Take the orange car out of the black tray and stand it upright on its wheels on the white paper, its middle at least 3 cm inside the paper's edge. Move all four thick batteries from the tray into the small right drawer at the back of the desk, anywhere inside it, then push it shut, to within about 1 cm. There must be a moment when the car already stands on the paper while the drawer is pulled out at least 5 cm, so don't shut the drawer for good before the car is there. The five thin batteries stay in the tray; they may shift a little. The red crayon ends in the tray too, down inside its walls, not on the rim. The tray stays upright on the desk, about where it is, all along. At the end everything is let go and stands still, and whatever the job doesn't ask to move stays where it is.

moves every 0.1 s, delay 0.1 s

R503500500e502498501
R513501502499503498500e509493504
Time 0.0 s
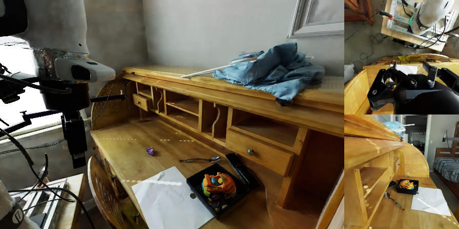C524 R444552321488599491440500580088e338470296

R528502504498506495500e521486508
R547504507497510492500e535477514
R564506510495513490500e551470520
R579510513494515489500e568465526
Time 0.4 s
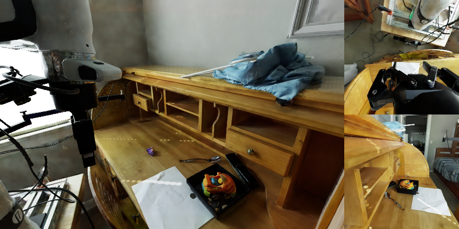C524 R450553323494599492445503583088e342467297

R591516518494517488500e583464532
R600524523495518488500e595467536
R605533529496518487500e605473540
R607543534498518487500e611483541
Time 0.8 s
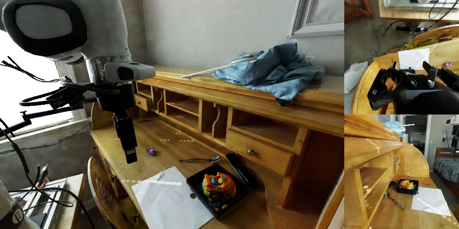C524 R474558329507599490461512591088e360459304

R604552539501517487500e613493542
R598559543503517488500e612505541
R590564544506516488500e607515538
R581566545507514489500e600524534
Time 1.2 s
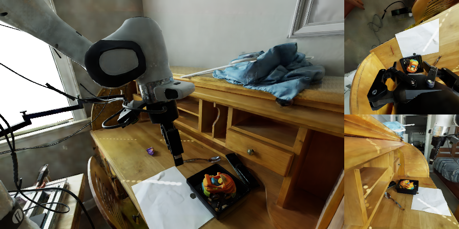C524 R501572341519598491479513597088e389456315

R570566543509513491500e590530530
R558561540509511492500e578533525
R547553535509510493500e564532520
R537542528507508495500e549528515
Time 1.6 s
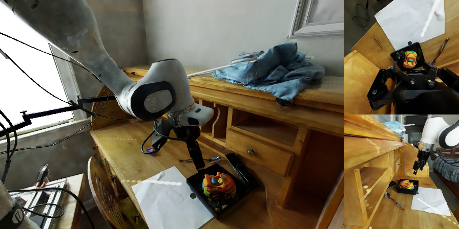C524 R519592354527596497493505600088e413462323

R527527520505505496500e533520509
R519512511503503497500e519512504
R513502506502502498500
R510497502
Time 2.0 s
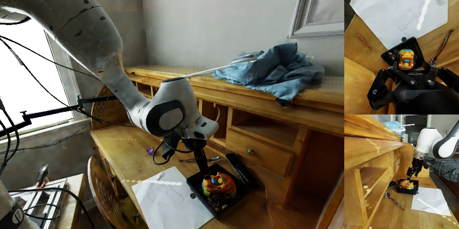C524 R525602360529596500498501600088e424469327

R507496501
R506497501
R505498501
R504498501
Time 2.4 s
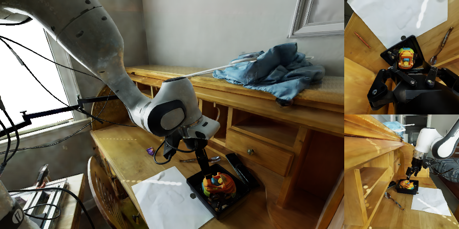C524 R526601360530595501499500600088e425469327

R503499500
hold
hold
hold
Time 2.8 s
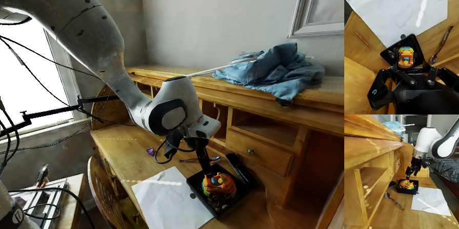C524 R527601360530595501499500600088e425469327

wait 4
R505507499500500501500
R510515499500500502500
R514524498500500504500
R517531498500499505500
R513525499500499505500
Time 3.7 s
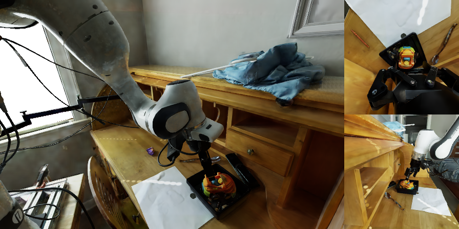C524 R529605360529596501500499600088e428471327

R512524500500499504500
R509521501500499503500
R506517501
R505516501
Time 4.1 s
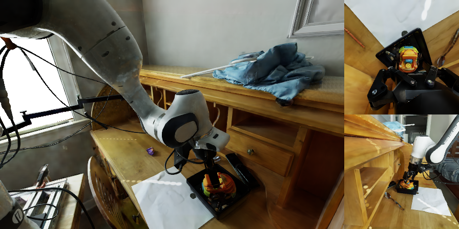C524 R533612360527596500500500600088e434476328

R505514501
R505512500
R505511500
R504509500
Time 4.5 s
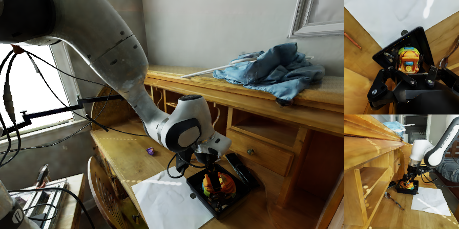C524 R534616360526597500500500600088e437479328

R504509499
R504509499
R504507498
R503505498
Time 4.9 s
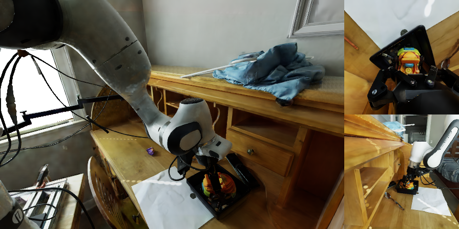C524 R534619361526597501500499600088e439481329

R503502497
R502501497
R502500497
R501500497
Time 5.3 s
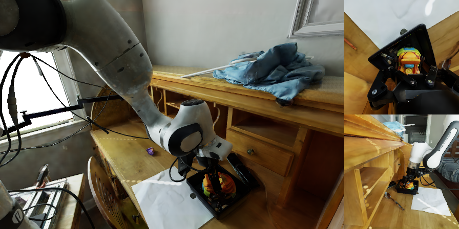C524 R535620361526597501500499600088e440482329

R501500498
hold
hold
hold
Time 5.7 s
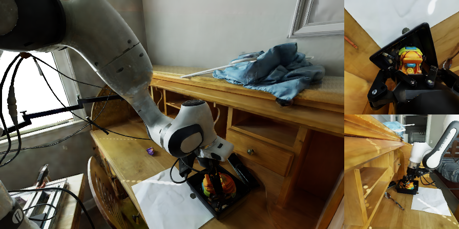C524 R535620359526597501499499600088e440482329

R499500502
hold
hold
hold
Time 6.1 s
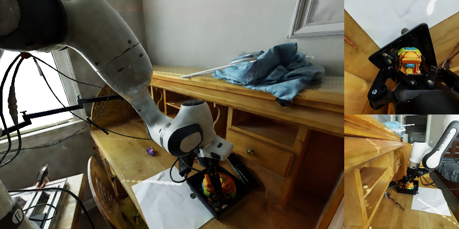C524 R535620360526597501499499600088e440482329

hold
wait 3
R500500500500500500460
R500500500500500500460
R500500500500500500460
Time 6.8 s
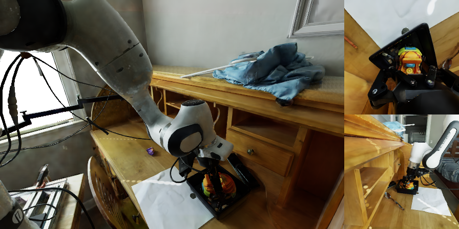C524 R535620360526597501499500600080e440482329

R500500500500500500460
R500500500500500500460
R499500500500500500460
R499500500500500500460
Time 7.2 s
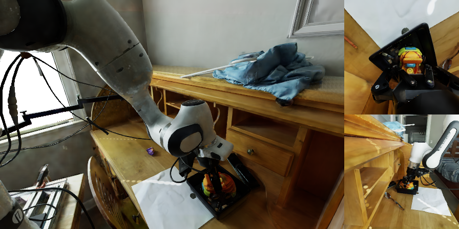C524 R535620360526597501499500600066e440482329

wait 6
R497490500
R495480500
R491465500
R485451501
R472445501
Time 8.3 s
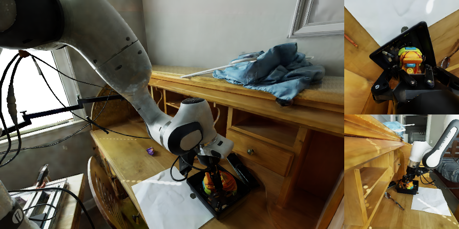C524 R536617360527596501499499600066e438480329

R460444501
R463459498
R470473496
R479486495
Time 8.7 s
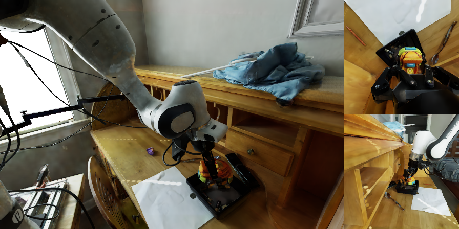C524 R530604362528596502498499600066e430472327

R486493495
R489495497
R492494497
R493493498
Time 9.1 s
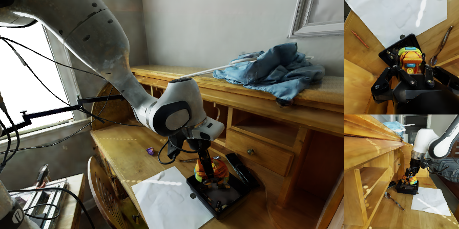C524 R527603361527596501499499600066e427470327

R495493499
R497495499
R499498498
hold
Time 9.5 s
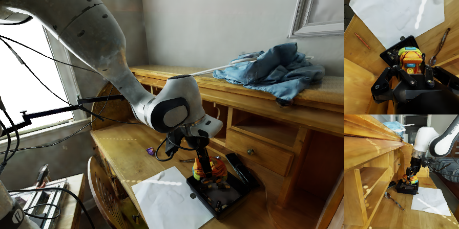C524 R526601361526597501499500600066e425469326

R501502499
R501502500
R502502501
R502502502
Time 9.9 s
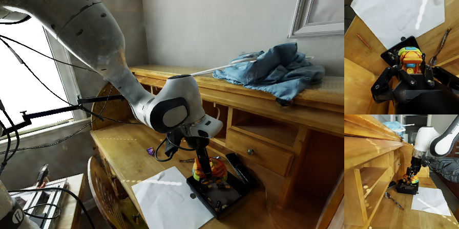C524 R526601360525597501499500600066e425469326

R502501501
R502501501
R502501501
R502501501
R502501501
R502501501
R502501501
R502501501
R502501501
R502501501
R502501501
R503500501
R502500501
R502500501
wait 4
R488500501500496500490
R476500502500491500490
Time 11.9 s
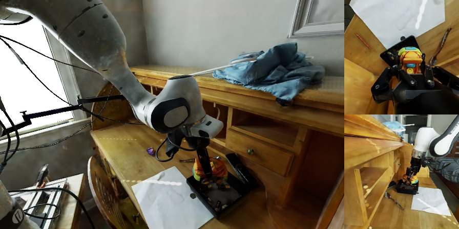C524 R526601361526597501499500600066e425469326

R461500503500487500490
R449498501500484500490
R443495498500484500490
R440494496500483500490
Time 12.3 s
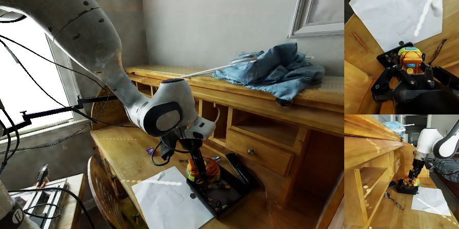C524 R519604364525597504485499599066e423468325

R439494495499482499490
R444495494499483499490
R445500494499486499490
R446504494499489499490
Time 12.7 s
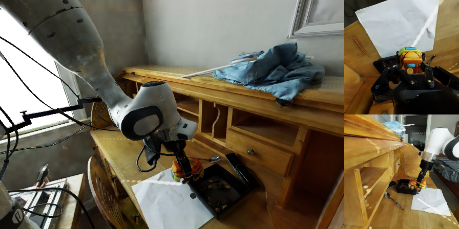C524 R504604365524597509468499595066e417464324

R447507495499490499490
R448513495499492499490
R450517495499493499490
R455518496499494499490
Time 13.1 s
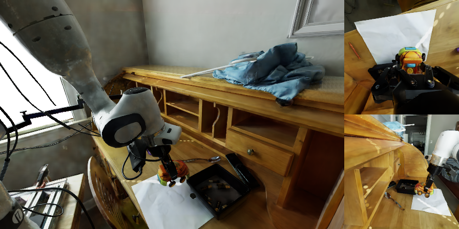C524 R491609365522597511458499591066e414462324

R459521497500496499490
R462523499500496499490
R470526500
R477527501
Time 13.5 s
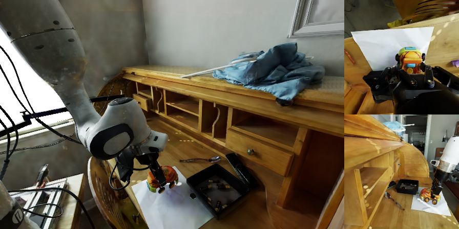C524 R481615364523597512452500588066e414463326

R486524501
R492520500
R495513499
R498506499
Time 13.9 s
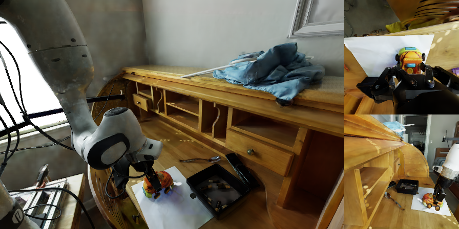C524 R477622365523596513451500587066e418466333

R495505497
R495505497
R495505497500502501522
R495505497500502502522
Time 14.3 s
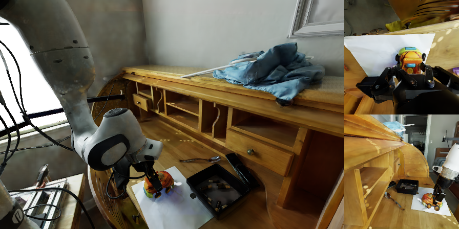C524 R477622365524596513451500587066e419467333

R495505497500502502522
R496504498500501501515
R499500499500500500507
R501497500
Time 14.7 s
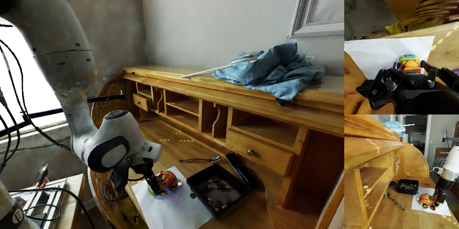C524 R476624364522597512453500588088e419468334

R501496502
R501496502
R501496502
R500497501
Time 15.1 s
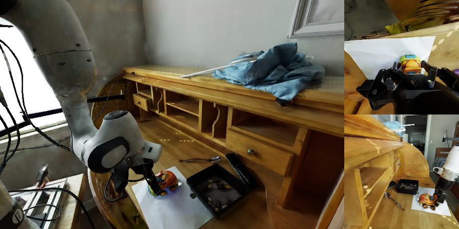C524 R476624364522597512452500588087e420468334

R500497501
R499497501
R497485499
R494474497
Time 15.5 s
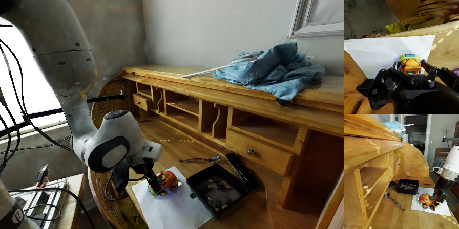C524 R477623365523596513452500588087e419467333

R498456489
R501449483499501500500
R502450477e443473469
R513457468497499498500e449479481
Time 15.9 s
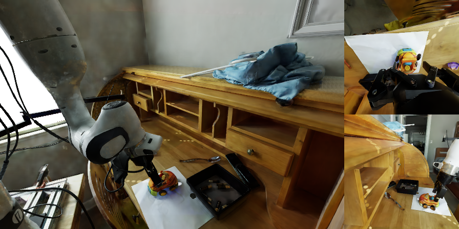C524 R478614366524596515453498588087e413463327

R517466467497498499500e460486490
R521473470498497499500
R516483477499497500500
R520487478499497500474
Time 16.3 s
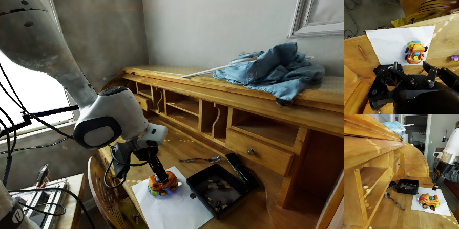C524 R485603357528595513454501589087e402458322

R525488478499497500474
R532486476500497500476
R526489480500498500486
R528488480500498500494
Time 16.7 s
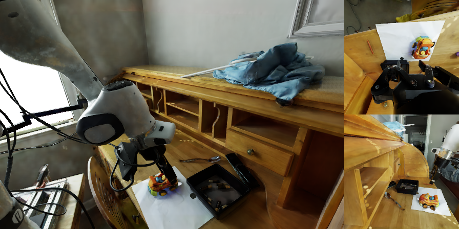C524 R493598351530595513452503588064e401458321

R529488480500498500500
R533486478500497500500
R526490482
R529489483500498500500
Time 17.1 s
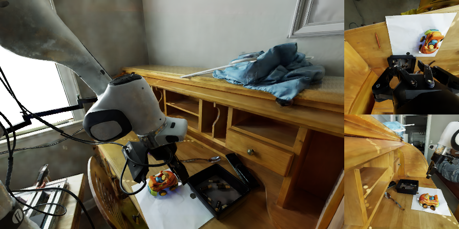C524 R503593346533594513452505587061e401458319

R531488485
R536487484501498500500
R530492487
R539487487500497500500
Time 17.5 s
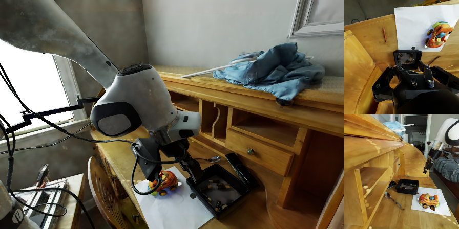C524 R512587341535593513452506587061e402458318

R549482489500497499500
R559475493500497498491
R564472495500496498491
R558476499500496499493
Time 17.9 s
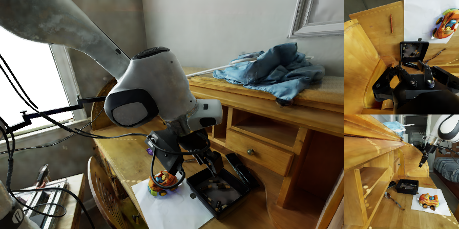C524 R525578339539591514451507587055e405459318

R552481502500497500500
R535494502499497501500
R521503501499498502500
R511510500499498503500
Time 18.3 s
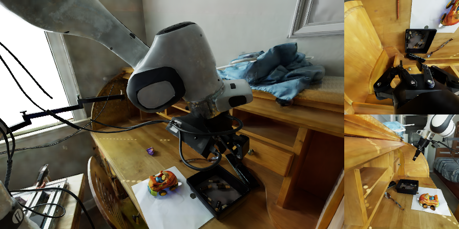C524 R538569339542590515450509586052e409460318

R505512500500499503500
R503511500
R503510499
R503508499
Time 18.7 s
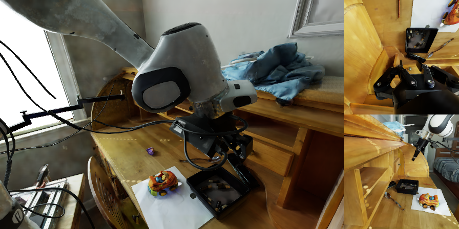C524 R540570339541590515449509586052e411461318

R503505500
R502503501
R500500502
R499499502
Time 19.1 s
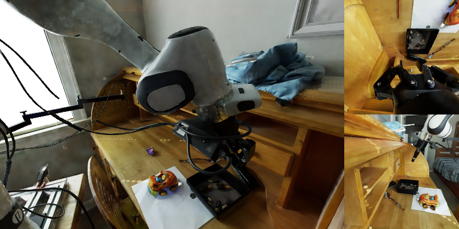C524 R541572339539591515450508586052e413462318

R498499502
R498499501
R498499500
R498499500
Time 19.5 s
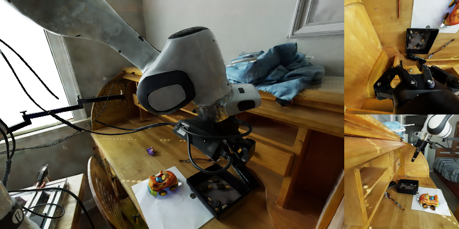C524 R541572339539591515449508585052e413462318

hold
R498499500
R498499500
R498499500
R498499500
R498499500
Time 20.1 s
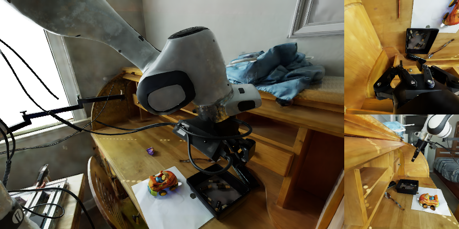C524 R541572339539591515449508586052e413462318

R498499500
hold
hold
hold
R498501500
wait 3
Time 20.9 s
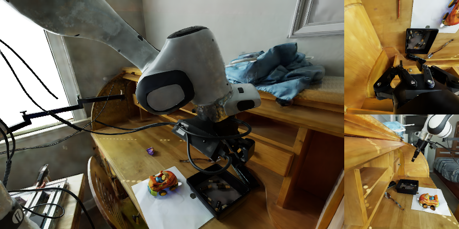C524 R540572339539591515449508586052e413462318

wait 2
R509505507500500496500
R517510514500499493500
R527516522500499489500
R535523528500499487500
R536526527500499488500
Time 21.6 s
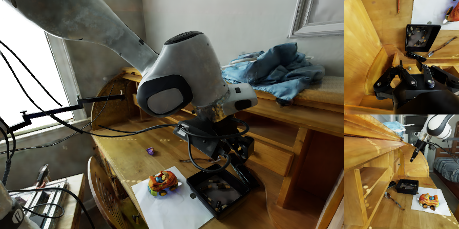C524 R543572343545588516449511585052e415463319

R537525527500499489500
R541522526501499489500
R542517525501500491500
R542515524501500494500
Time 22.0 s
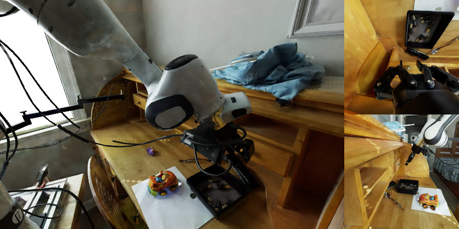C524 R550579350553583517449516584052e423467322

R537512520500501496500
R533509516500501497500
R526507510
R520506506
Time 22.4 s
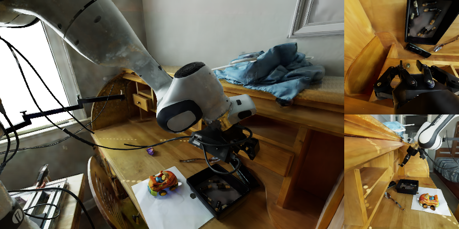C524 R556581355555582518448517584052e429471324

R516505503500502499460
R513505502500502499460
R512505503500502499460
R510505503500501499460
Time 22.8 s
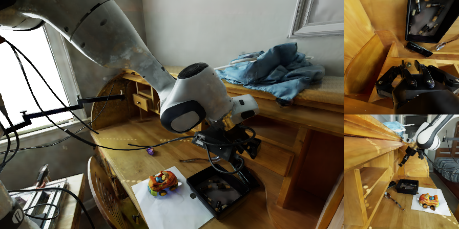C524 R559581356555581517449517584035e430472325

R507504503500501499469
R503503502500500500478
R502503501499500500478
R502503501499500500478
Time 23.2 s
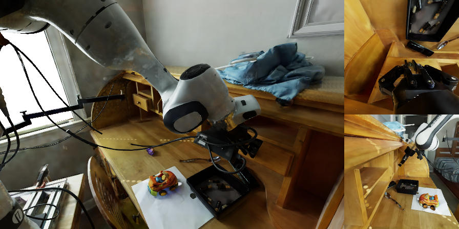C524 R560582356556581517449517585022e431473326

R502503501
R502503501
R502503501
R502503501
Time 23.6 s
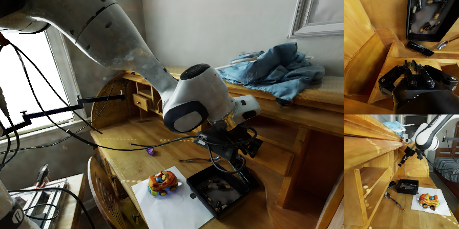C524 R560582356556581517450517585022e431473326

R493503494
R485503488
R473503479
R461503470
R459503468
R453503463
R449503461
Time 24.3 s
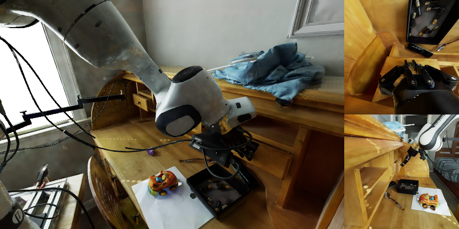C524 R555582352557580517450517585022e429471322

R456503465
R457503466
R458503468
R462503471
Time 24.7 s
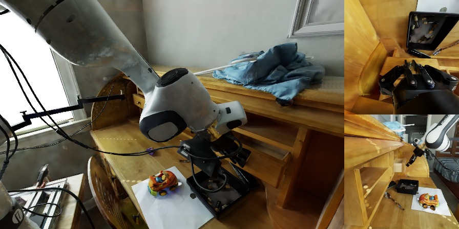C524 R547582346557580518450517585022e424467316

R466503474
R473502479
R479502484
R483502487498500501520
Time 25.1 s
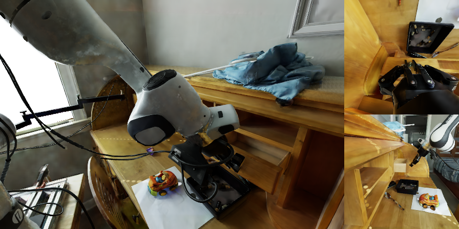C524 R542582341556581518450516585022e421465313

R485502489498500500520
R485502489498500500520
R487501491498500500513
R490498495
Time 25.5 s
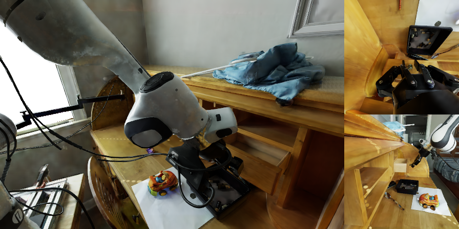C524 R540583339556581517450516585040e420465312

R494495499
R497495501
R499496501
hold
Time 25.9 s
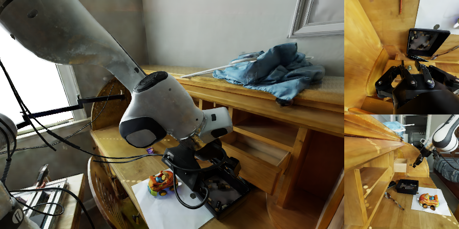C524 R537582338556581517450517585042e418464312

R502501499
R502502499
R502502500
R492502493
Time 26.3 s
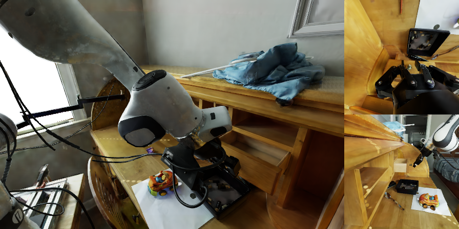C524 R537582338556581516450518585042e417463312

R483502486
R477512492501502504500
R474521500502504507500
R474529513503506511486
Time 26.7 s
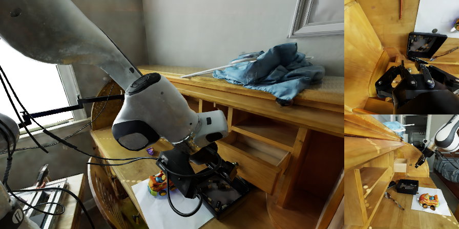C524 R533584335555582517450516585042e417463310

R474532523505507514486
R476534527506508515489
R481533530506508514500
R487535532505508513500
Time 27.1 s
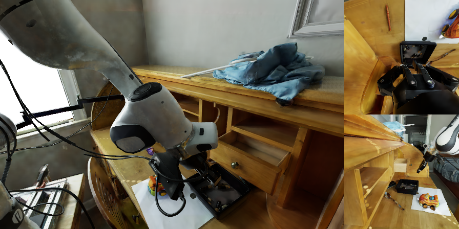C524 R525593341546587517453507588028e418464314

R491537534504507512500
R500536539503506511500
R508534541503505510500
R513530538502504508500
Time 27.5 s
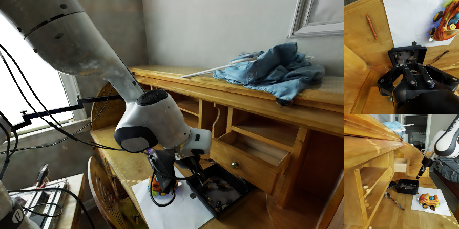C524 R520603350537591518459499591028e422466319

R515531532501503506500
R515532524501502505500
R514529517500502505500
R514528511499501504500
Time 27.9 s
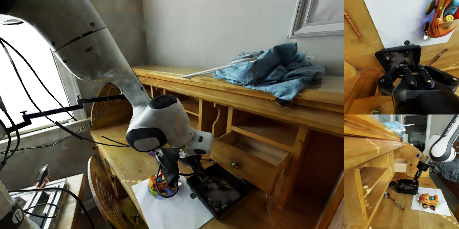C524 R521610360533592519461495592028e428471324

R513526507
R511523505e520517504
R510521505
R510518503
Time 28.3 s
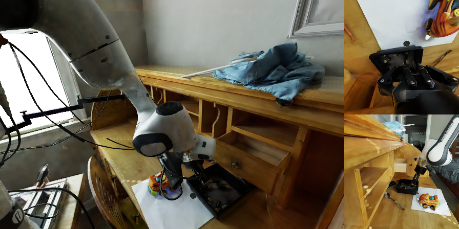C524 R523615362531593518461495592028e433475326

R510514501
R510514501
R510514501
R510515501
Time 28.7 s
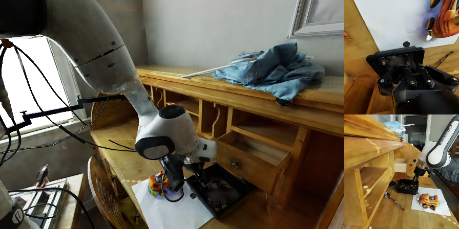C524 R523618362530594518461494592028e435477326

R509514501
R509511500
R509509500
R508507500
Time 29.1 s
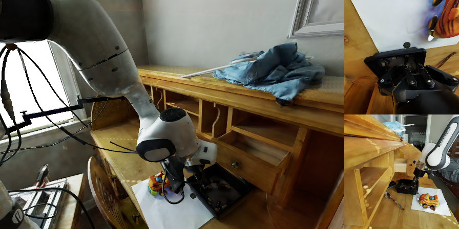C524 R523620362530594518461494592028e436478327

R508506500
R508506500
R507506500
R505505500
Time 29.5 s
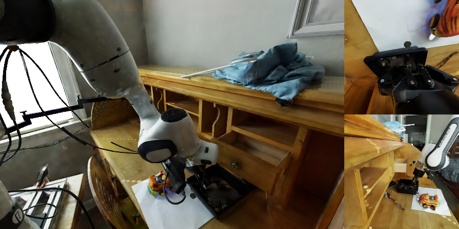C524 R525621362530594518461495592028e437479327

R502503501
hold
R499499502
R499498502
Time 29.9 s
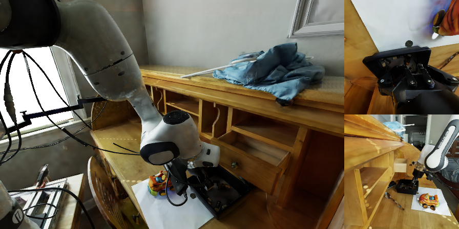C524 R526622362530594518462495592028e438480327

R499498501
R499498500
R499498499
R499498499
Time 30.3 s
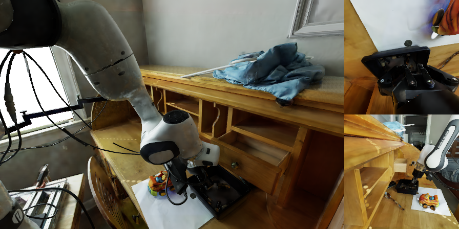C524 R526622363530594518462495592028e438480327

R499498499
R499498500
R498498500
R498498500
R499498499
R498499499
R498499499
R498500499
R498500499
R498500499
R498503499499500500500
R498506499
R499509500
R501511501
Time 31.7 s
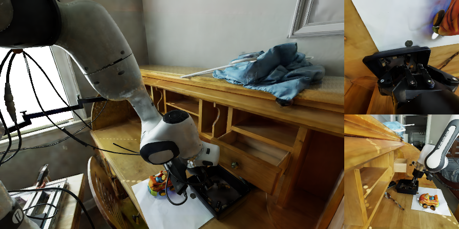C524 R526622362530594517462496592028e438480327

R502511501
R503513501
R505514502
R505512502
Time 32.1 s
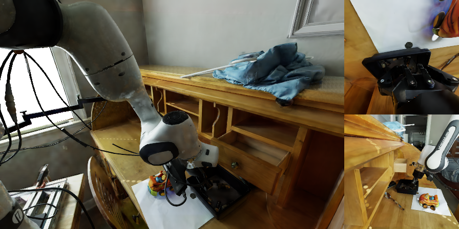C524 R525624362530594517462496592028e438480328

R506510502
R506508503
R507507503
R507507503
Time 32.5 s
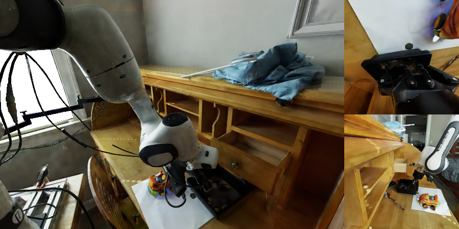C524 R525625362530594517462496592028e439481328

R506507503
R506506502
R504503501
R502502501
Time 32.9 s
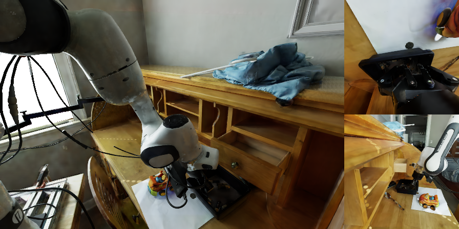C524 R526626362531594517462496592028e440482328

R500502501
R499502501
R498502500
R498502500
R498502500
R498502500
R498502500
R498502500500499500472
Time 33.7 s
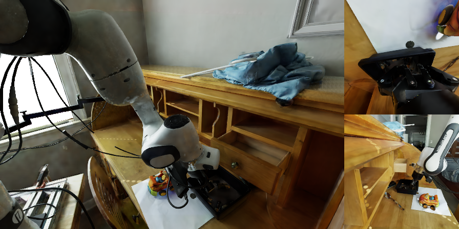C524 R527626362531594517462496592028e441483328

R498503500500499500472
R498502500500500500475
R498502500500500500484
R496492498500499500487
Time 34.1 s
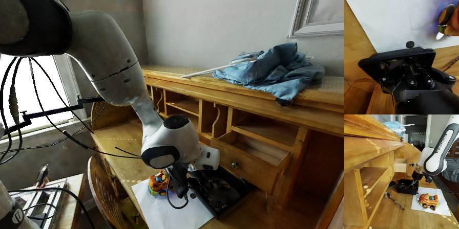C524 R527626362531593517462496592013e440483328

R493482496499499500487
R489462491498498500487
R485442486498497500490
R485426475497497499490
R485436476497497499490
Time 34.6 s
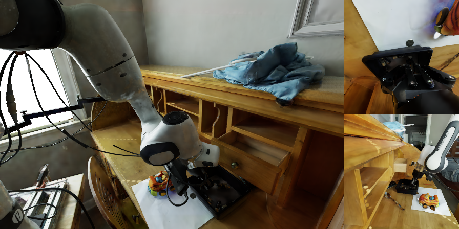C524 R527621362532593517461497592013e437479328

R484435468496498499490
R485436462496498498490
R487432458496498498490
R490427457496498498490
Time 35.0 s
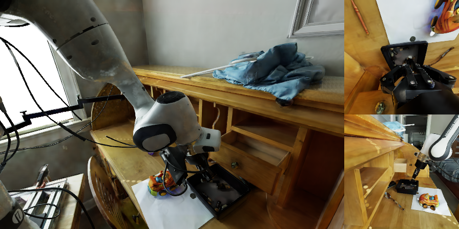C524 R526605355534593514460501592013e426470324

R492424458496498497490
R495423461497498497490
R496425464497498497490
R497432468498499498490
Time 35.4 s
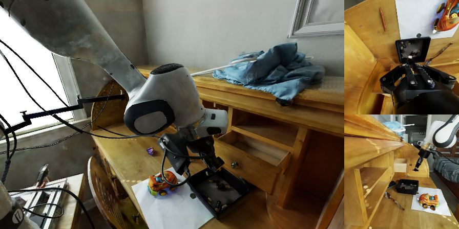C524 R528586344537592512460505591013e414462320

R498438471498499498490
R497456480
R496472487
R495484493
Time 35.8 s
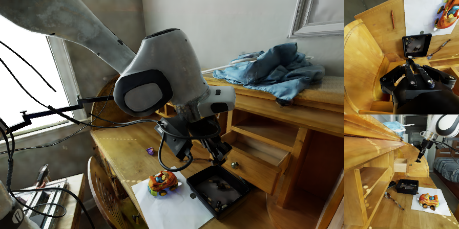C524 R530571338540591511460506592013e404458317

R495490494
R495491494
R495490494
R496490495
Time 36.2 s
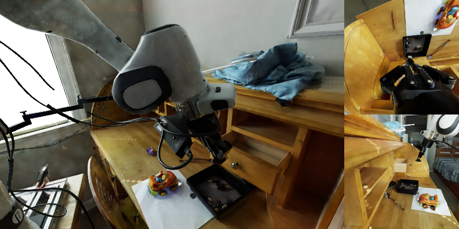C524 R529570337539591510460507591013e403458317

R496491497
R497494499
R497498500
R498501501
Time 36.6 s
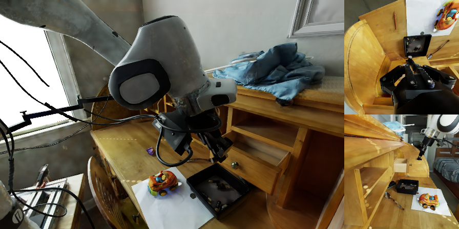C524 R529567336539591510459507591013e401457316

R498503501
R499503501
R499502500
hold
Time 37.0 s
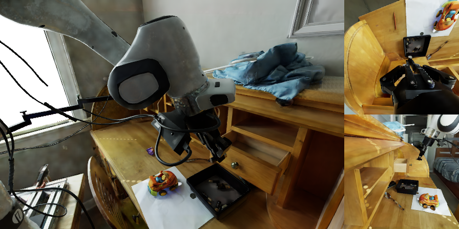C524 R528568336539592510459507591013e401457316

hold
hold
hold
hold
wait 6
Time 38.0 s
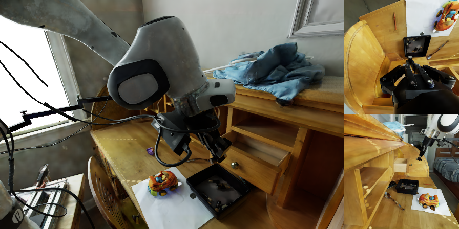C524 R528568336539592510459507591013e401457316

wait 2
R511494505501500498490
R521488510502500496490
R533484516503500493490
R543482520504501490490
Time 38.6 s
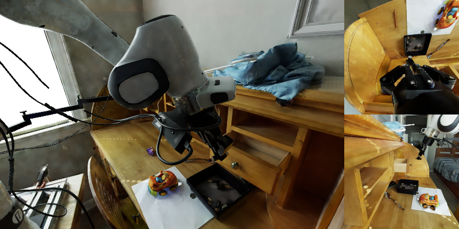C524 R530566337542590511459508591013e401458317

R543487520505501490490
R546492521504502486490
R549496522504503482490
R550499524504504478490
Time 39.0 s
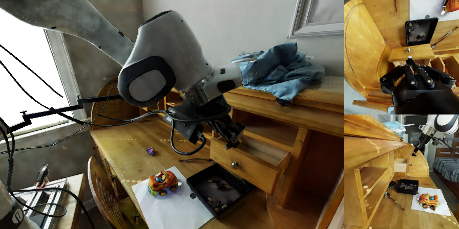C524 R541560341554583513461511591013e405459318

R550503525503504477490
R543518526501503486490
R536530526499502496490
R530527521
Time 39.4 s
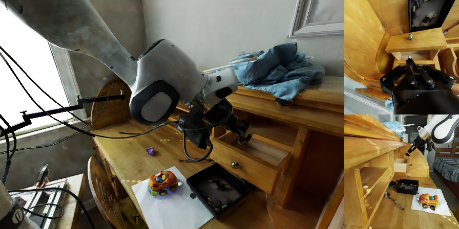C524 R551561348570570513466516593013e414463322

R527526517498501505490
R522526513498501507490
R519528510498501509490
R515523508498501508490
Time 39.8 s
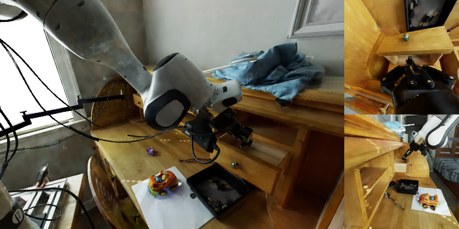C524 R555569353567573512465516592013e421467327

R515521506499503507490
R515519505499504507490
R515517504500505507490
R515515504500505506490
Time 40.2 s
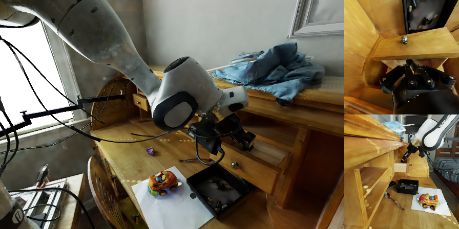C524 R557574354563577511465515593013e425469329

R514514503500505505490
R512511503500504504490
R512511503500503504490
R512511502500504504490
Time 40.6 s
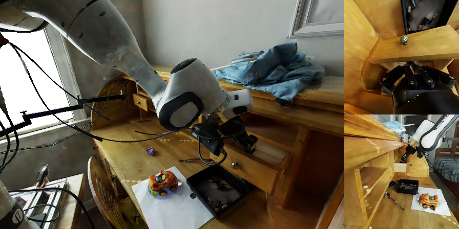C524 R559577354561579509468514594013e427471331

R512510502500504504490
R510509502500503504490
R509507503500503503490
R507505503500502503515
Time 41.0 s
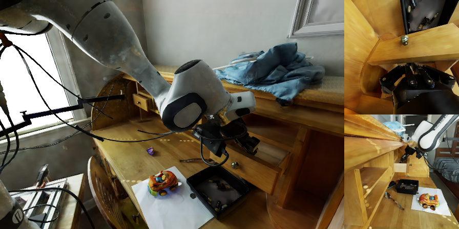C524 R560578354559580508469513594013e428472331

R507505503499502502515
R506505502499502502515
R506505503499502502507
R505504503
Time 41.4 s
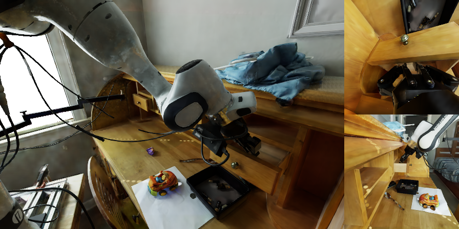C524 R561579354559580508470513594028e428473332

R504503502
R503502500
hold
hold
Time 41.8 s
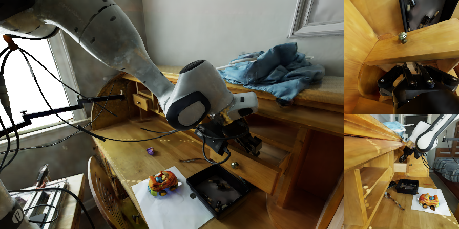C524 R562580355558581507470513595027e429474334

hold
R498499500
R498499501
R498499501
R498499501
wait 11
R498500499
R498501499
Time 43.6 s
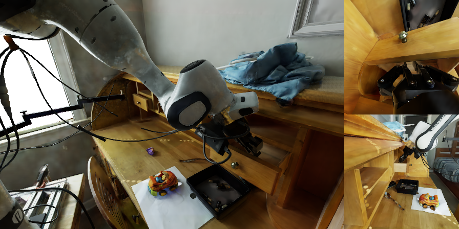C524 R562579355558581507471513595027e429474334

R498501499
hold
hold
hold
hold
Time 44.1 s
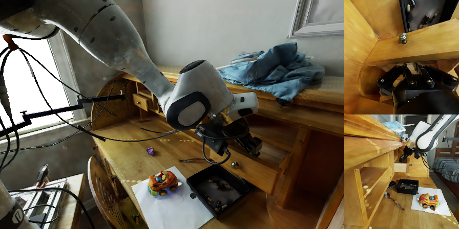C524 R562580355558581507471513595027e429474333

R500498501499496498500
R500495502498493496500
R500491502495487492500
R500487502493482489500
R497481498496486488500
R495476494500491489500
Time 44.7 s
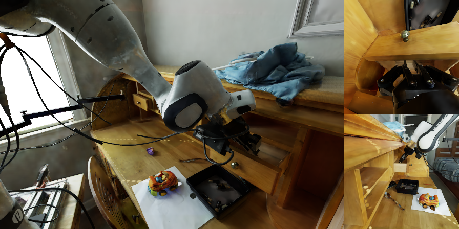C524 R562577356562578510462519591027e429473331

R493467489507500490500
R491460485513506492500
R486460482515510494500
R482462480517512495500
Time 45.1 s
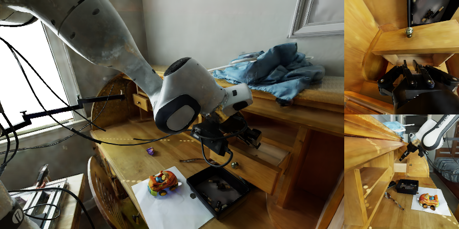C524 R560569353568572515464515592027e426469324

R470473482509506503500
R460484484502500511500
R453493484496495516500
R450497484492492518500
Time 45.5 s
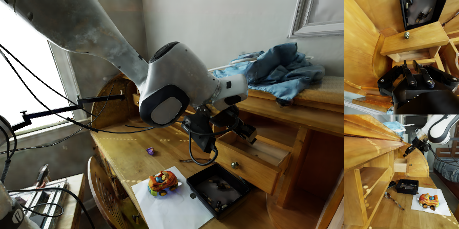C524 R552562349565574518468504595027e417463317

R462498487493494513500
R466506486497496511500
R468515484500497511500
R472519483502498510500
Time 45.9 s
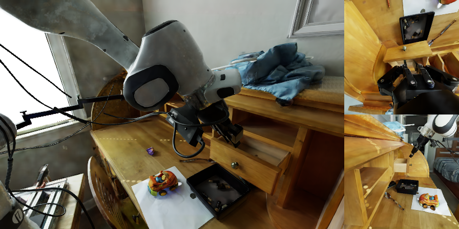C524 R539563345551584517462504593027e407459316

R477526487501496507500
R481531492501493504500
R485531497500492502500
R489534503499489500495
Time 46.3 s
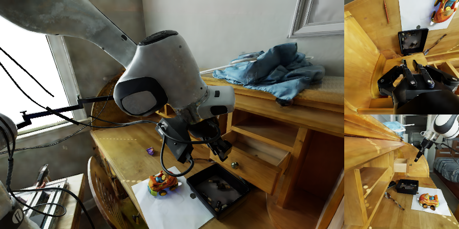C524 R530572342542588520458499591027e405459316

R494537507498486498495
R498537508497486496500
R504541508497485495500
R508544507497484495500
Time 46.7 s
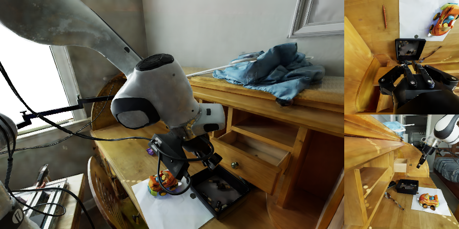C524 R524583344537590523446501584022e409460315

R511540506498485495500
R520541503500487494500
R528541502501488494500
R534539501503489494500
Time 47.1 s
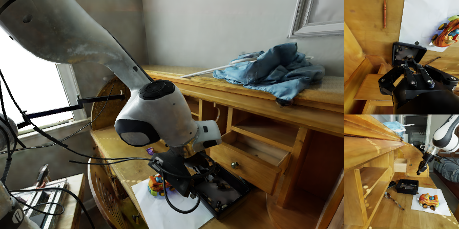C524 R522596346535590525433505574022e419464311

R540539502503489494500
R542538502504490494500
R538528502503493494500
R535526503503496494500
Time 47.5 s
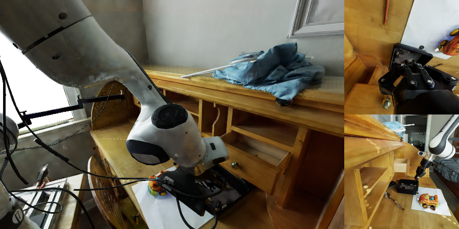C524 R526608346533589530425505566022e430472305

R531522504502497494500
R529520503501498494500
R525515501500499495500
R524513500500500495500
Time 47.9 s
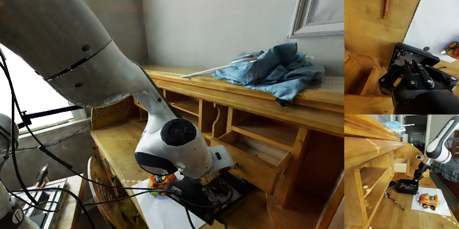C524 R530614347533588533423505563022e437478301

R523512501499500495500
R522511501499500495500
R521512501499500495500
R521512500499500495500
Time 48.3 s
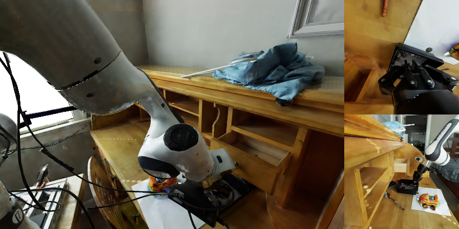C524 R531617348534588533422506563022e440481302

R521512499499500495500
R521512499500500496500
R520509498500500496500
R520506497500500496500
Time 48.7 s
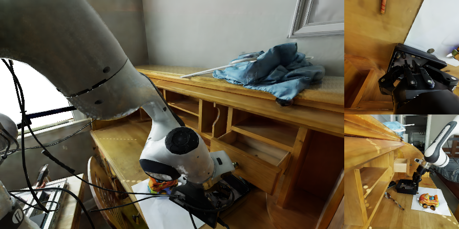C524 R532620349534588533422507562022e442483302

R519504497500500496500
R518503497499501496500
R517502497499501496500
R517502497499501496500
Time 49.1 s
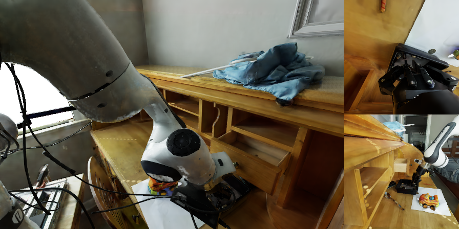C524 R533621349534588533422507562022e443484302

R514502498500501497500
R510503499
R505502499
R502501499
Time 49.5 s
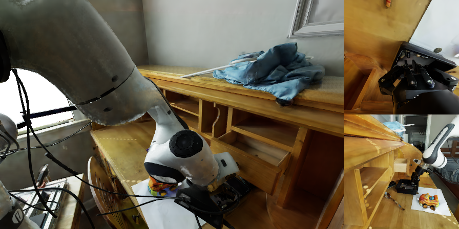C524 R536621349537587532423509563022e444486302

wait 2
R498498500
R498498500
R498498500
R498498500
R498498500
R498498500
R498498500
R498498500
R498498500
R498498500
R498499500
R498499500
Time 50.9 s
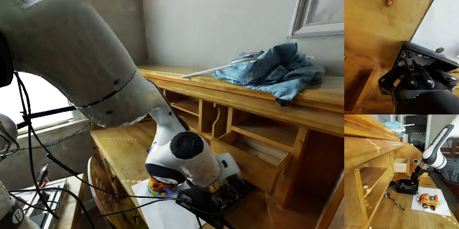C524 R537621348537587532423510563022e444486301

R497500500
R497500500
R498500500
hold
hold
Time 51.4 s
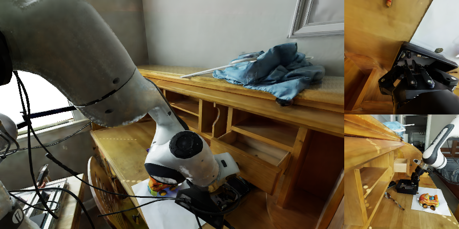C524 R536621349537587532422510562022e444486302

hold
R500503501
R500506502
R501510502
R502513503
R503514504
R504515504
R505513503
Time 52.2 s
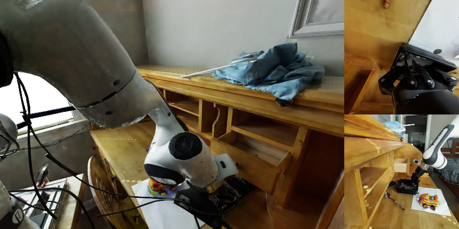C524 R535623349536588532422509562022e444486301

R505511502499500499500
R505509500498500500500
R504509499498500501500
R502508498497500502500
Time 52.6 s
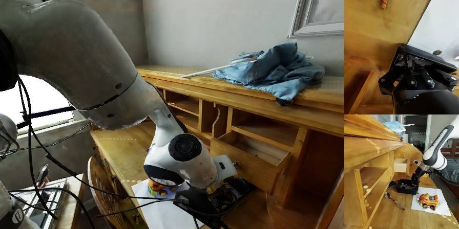C524 R535624349536588532422509562022e445487302

R500508498497501503500
R499507498497501504500
R498506498497501505500
R501503499498502504500
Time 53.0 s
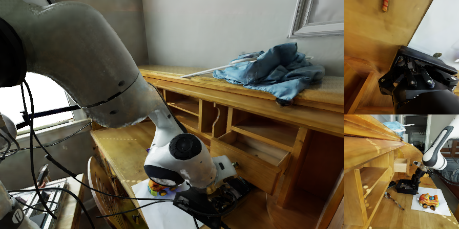C524 R534625348534589530422510561022e445487304

R503501499499502503500
R504500500
R504501500
R504502500
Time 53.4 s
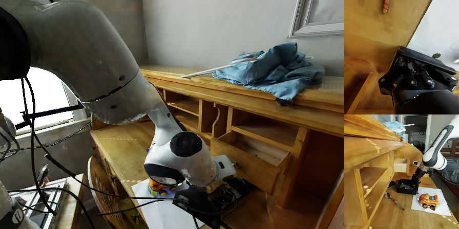C524 R534625348533590528422510561022e445486307

R504502500
R504502501
R503501502
R502501501
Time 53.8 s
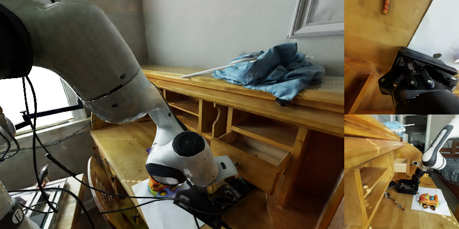C524 R534626348532590528422509562022e445486307

hold
hold
hold
hold
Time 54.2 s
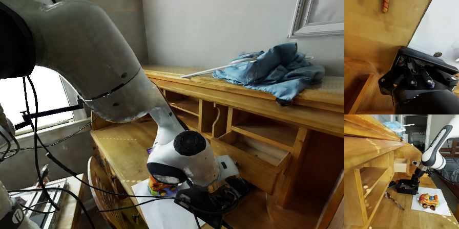C524 R535626348532591528422508563022e445486308

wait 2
R499501500
R498502499
R498502499500500500478
R498502499500500500478
R498502499500500500480
R498502499500499500486
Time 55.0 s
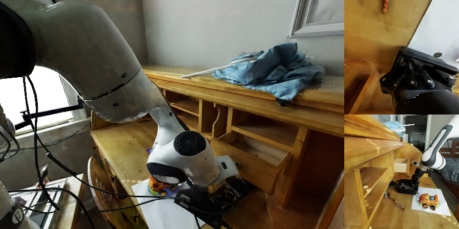C524 R535626348532591528423508563014e445486308

R498502499500499500486
R498502499500499500486
R498502499
R498501499
R498501499
R498501499
R498501500
hold
R500491499502504501490
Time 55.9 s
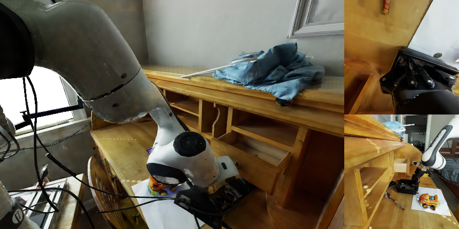C524 R534626348532591528422508562014e445486308

R500482497503508503490
R501463494505515505490
R501445492507520507490
R498425489505520505490
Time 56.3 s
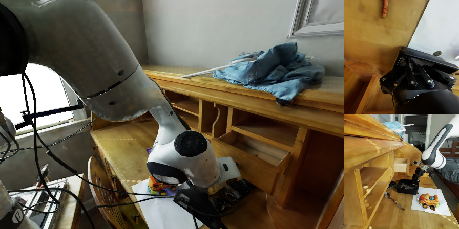C524 R535623347531591529427504568014e443484307

R493413486502519503490
R489431489500514502490
R484430490498514501490
R482427490498515501490
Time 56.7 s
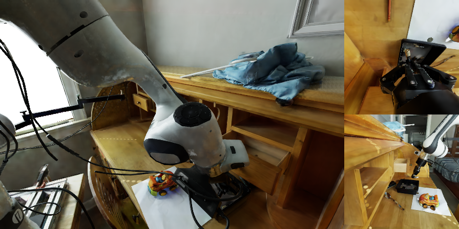C524 R535604343533591527438499578014e431472311

R483420489496516500490
R484412487495517499490
R486432491496513499490
R485439492496512498490
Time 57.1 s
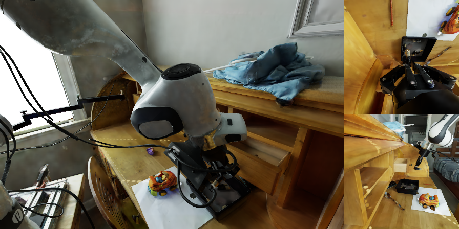C524 R533585339536591519449502586014e417463315

R486444493495511498490
R490459495496509499490
R492470499498506499490
R495482501500504499490
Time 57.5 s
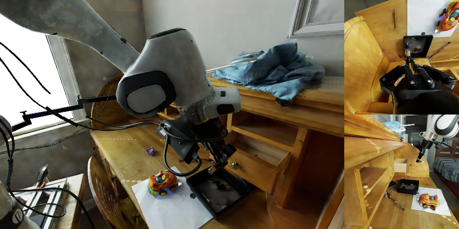C524 R530572337538592512456507590014e406459316

R497488502500503499490
R498491502
R499490503
R499490504
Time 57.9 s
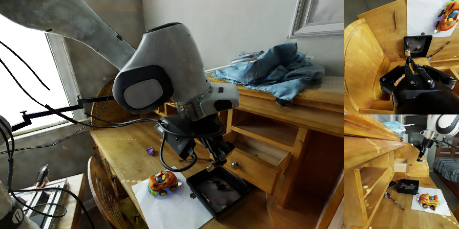C524 R529570336538592511458507590014e404458317

R499492503
R498495501
R499498499
hold
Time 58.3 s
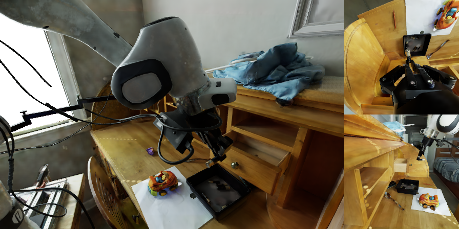C524 R529568337539591510459507591014e402458317

hold
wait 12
R509498507501500496490
R517494514502500492490
R528489523503499486490
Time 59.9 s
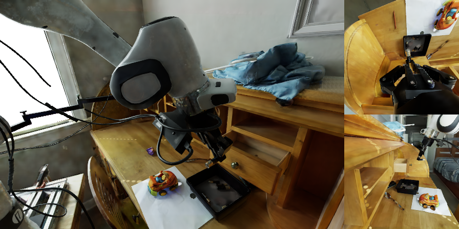C524 R529568337540591510459508591014e402458317

R536487529505500482490
R534489528505500484490
R535489528506501482490
R537487527507501479490
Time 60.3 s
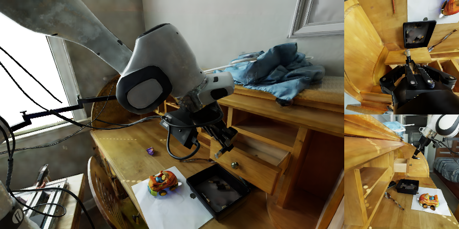C524 R537564344553584513459512590014e406459318

R539485528507501476490
R540485529508501475490
R539486527508502475490
R539488525508502476490
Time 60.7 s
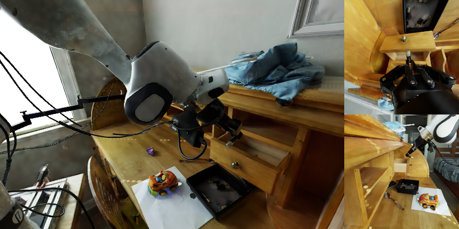C524 R547560353571568519461516591014e413462319

R534499518506502485490
R529510512503502493490
R522521504500502502490
R517527498498502508490
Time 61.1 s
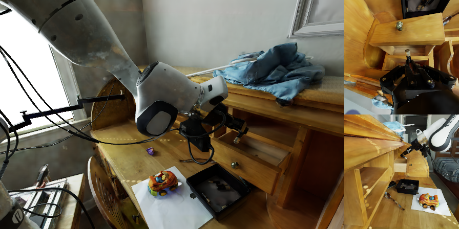C524 R554561359579558522463516592014e423467321

R515531496497502512490
R514531496496501513490
R516529498496501512490
R517528500496501511490
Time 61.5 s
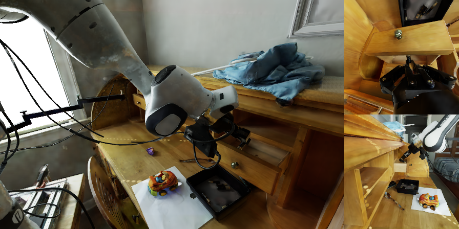C524 R557571359571568519462513592014e427470323

R516523501497500509490
R514518501498500506490
R511510500498500503490
R509505498
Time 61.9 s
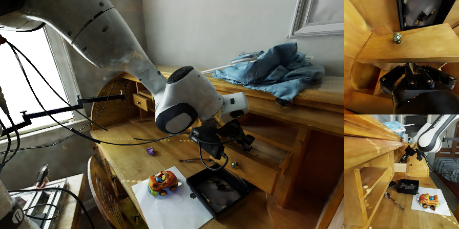C524 R559578360564575517461512591014e430473327

R506501498499501500514
R505499499500501500514
R504499498500501500514
R504499498500501500507
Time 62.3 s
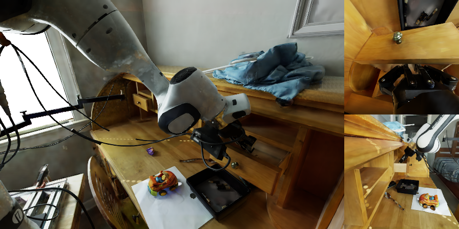C524 R560579360564575517461513591024e431473328

R503500498
R502500499
hold
hold
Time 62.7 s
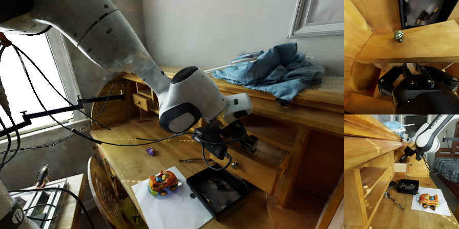C524 R561579359564575516462513591028e431474329

hold
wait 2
R492491496500498502500
R484482492499496504500
R477466486500496496500
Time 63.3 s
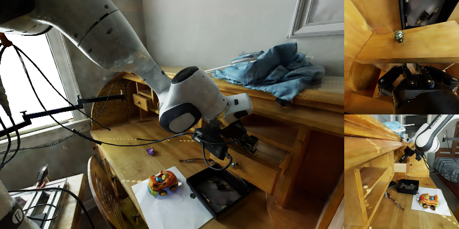C524 R561579359563576516461513591028e430473328

R470451482503498487500
R456450477502499487500
R444455472499500490500
R438468471495499499500
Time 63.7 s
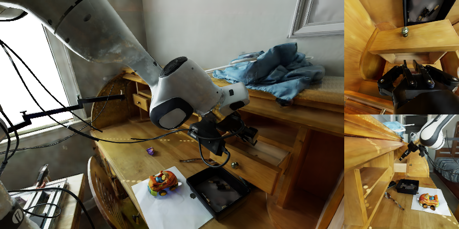C524 R557568355569570520461513591028e424468321

R435477473492499506500
R435483474491498512500
R449488481493499510500
R456497482497499510500
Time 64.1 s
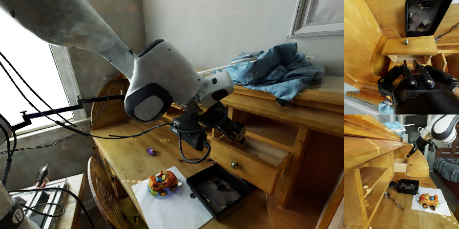C524 R544561348565574517458516589028e411461318

R465504488499499508500
R462515488502497512500
R468527490503497511500
R473536490504497509500
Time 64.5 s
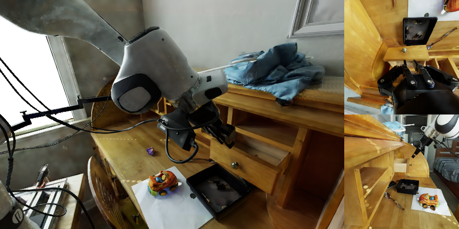C524 R535563345556581518455511589028e403458318

R479541491504498507500
R483547491499501503494
R488550491494505500494
R490551490490508497494
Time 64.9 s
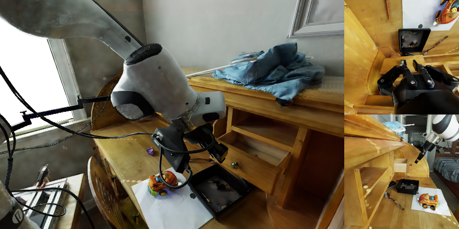C524 R529575342549584522453504588025e406459319

R492541492491507497500
R494540494491508496500
R497539493490509494500
R498542492489510493500
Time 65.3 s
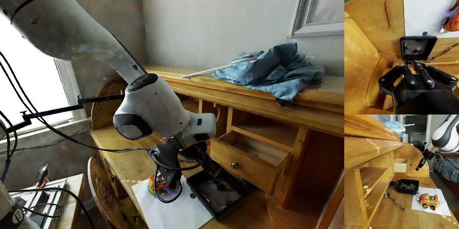C524 R527589341551585512459512590022e415463322

R498533494491508494500
R504535496493507494500
R513534497495506492500
R517530497496506492500
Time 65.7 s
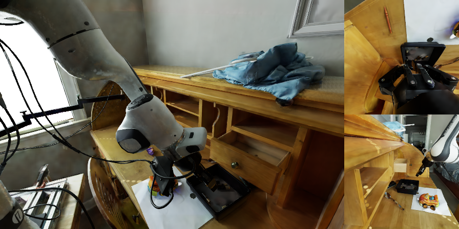C524 R526600340555583501465522591022e424469331

R519532501498504493500
R520530504499503494500
R518524505500502495500
R516520505501502495500
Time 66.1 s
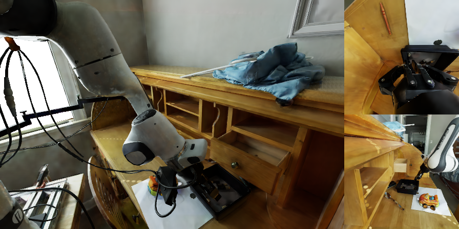C524 R530610340558581495469527591022e433477335

R514516505502501496500
R512513505502501496500
R510510504502501497500e512513501
R509508504502501497500
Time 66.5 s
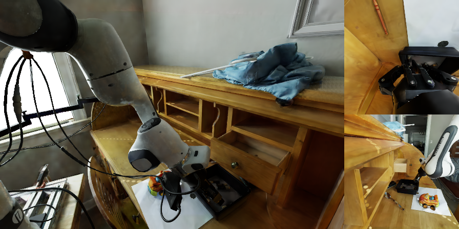C524 R533616341559581495470528591022e438483337

R507504504502501497500
R506504503502501497500
R506504503501501497500
R506505502501500497500
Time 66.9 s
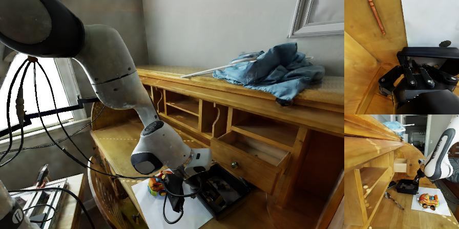C524 R534619342559581495470527591022e440485337

R505504502501500497500
R504502502501501496500
R503500501501501496500
R503499501502501497500
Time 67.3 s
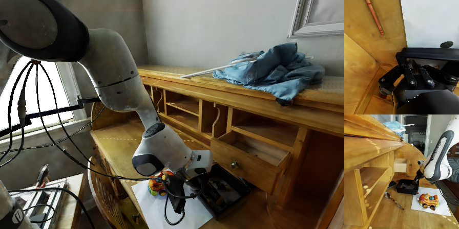C524 R535620342559580495470528591022e441487338

R502498502502501497500
R502497502502501497500
R502497501502500497500
R501498500
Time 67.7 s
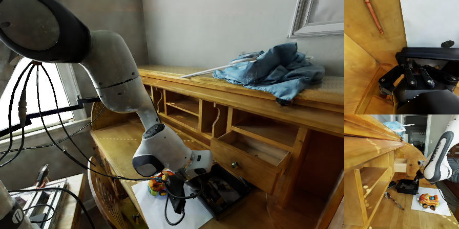C524 R536620342560580495471528592022e441487338

Re499499500
R497500499e498499501
R496499499
R496499499
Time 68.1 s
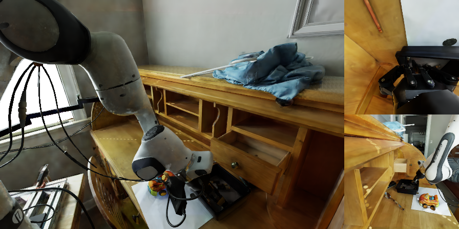C524 R536621342561579496471527592022e442488337

R497498500
R498497501
R499497501
R499497501
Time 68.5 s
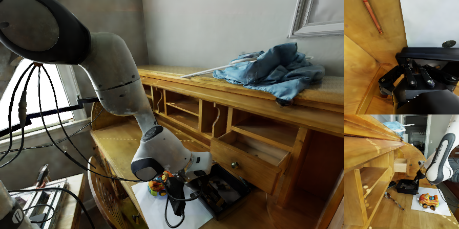C524 R536621342561579496471527592022e442488337

R499497501
R499498500
hold
hold
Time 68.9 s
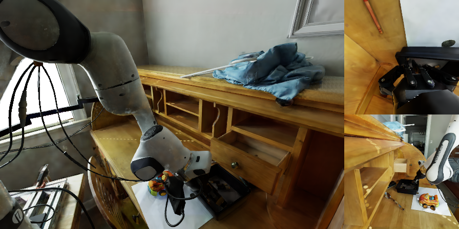C524 R536620342562579496471527592022e441487338

hold
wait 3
R501503499
R503506498
R503506498
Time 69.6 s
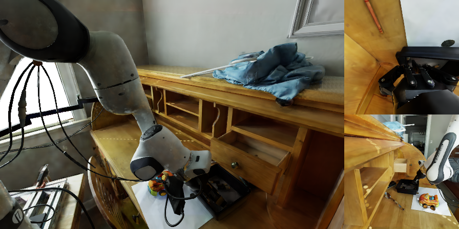C524 R536620342562579496471527592022e441487338

R504509498
R505511498
R505512498
R506514498
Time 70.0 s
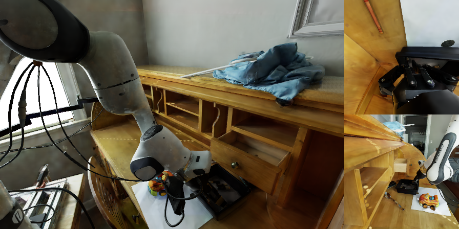C524 R535620342561579496471527592022e441487338

R508515499
R509515499e509514505
R511514500e509515505
R511512500501502500500
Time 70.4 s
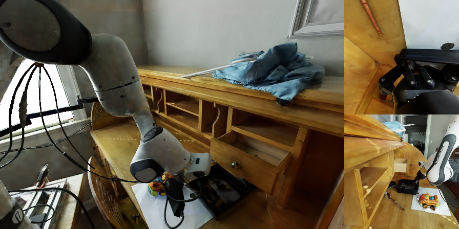C524 R535622342561579496470527592022e442488338

R510510503503502500500
R510509506505503501500
R510508507508503502500
R510509507510504502500
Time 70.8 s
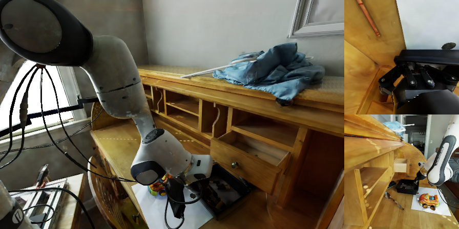C524 R535623342560580497472524593022e443489338

R510508506512504503500
R509507504509503502500
R507507504506502502500
R505507504504501502500
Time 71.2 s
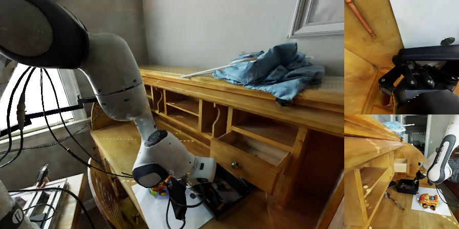C524 R537624343559581502475516596022e444489333

R505506506503501501500
R505506506
R505506506
R505506504
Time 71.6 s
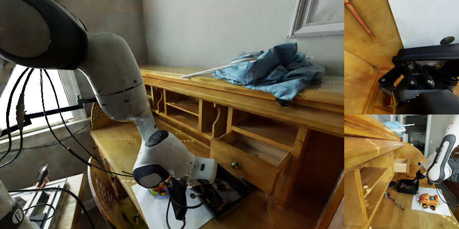C524 R537624344559581503476514596022e445489331

R504507502
R503507500
R501507500
R500507499
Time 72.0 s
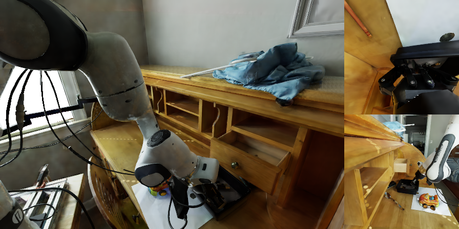C524 R538624345558581504476512596022e445489330

R499507499
R498506500
R498506500
R498506501
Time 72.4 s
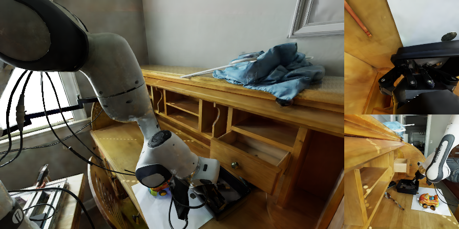C524 R539624344558581504476512596022e445489330

R498505501
R497505501
R499502501
hold
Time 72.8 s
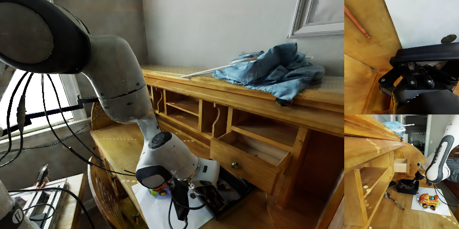C524 R538626344558582504476512596022e446490330

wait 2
R500496500
R499493500
R499491499
R500491498497499497500
R502492497493497496500
R503492495490496494500
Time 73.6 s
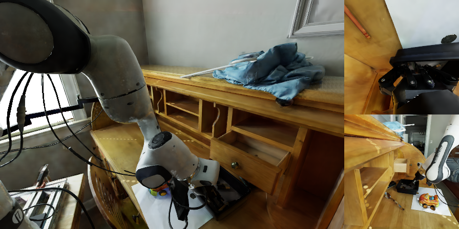C524 R538626345558581504475513596022e446490331

R504494493488496492500
R504496493490498493500
R504498493493499495500
R503499493496500497500
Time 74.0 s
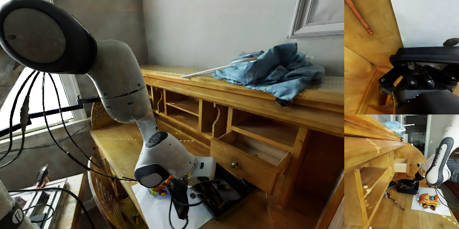C524 R538625345561579500472521594022e445491335

R503499493497500498500
R503499492497501498500
R503499492497501498500
R503499492498501498500
R502499492498501498500
R502499492498501498500e499502507
R502499493e499502507
R501498494500501500500
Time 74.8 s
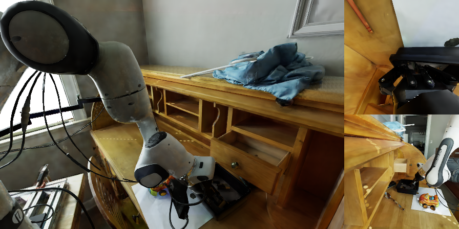C524 R539625345562578500472523593022e445492336

R500497496504502502500
R500497496504502502500
R500498496503501502500
R499498497502501502500
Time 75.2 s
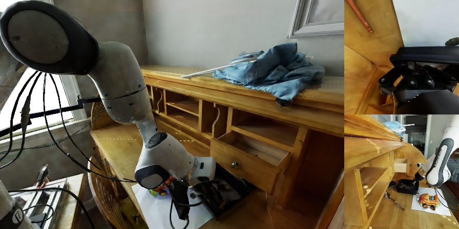C524 R539625344562578501472522594022e446492336

R499498497502501502500
R500498498502501502500
R502498499502501502500
R503499499503501503500
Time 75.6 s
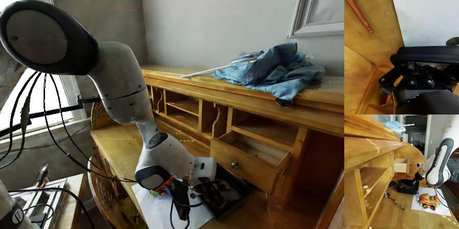C524 R539625344562578501472521594022e446492336

R504499500503502503500
R505499500503502502500
R505499501503502502500
R503499500503501502500
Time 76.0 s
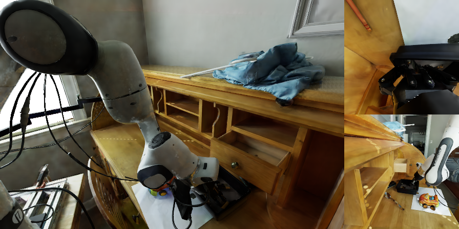C524 R541625345561579502472519594022e446492335

R502499500
hold
hold
hold
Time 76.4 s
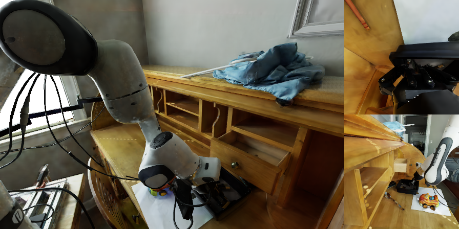C524 R541625345561579502472518594022e446492334

hold
hold
R500499498
R500499498
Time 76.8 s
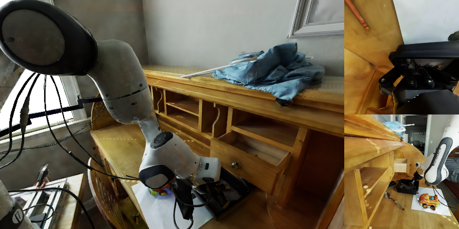C524 R541625345561580503473518594022e446492334

R500499498501501501478
R500499498501501501478
R500499498501501500481
R500498497500501500487
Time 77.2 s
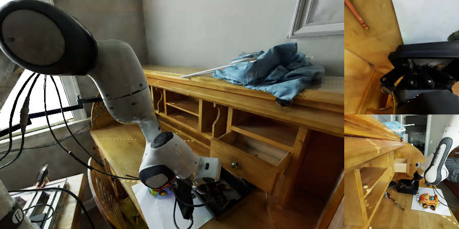C524 R541626345560580503473517595013e446492334

R500498497500501500487
R500498497500500500487
R500498497
R500498498
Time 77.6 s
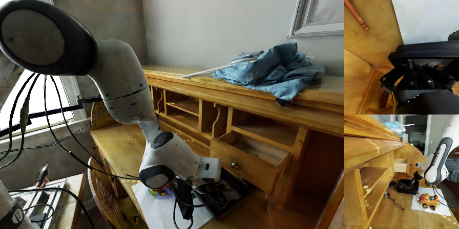C524 R541626345560580503473517595013e446492334

R499498499
R499498500
R499498500
R499498500
R493490499500498502490
R486482497500497505490
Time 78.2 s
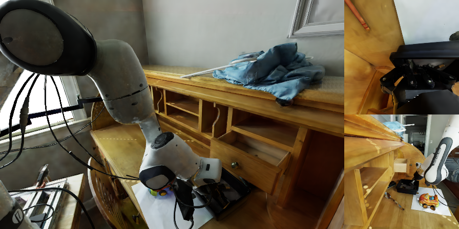C524 R542626345560580503473517595013e446491333

R475464492500494509490
R465448488500492511490
R461433485500492510490
R458426483500493508490
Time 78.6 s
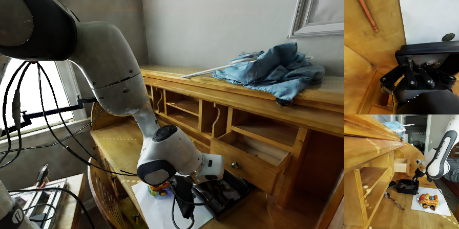C524 R538619342553585506468514594013e440483329

R456425483499494507490
R455427484499494506490
R460427487500494506490
R467426488500494506490
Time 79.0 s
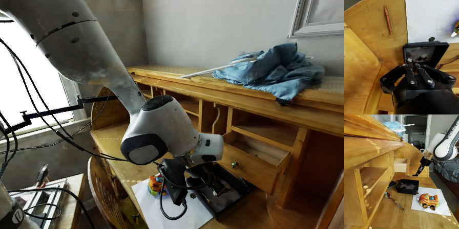C524 R529599337545589508463511592013e423467321

R483426493500496505490
R497427499500497503490
R510437505
R522447510501500501490
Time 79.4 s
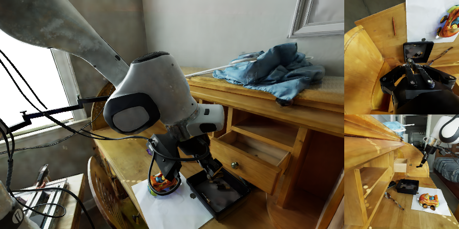C524 R524579334539591510458508591013e405459317

R520467509
R516483507
R511494505
R508498504
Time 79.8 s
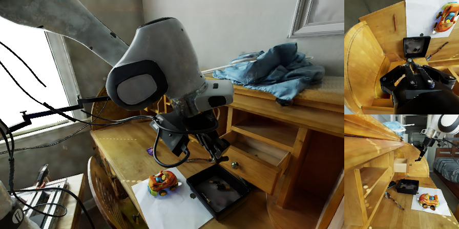C524 R527568336538592510458507591013e401457316

R508498504
R508498503
R506498503
R504499503
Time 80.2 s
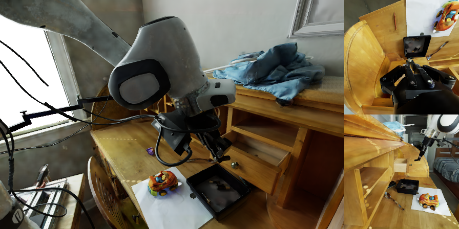C524 R528568336539592510459507591013e401458316

R502500503
R500500502
R499500502
hold
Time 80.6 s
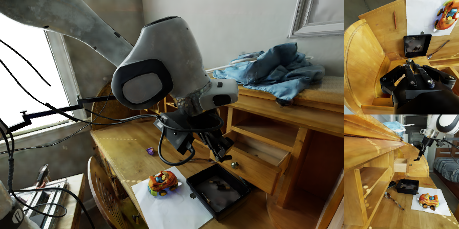C524 R529568336539592510459507591013e402458317

hold
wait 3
R507492503502501496490
R514485508504501492490
R528473514507502486490
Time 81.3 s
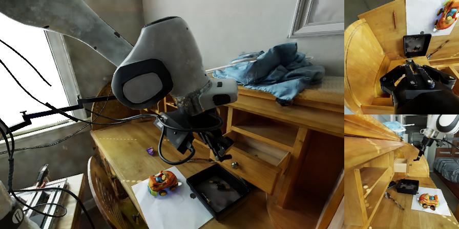C524 R530567337540591510459507591013e402458317

R537465520510503481490
R545471516508503482490
R549481511505503484490
R545493506502503488490
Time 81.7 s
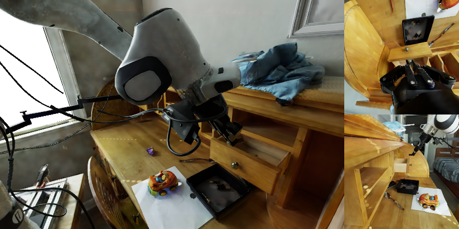C524 R540558342554583516464506593013e404458318

R546508500500503491490
R546519497499503494490
R547525494498503495490
R546532495497501496490
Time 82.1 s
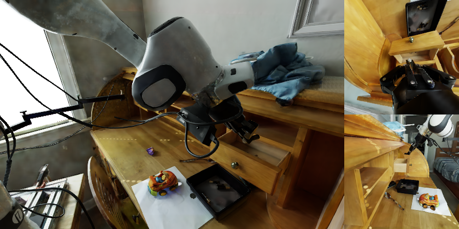C524 R550559342560579515467508594013e412461319

R544536497497499497490
R534529499498498498490
R527527504496495499490
R522525508495492499490
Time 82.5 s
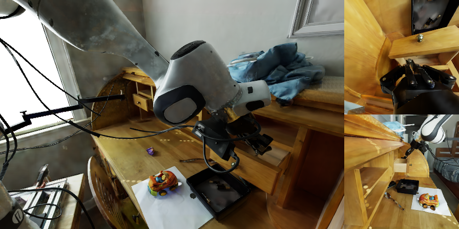C524 R560569342560579513467510594012e424467322

R516524515494490499490
R512524520493489500490
R509520518494491500490
R508515515495492500490
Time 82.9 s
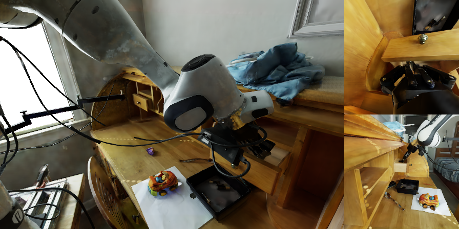C524 R563576347558580514459514590012e430472323

R507509507497495499490
R506504500498497499490
R505502497498498499515
R504500496498498499515
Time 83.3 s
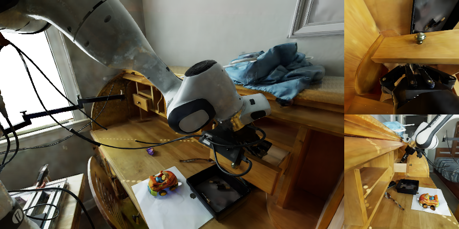C524 R564579350557581514456516588012e432474325

R503501496498498499515
R503501497498498499507
R502502498
R502502499
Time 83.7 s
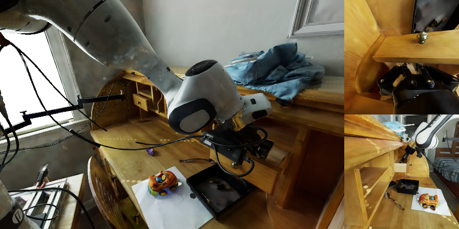C524 R564579350557581514455517587028e432474325

hold
hold
hold
hold
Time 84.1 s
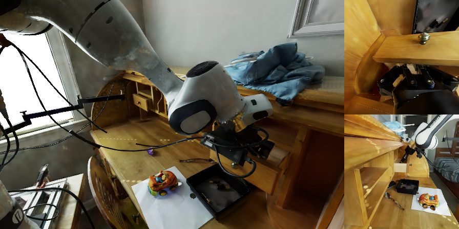C524 R565580350557581514454518587028e432474325

hold
R502488492503504499500
R505478484506507499500
R492465478510511499500
R476454475513514500500
R452450481512512501500
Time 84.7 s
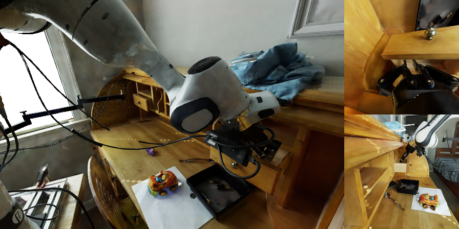C524 R567575345560579513460515590028e431473323

R431450488511509503500
R436466496508506503500
R433481496503501507500
R433494494499497509500
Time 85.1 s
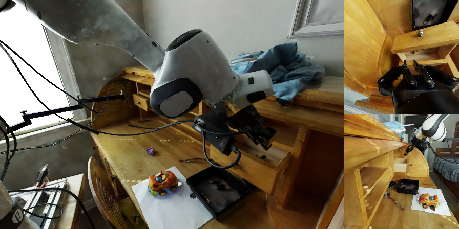C524 R557561341562577515467508594028e419464320

R445500493499496509500
R449512494498497509500
R451522495497498510500
R450532497496498510500
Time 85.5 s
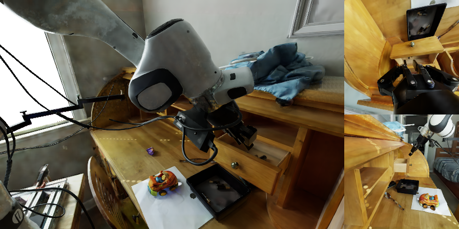C524 R545561340557581516464507593028e410460318

R458527497497500509500
R462530498498500506508
R466533500498499503508
R468538502497498501506
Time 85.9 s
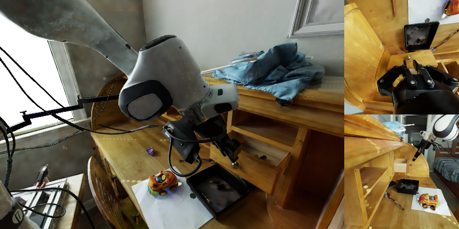C524 R536571339550585514461508592033e408460318

R474532503497498500500
R481536506497498498500
R487539507497497496500
R489545509497496495500
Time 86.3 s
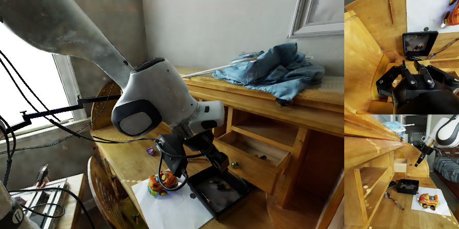C524 R531581340551585512460511591036e411461319

R491539506498497496500
R494539510500497497500
R498537514503497497500
R500539520505496497500
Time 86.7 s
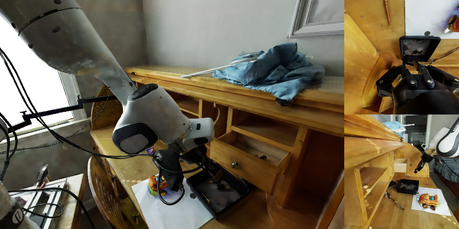C524 R529593344554583512457515589036e421465320

R501531516505497498500
R505529522508498499500
R509526530510498499500
R511523534512498499500
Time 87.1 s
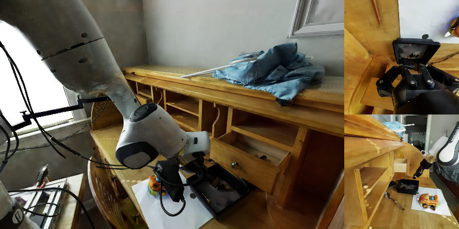C524 R529603349554582518453512587036e431472317

R513525532512499499500
R513526526511499500500e532532484
R513522519510500500500
R512519512508501499500
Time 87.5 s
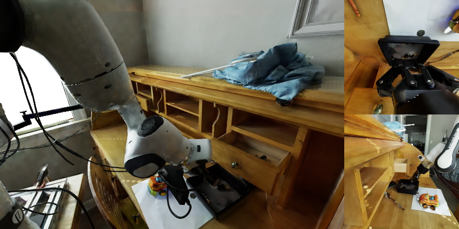C524 R531611358554580527449505586036e440480313

R512516506506501499500
R510513504505501499500
R509510504505501499500
R507507503504501499500
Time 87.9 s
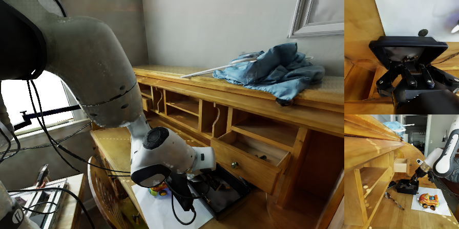C524 R534617360554578530449502586036e445486311

R505504503504501499500
R505503503504501499500
R504503502504501499500
R505504502504501499500
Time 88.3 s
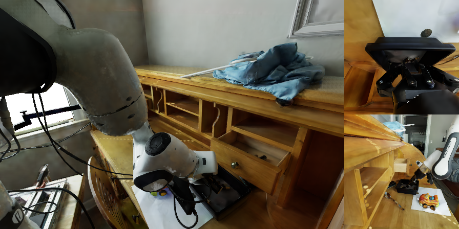C524 R535620360555578531449501586036e448490310

R504503502504501499500
R503500502503501500500
R502498502
R501496502
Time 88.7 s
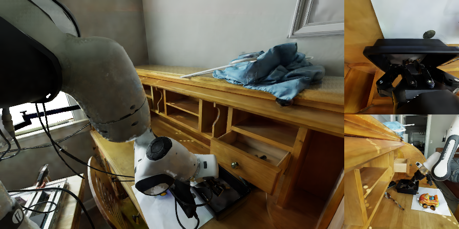C524 R536622360555577532449500586036e449492309

R500495502
R500495502
R499496502
R499497502
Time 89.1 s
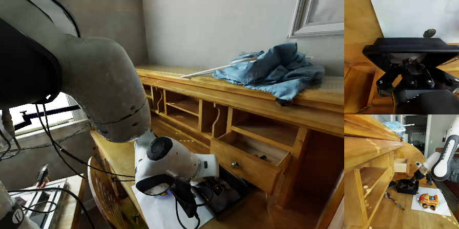C524 R537622360555577533449500586036e450492309

R499498501
R498499501
R498500500
R498501500
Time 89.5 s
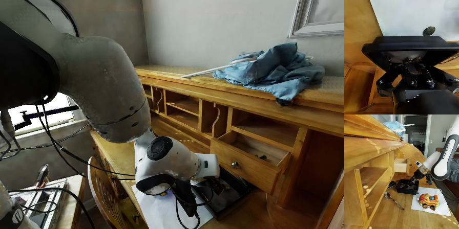C524 R537621361556576533450499587036e449492308

R498501500
R498501500
R498501500
R498501500
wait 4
R501502499
R502505499
R503506499
R505508499
R507509499
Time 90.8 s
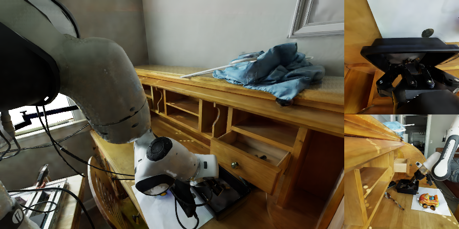C524 R536622361555577533450498586036e450493308

R509509498
R512508499
R514508499
R515506501
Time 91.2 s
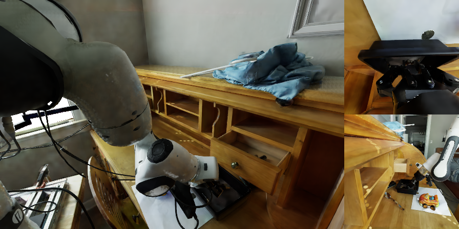C524 R536624361555577534450497587036e451494308

R515505502
R515505503
R515504504
R512504504
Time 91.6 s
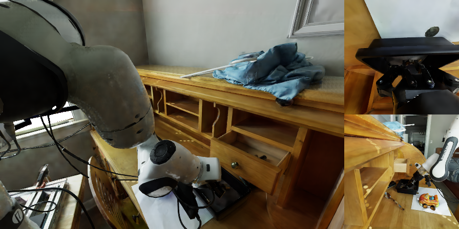C524 R538624361555576534451497587036e451495307

R510504503
R508504502
R507504501
R507504501
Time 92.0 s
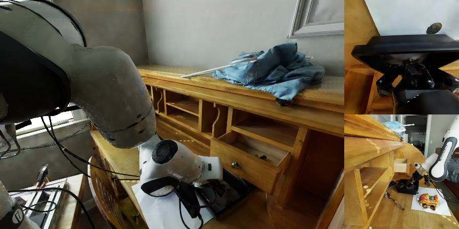C524 R540624362555576534451497587036e452496308

R506504500
R505503500
R502503499
R501502498
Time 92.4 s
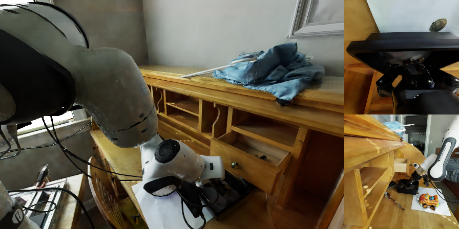C524 R541625363555576534450498586036e452497309

R500502498
hold
hold
R499498500
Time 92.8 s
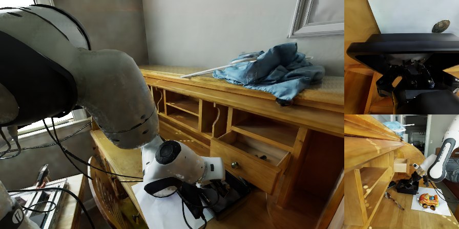C524 R541626362555577533450499586036e453497309

R499498500
R499498500
R499498500
R499498500
R499498500
R499498500
R499498501
R499498501
R499498501
R499498501
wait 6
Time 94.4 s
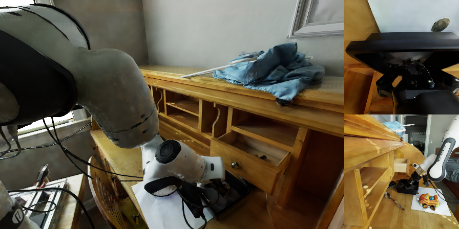C524 R542625362555576533450499586036e452497309

hold
R500500497
R502500496
R503500493
R503501491
R503501492500500500464
R502501493500500500464
R501502496500499500467
R501502497500499500476
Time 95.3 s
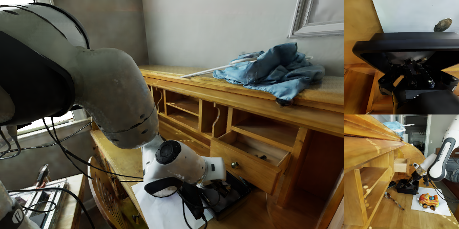C524 R542625361556576533450499587020e452497308

R500503497500499500485
R500503497501499500487
R500503497501499500487
R500503498501499500487
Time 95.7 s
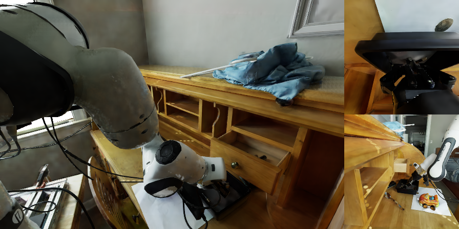C524 R542625360556576533450499587013e452497308

R500503500
R500503503
R500503503
R500503503
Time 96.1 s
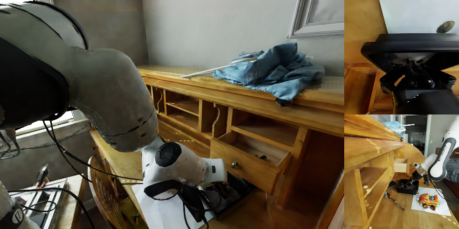C524 R542625359556576533449499586013e452497307

R500503503
R500503503
R495495499499501503490
R489486495498502505490
R478470487497503508490
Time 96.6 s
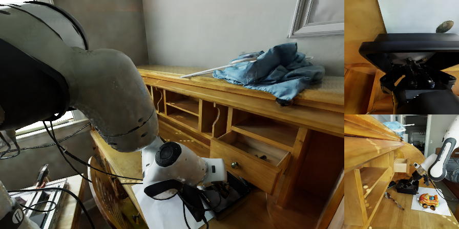C524 R542625360555576534449499586013e452496307

R467453480495505512490
R461437471492507512490
R468444473493507509490
R465439471492508508490
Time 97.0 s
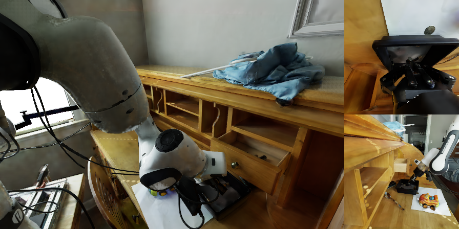C524 R537617357548582530451497587013e445486307

R463438469491509508490
R462433467490510509490
R467424467490510507490
R476437476493508504490
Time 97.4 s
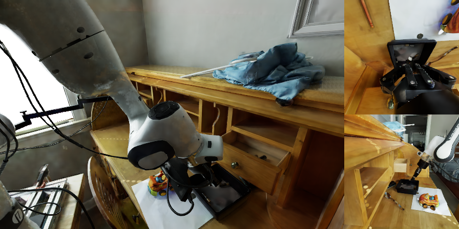C524 R529604350541589521455500589013e429471311

R478434479494507502490
R483433482495505501490
R488427482496504500490
R492426485497503499490
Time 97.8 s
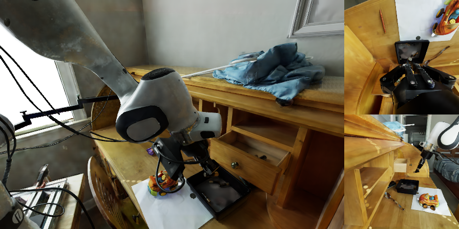C524 R525587344538591514457504590013e413461316

R495429487497502499490
R497448491
R499465494
R500480496
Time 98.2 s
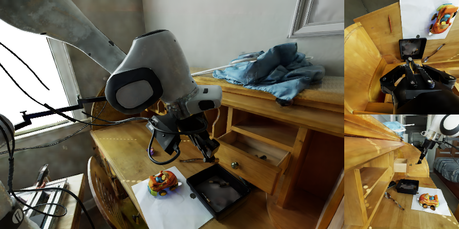C524 R523571341538592510458508590013e400457318

R501487497
R501488498
R501488498
R501488499
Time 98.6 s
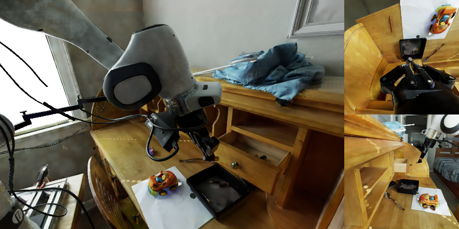C524 R523570341538592509459508591013e398457318

R501490500
R500493502
R499497502
R499500502
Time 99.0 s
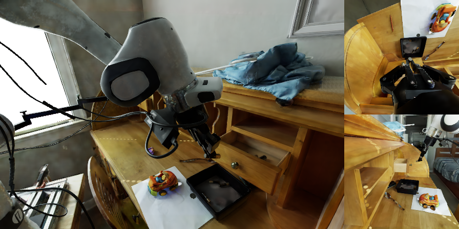C524 R523567340539592510459508591013e397457319

R499501502
R500502501
hold
hold
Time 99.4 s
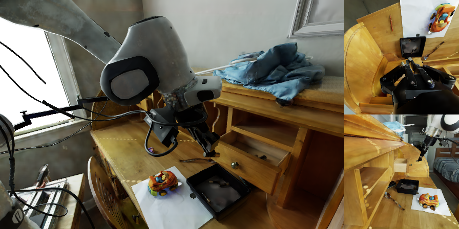C524 R523567341539592510459507591013e396456319

hold
hold
hold
hold
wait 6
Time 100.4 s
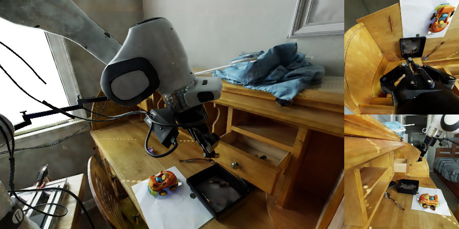C524 R523567341539592510459507591013e397457319

hold
R507489504499499496490
R513478507498499492490
R525469515500500486490
R533464522503503482490
R536471527509506481490
R537481531513508481490
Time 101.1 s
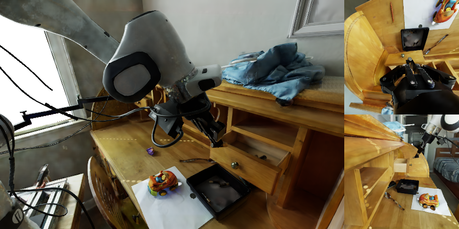C524 R530560345550586511461511591012e397457319

R539498530515507485490
R541512529515505488490
R535514522512503493490
R535521518509499497490
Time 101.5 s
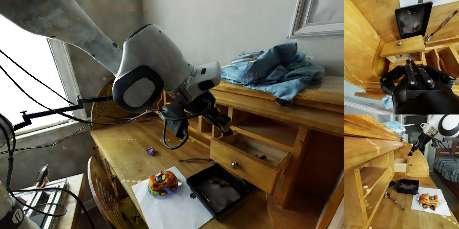C524 R539558353563575518467506594012e404459318

R536525514506496499490
R538526510505494499490
R535526509503493500490
R530524510501492500490
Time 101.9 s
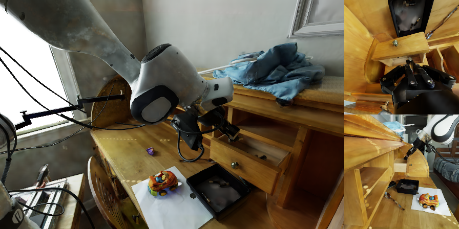C524 R546567356562575523463501593012e417463315

R525519510500492500490
R518510509500494500490
R513507508496493501490
R510506507493491502490
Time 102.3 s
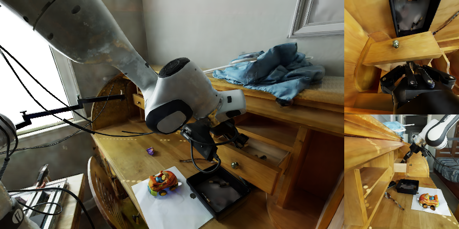C524 R552574358559576527458501591012e426468312

R508506507492490503490
R507504505493492502490
R506504504493493502490
R505506503493493502490
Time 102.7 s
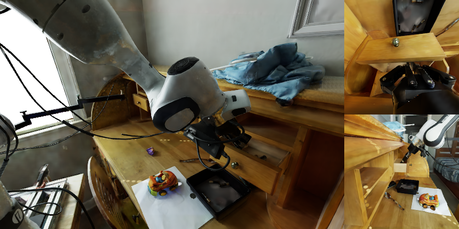C524 R553576360555579527450505587012e428469313

R505506504493493502490
R505505503494494502490
R505504503495495502490
R505502501496496501490
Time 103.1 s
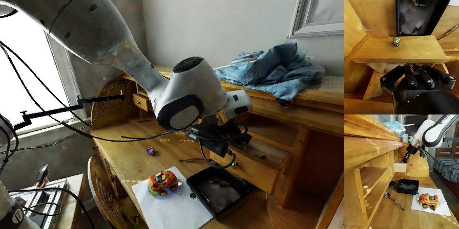C524 R553578361551582525445509583012e429470315

R505500500497497500490
R505499500498498500515
R504499500499499500515
R504499500499499500514
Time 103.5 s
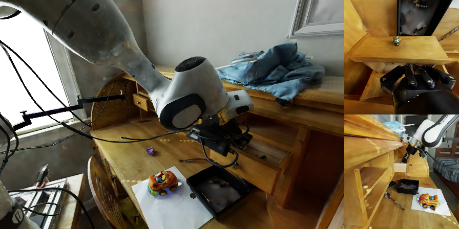C524 R553579362550583524443510582016e429470315

R503499500499499500507
R502500500
hold
hold
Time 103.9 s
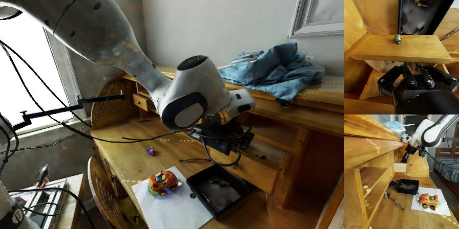C524 R554578362550583524442511581027e429471315

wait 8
R499491496501502496500
R499483493502503492500
R489467487503506486500
R476455481503509482500
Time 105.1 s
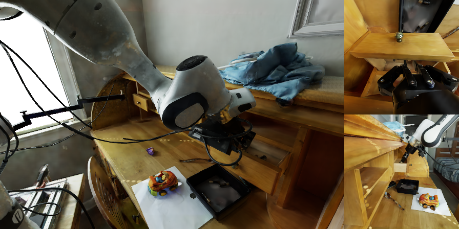C524 R556576361554581525444512582027e429470315

R460457476502509485500
R448463474501509489500
R443468473501508491500
R452477476501507494500
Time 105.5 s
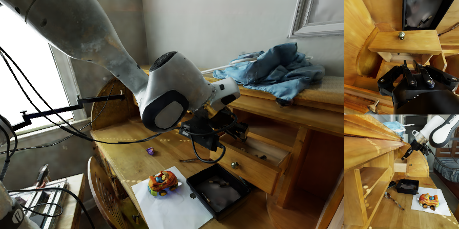C524 R550566357566571523452518586027e420465316

R452488474500506497500
R452496470499506500500
R449501467498506501500
R457501473498505501500
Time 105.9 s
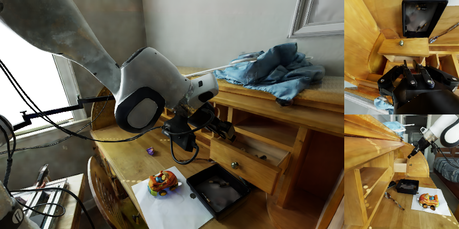C524 R539563351569570519457518588027e409460317

R461510477497502501500
R464520480496500501500
R465530479495498502500
R473523483495498500500
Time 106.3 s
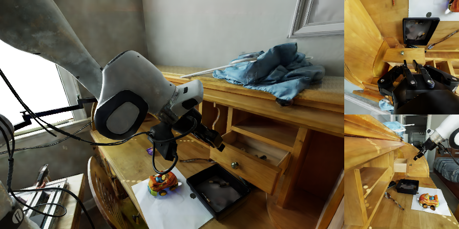C524 R529567346566573516458519589027e403458317

R484527488495497500500
R493533495496496500500
R507531508498495501500
R520527518500494501500
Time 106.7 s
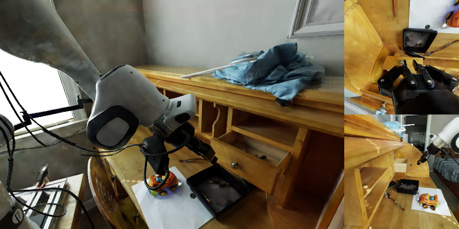C524 R525575343564576514455522587027e406459317

R533518526501495500500
R541511529501496499500
R533508522
R533507521
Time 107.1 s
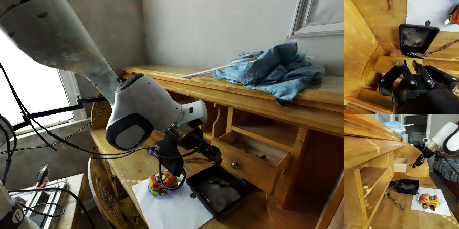C524 R532580350562576518451520585027e415463318

R535506520
R530503516
R532502520
R531502519
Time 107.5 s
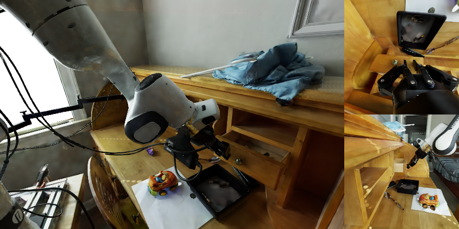C524 R540582356562576519450520584027e421466322

R526502515
R524502513
R522502511
R517502508
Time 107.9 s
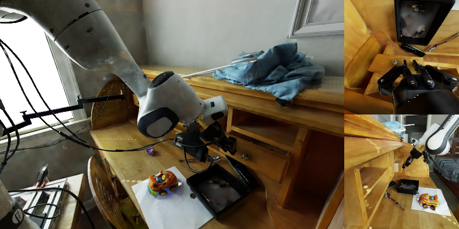C524 R546582362562576519450520584027e425469326

R515502506
R514503505
R513503504
R511502503
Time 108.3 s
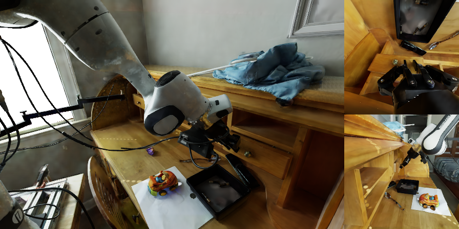C524 R550582364562576519450520584027e427471329

R511502503
R511502504
R511502504
R509502502
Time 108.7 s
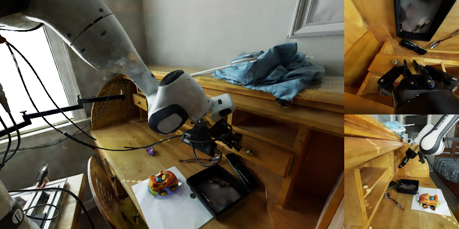C524 R552582366562576519449521584027e428472330

R506502500
R504502499
R503502498
R503502498
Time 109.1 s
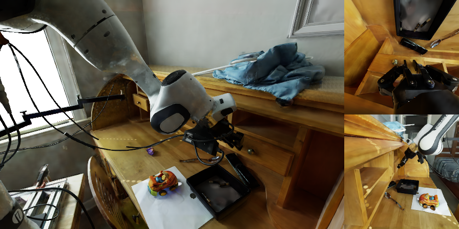C524 R554582367562576519449521584027e428472331

R502502498
R502501499
hold
hold
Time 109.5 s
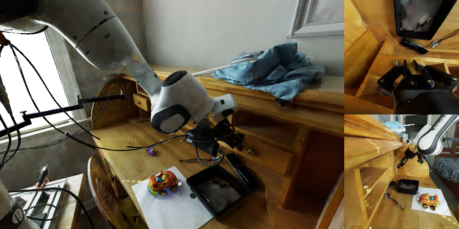C524 R554582366562576518450520584027e429473331

hold
hold
R489500493500500501500
R478501486500501503500
R467504476499501505500
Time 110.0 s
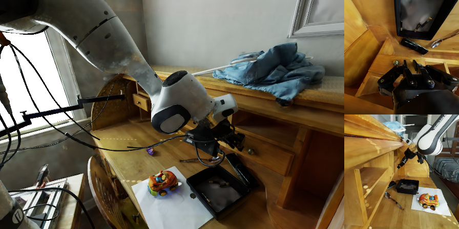C524 R554582366562576518450521584027e429473331

R457505467499501507500
R451505462499501508500
R457501470499500507500
R459505469499500509500
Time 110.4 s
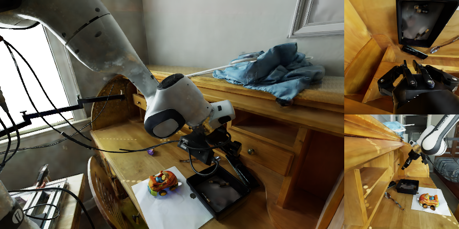C524 R548586358558580516451519585027e427471328

R462511468498501511500
R462517464498501513500
R469513470498501510500
R470514467497501510511
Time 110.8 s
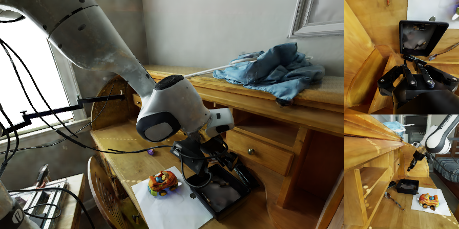C524 R540590350550585514450515585027e424468325

R470516465497501511511
R468519461497501513508
R473514468497500510500
R473514466497501511500
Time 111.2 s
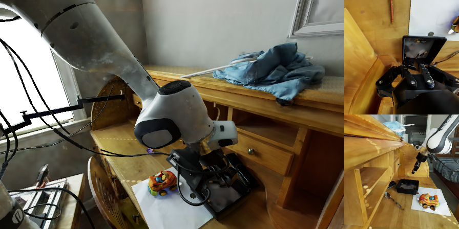C524 R535596341541591511451511586038e424468323

R471517465496501512500
R469520461496501514500
R475515468497502511500
R476516467497503512500
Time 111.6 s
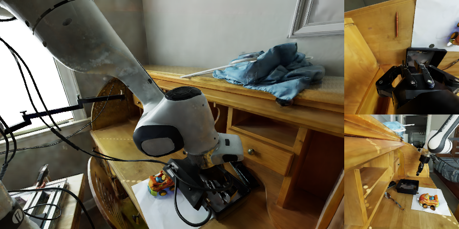C524 R530602331530595508450508586038e424468321

R475519465496503513500
R476521464496503514500
R478520463496505514500
R480517465497506513500
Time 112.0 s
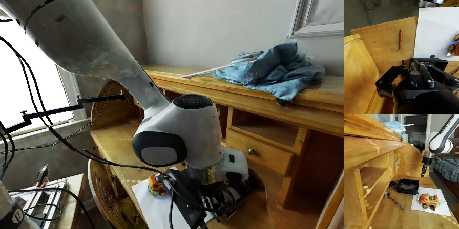C524 R523607322518598505451504587038e425468319

R482514469497506512500
R486510475497505509500
R488511481497504507500
R489511485497504506500
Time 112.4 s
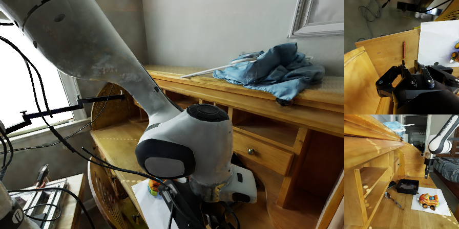C524 R519611314507600503453500589038e428470318

R490512487497504506500
R491511488498503505500
R492509489498503505500
R492509490498503504500
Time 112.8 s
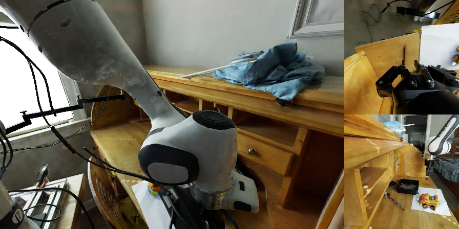C524 R518614312503600502455499589038e430471318

R493509491498503503500
R493510491498502502500
R494507492498502502500
R495505493498502501500
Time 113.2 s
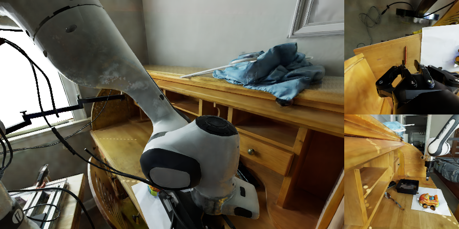C524 R517616311501600502455499589038e431472318

R496502493
R496501493
R496501493
R496501493
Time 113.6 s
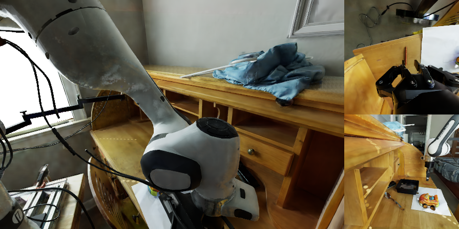C524 R517617311500600502456499590038e432473318

R496501495
R496501498
R496501501
R497501503
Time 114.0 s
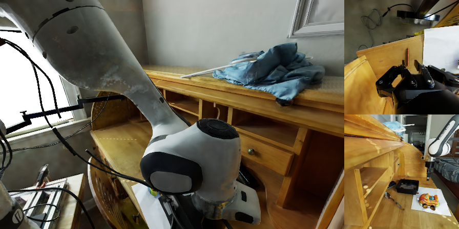C524 R516617309500600500457500590038e432473317

R497500502
R498499501
hold
hold
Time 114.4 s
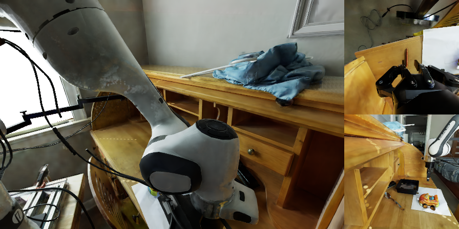C524 R516617310500600500457500590038e432473317

hold
hold
hold
hold
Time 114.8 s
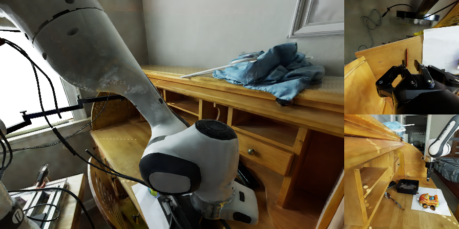C524 R516617309500600500457500590038e432472317

hold
hold
hold
hold
hold
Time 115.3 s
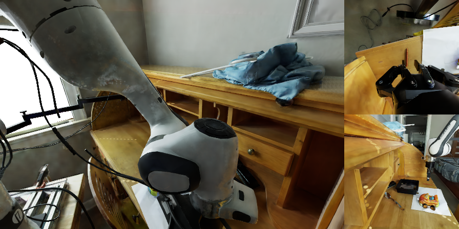C524 R516617309500600500457500590038e431472317

hold
R500505500
R500509499
R500513498
R501515498
R502517498500499500500
R503519498
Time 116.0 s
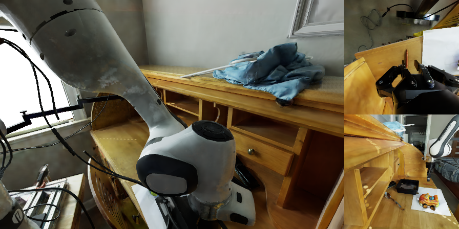C524 R515618309500600500457500590038e432472317

R504520498
R504519498
R504519498
R505518498
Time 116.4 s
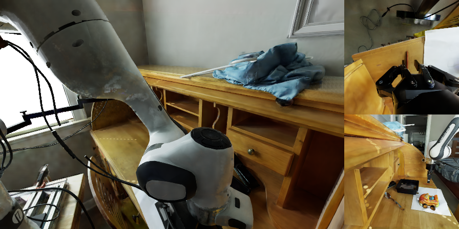C524 R514622309500600500457500590038e433474317

R506517499
R506516499
R507516499
R507516499
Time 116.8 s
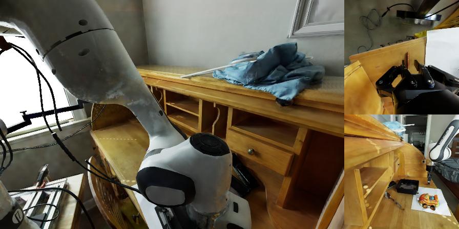C524 R514625309500600500457500590038e435475317

R507514499
R508512499
R508509500
R509508500
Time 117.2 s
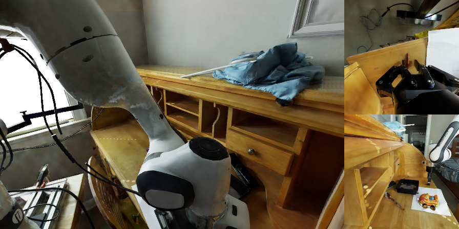C524 R513627309500600500457501590038e436476317

R509507500
R509507499
R508507499
R505506500
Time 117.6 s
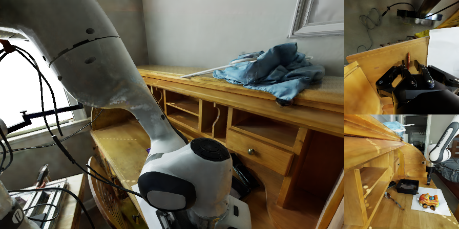C524 R514627308500600500456500590038e437477317

R503504501
R501501501
hold
hold
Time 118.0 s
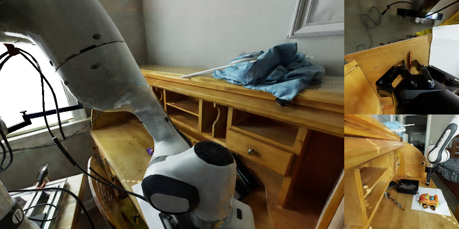C524 R516629308501600500456500590038e438479317

R498500501
R498500501
R498500501
R498500501
R498500501
R498500501
R498500501
R498500501
R498500501
R498500501
R498500500
R498500500
R498500500
R498500500
R498500500500499501462
R498501500500499501462
R498501500500500501465
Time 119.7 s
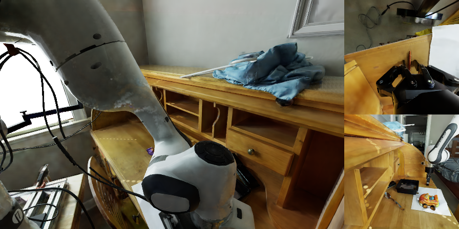C524 R516629309500600500456500590030e438479317

R497499498500500501474
R497490498500500501483
R498484498500500501491
R499469503500500500493
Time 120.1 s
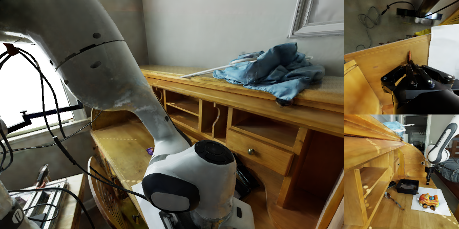C524 R516628309500600501456499590007e438478317

R501455506499500500493
R501448512499500500493
R499446516
R497460510
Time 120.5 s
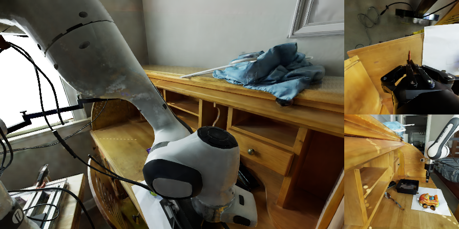C524 R517620313500600502456498590007e434474317

R496475502
R495487495497501500493
R495493491497501500493
R497494491497501500493
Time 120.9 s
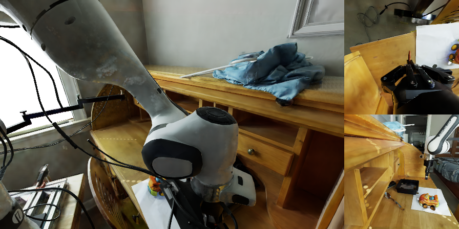C524 R516613316500600503455497589007e429471318

R498493492497501500493
R499493494
R499494497
R499496500
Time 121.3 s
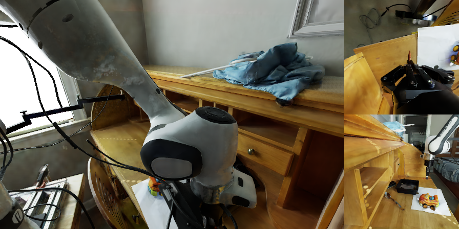C524 R516612314500600501456499590007e429470318

R499498501
hold
hold
hold
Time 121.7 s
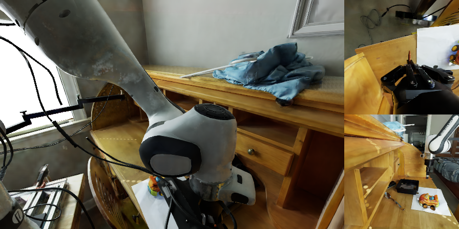C524 R516611314500600500456499590007e428470318

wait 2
R508501509500500499493
R515502519501500498493
R524502531501500497493
R532503539502501496493
R538505543502501496493
R531508531502501497493
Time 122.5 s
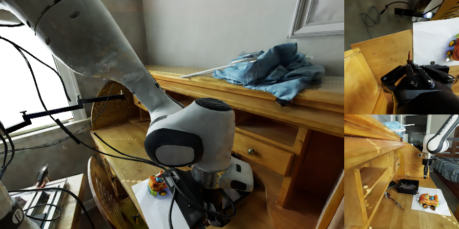C524 R519610322502600501456500590007e428470320

R532510530502501497493
R534510532502502496493
R538509538503502496493
R532508531502502496493
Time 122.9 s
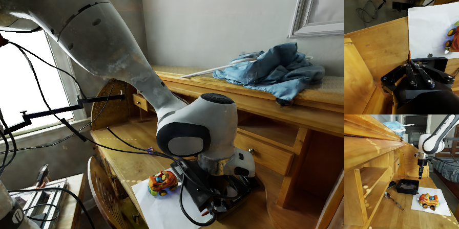C524 R526610331504600502457500590007e431473323

R533508533503502496493
R534507535503502496493
R535506537503502496493
R534515537503501496493
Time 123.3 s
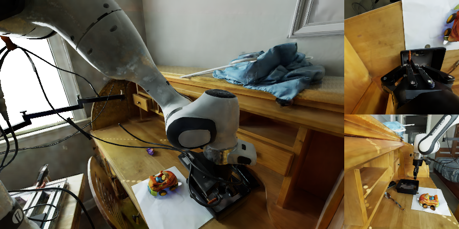C524 R532610340507600503458501591007e434476326

R530522534503501497493
R525524525502501498493
R520528516502501498493
R517529510502501498493
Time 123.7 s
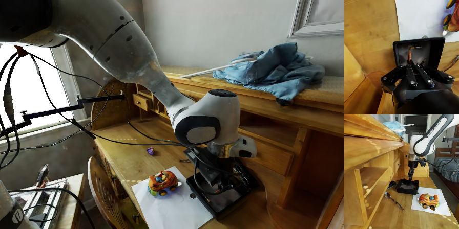C524 R537613348509600504458500591007e438480329

R515528507502501498493
R513526507502501498493
R513522507502501498493
R512519507503501498493
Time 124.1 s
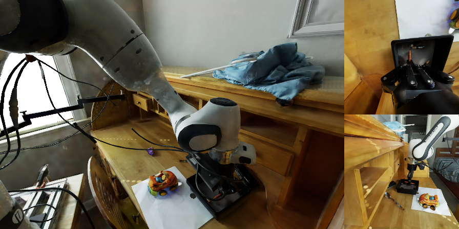C524 R538619349509600503458501591007e441484330

R512517507503501498493
R512517507503501498493
R511517507503501498493
R511517507503501498493
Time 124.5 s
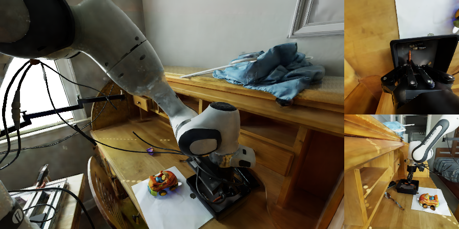C524 R538622349509600503458501591007e443486331

R511514507503501498493
R511511506503501498493
R511509506503501498493
R511508506503501498493
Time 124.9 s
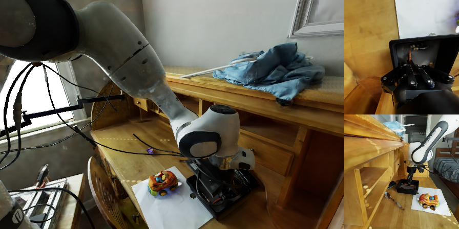C524 R538624349509600503458501591007e443487331

R510508506503501498493
R510508506503501498493
R508508505503501498493
R506506503
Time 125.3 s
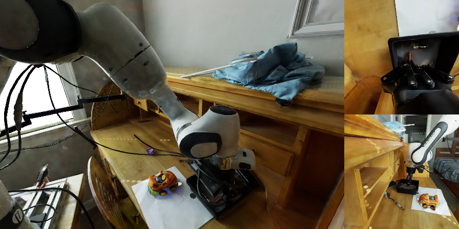C524 R540625350510599504458501591007e444488331

R504503501
hold
hold
hold
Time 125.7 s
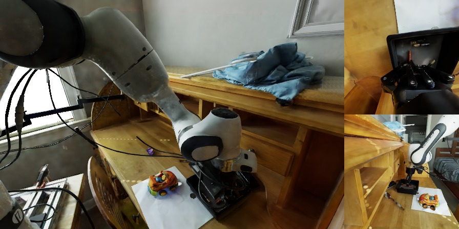C524 R541626350511599505460500592007e445489330

hold
hold
hold
hold
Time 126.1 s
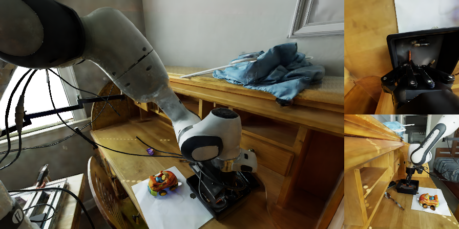C524 R541626351511599505459499591007e445489330

hold
hold
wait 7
R498500500500500500519
R498500500500500500519
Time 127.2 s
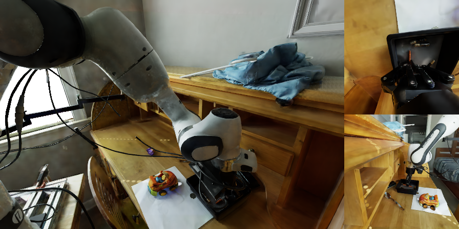C524 R541626351511599506459499591007e445489330

R498500500500500500518
R499499500500500500510
hold
hold
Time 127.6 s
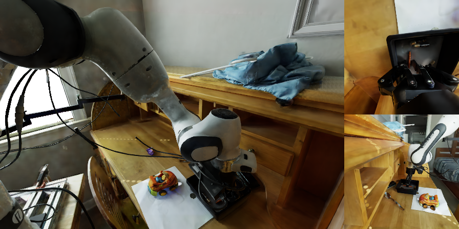C524 R541626350511599505459499591026e445489330

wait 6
R498486499
R497473499
R490452494
R482436489
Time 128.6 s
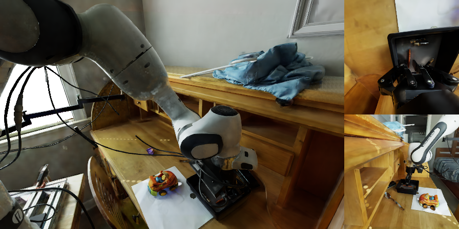C524 R542622351512599506459500591026e443487330

R470430480
R461429472499500503500
R457437468498500503500
R457446468498500503500
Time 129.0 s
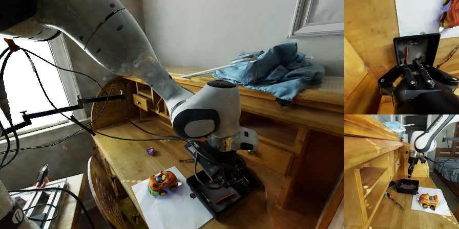C524 R538603348513599507459499591026e433475326

R467466476498500502500
R477483483497500502500
R486496489497499502500
R493502491497499503500
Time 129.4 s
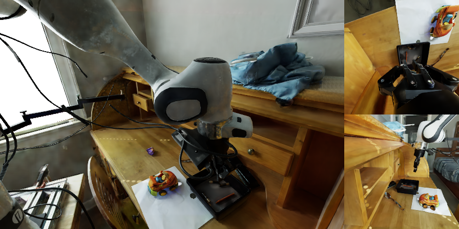C524 R529591343513599508459498591026e422467322

R497503492497499502500
R499501493497500502500
R500501493
R501500495
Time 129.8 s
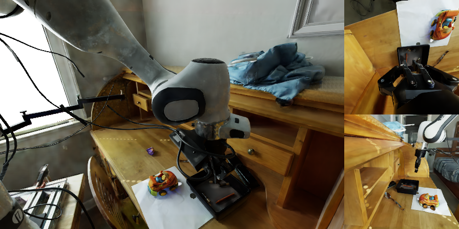C524 R528592342511599506458499591026e422466322

R502499497
R503499500
R503499501
R503499502
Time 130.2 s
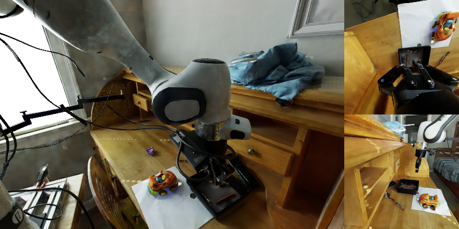C524 R527592340511599505459500591026e422466322

R503500501
R502501501
R501501501
R501502501
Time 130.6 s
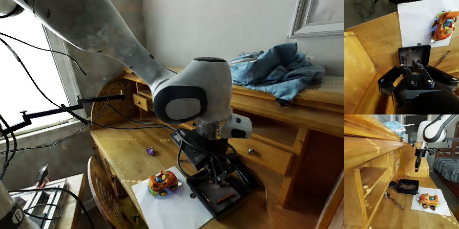C524 R528591340511599505459500591026e422466322

R501502501
R501502501
hold
hold
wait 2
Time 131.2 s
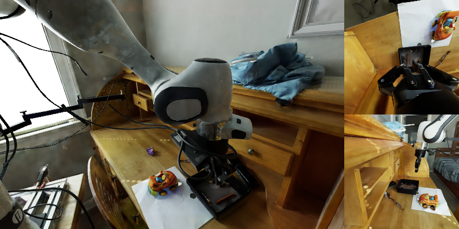C524 R528592340510599505459500591026e422466322

hold
hold
hold
hold
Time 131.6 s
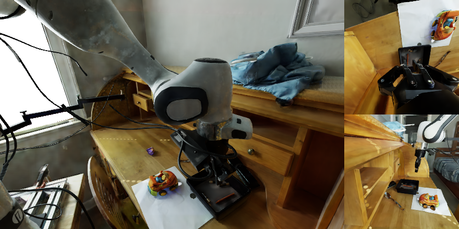C524 R528592340511599505459500591026e422467322

hold
hold
hold
hold
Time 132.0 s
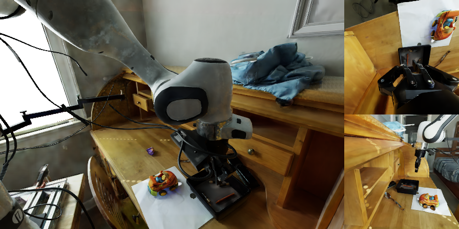C524 R528592341511599505459500591026e422467322

hold
hold
hold
hold
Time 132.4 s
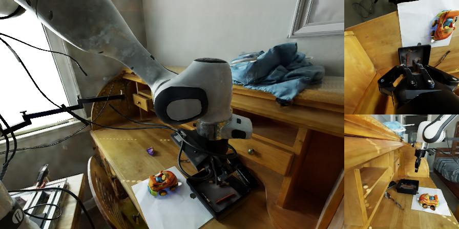C524 R528592341511599505459500591026e422467322

done
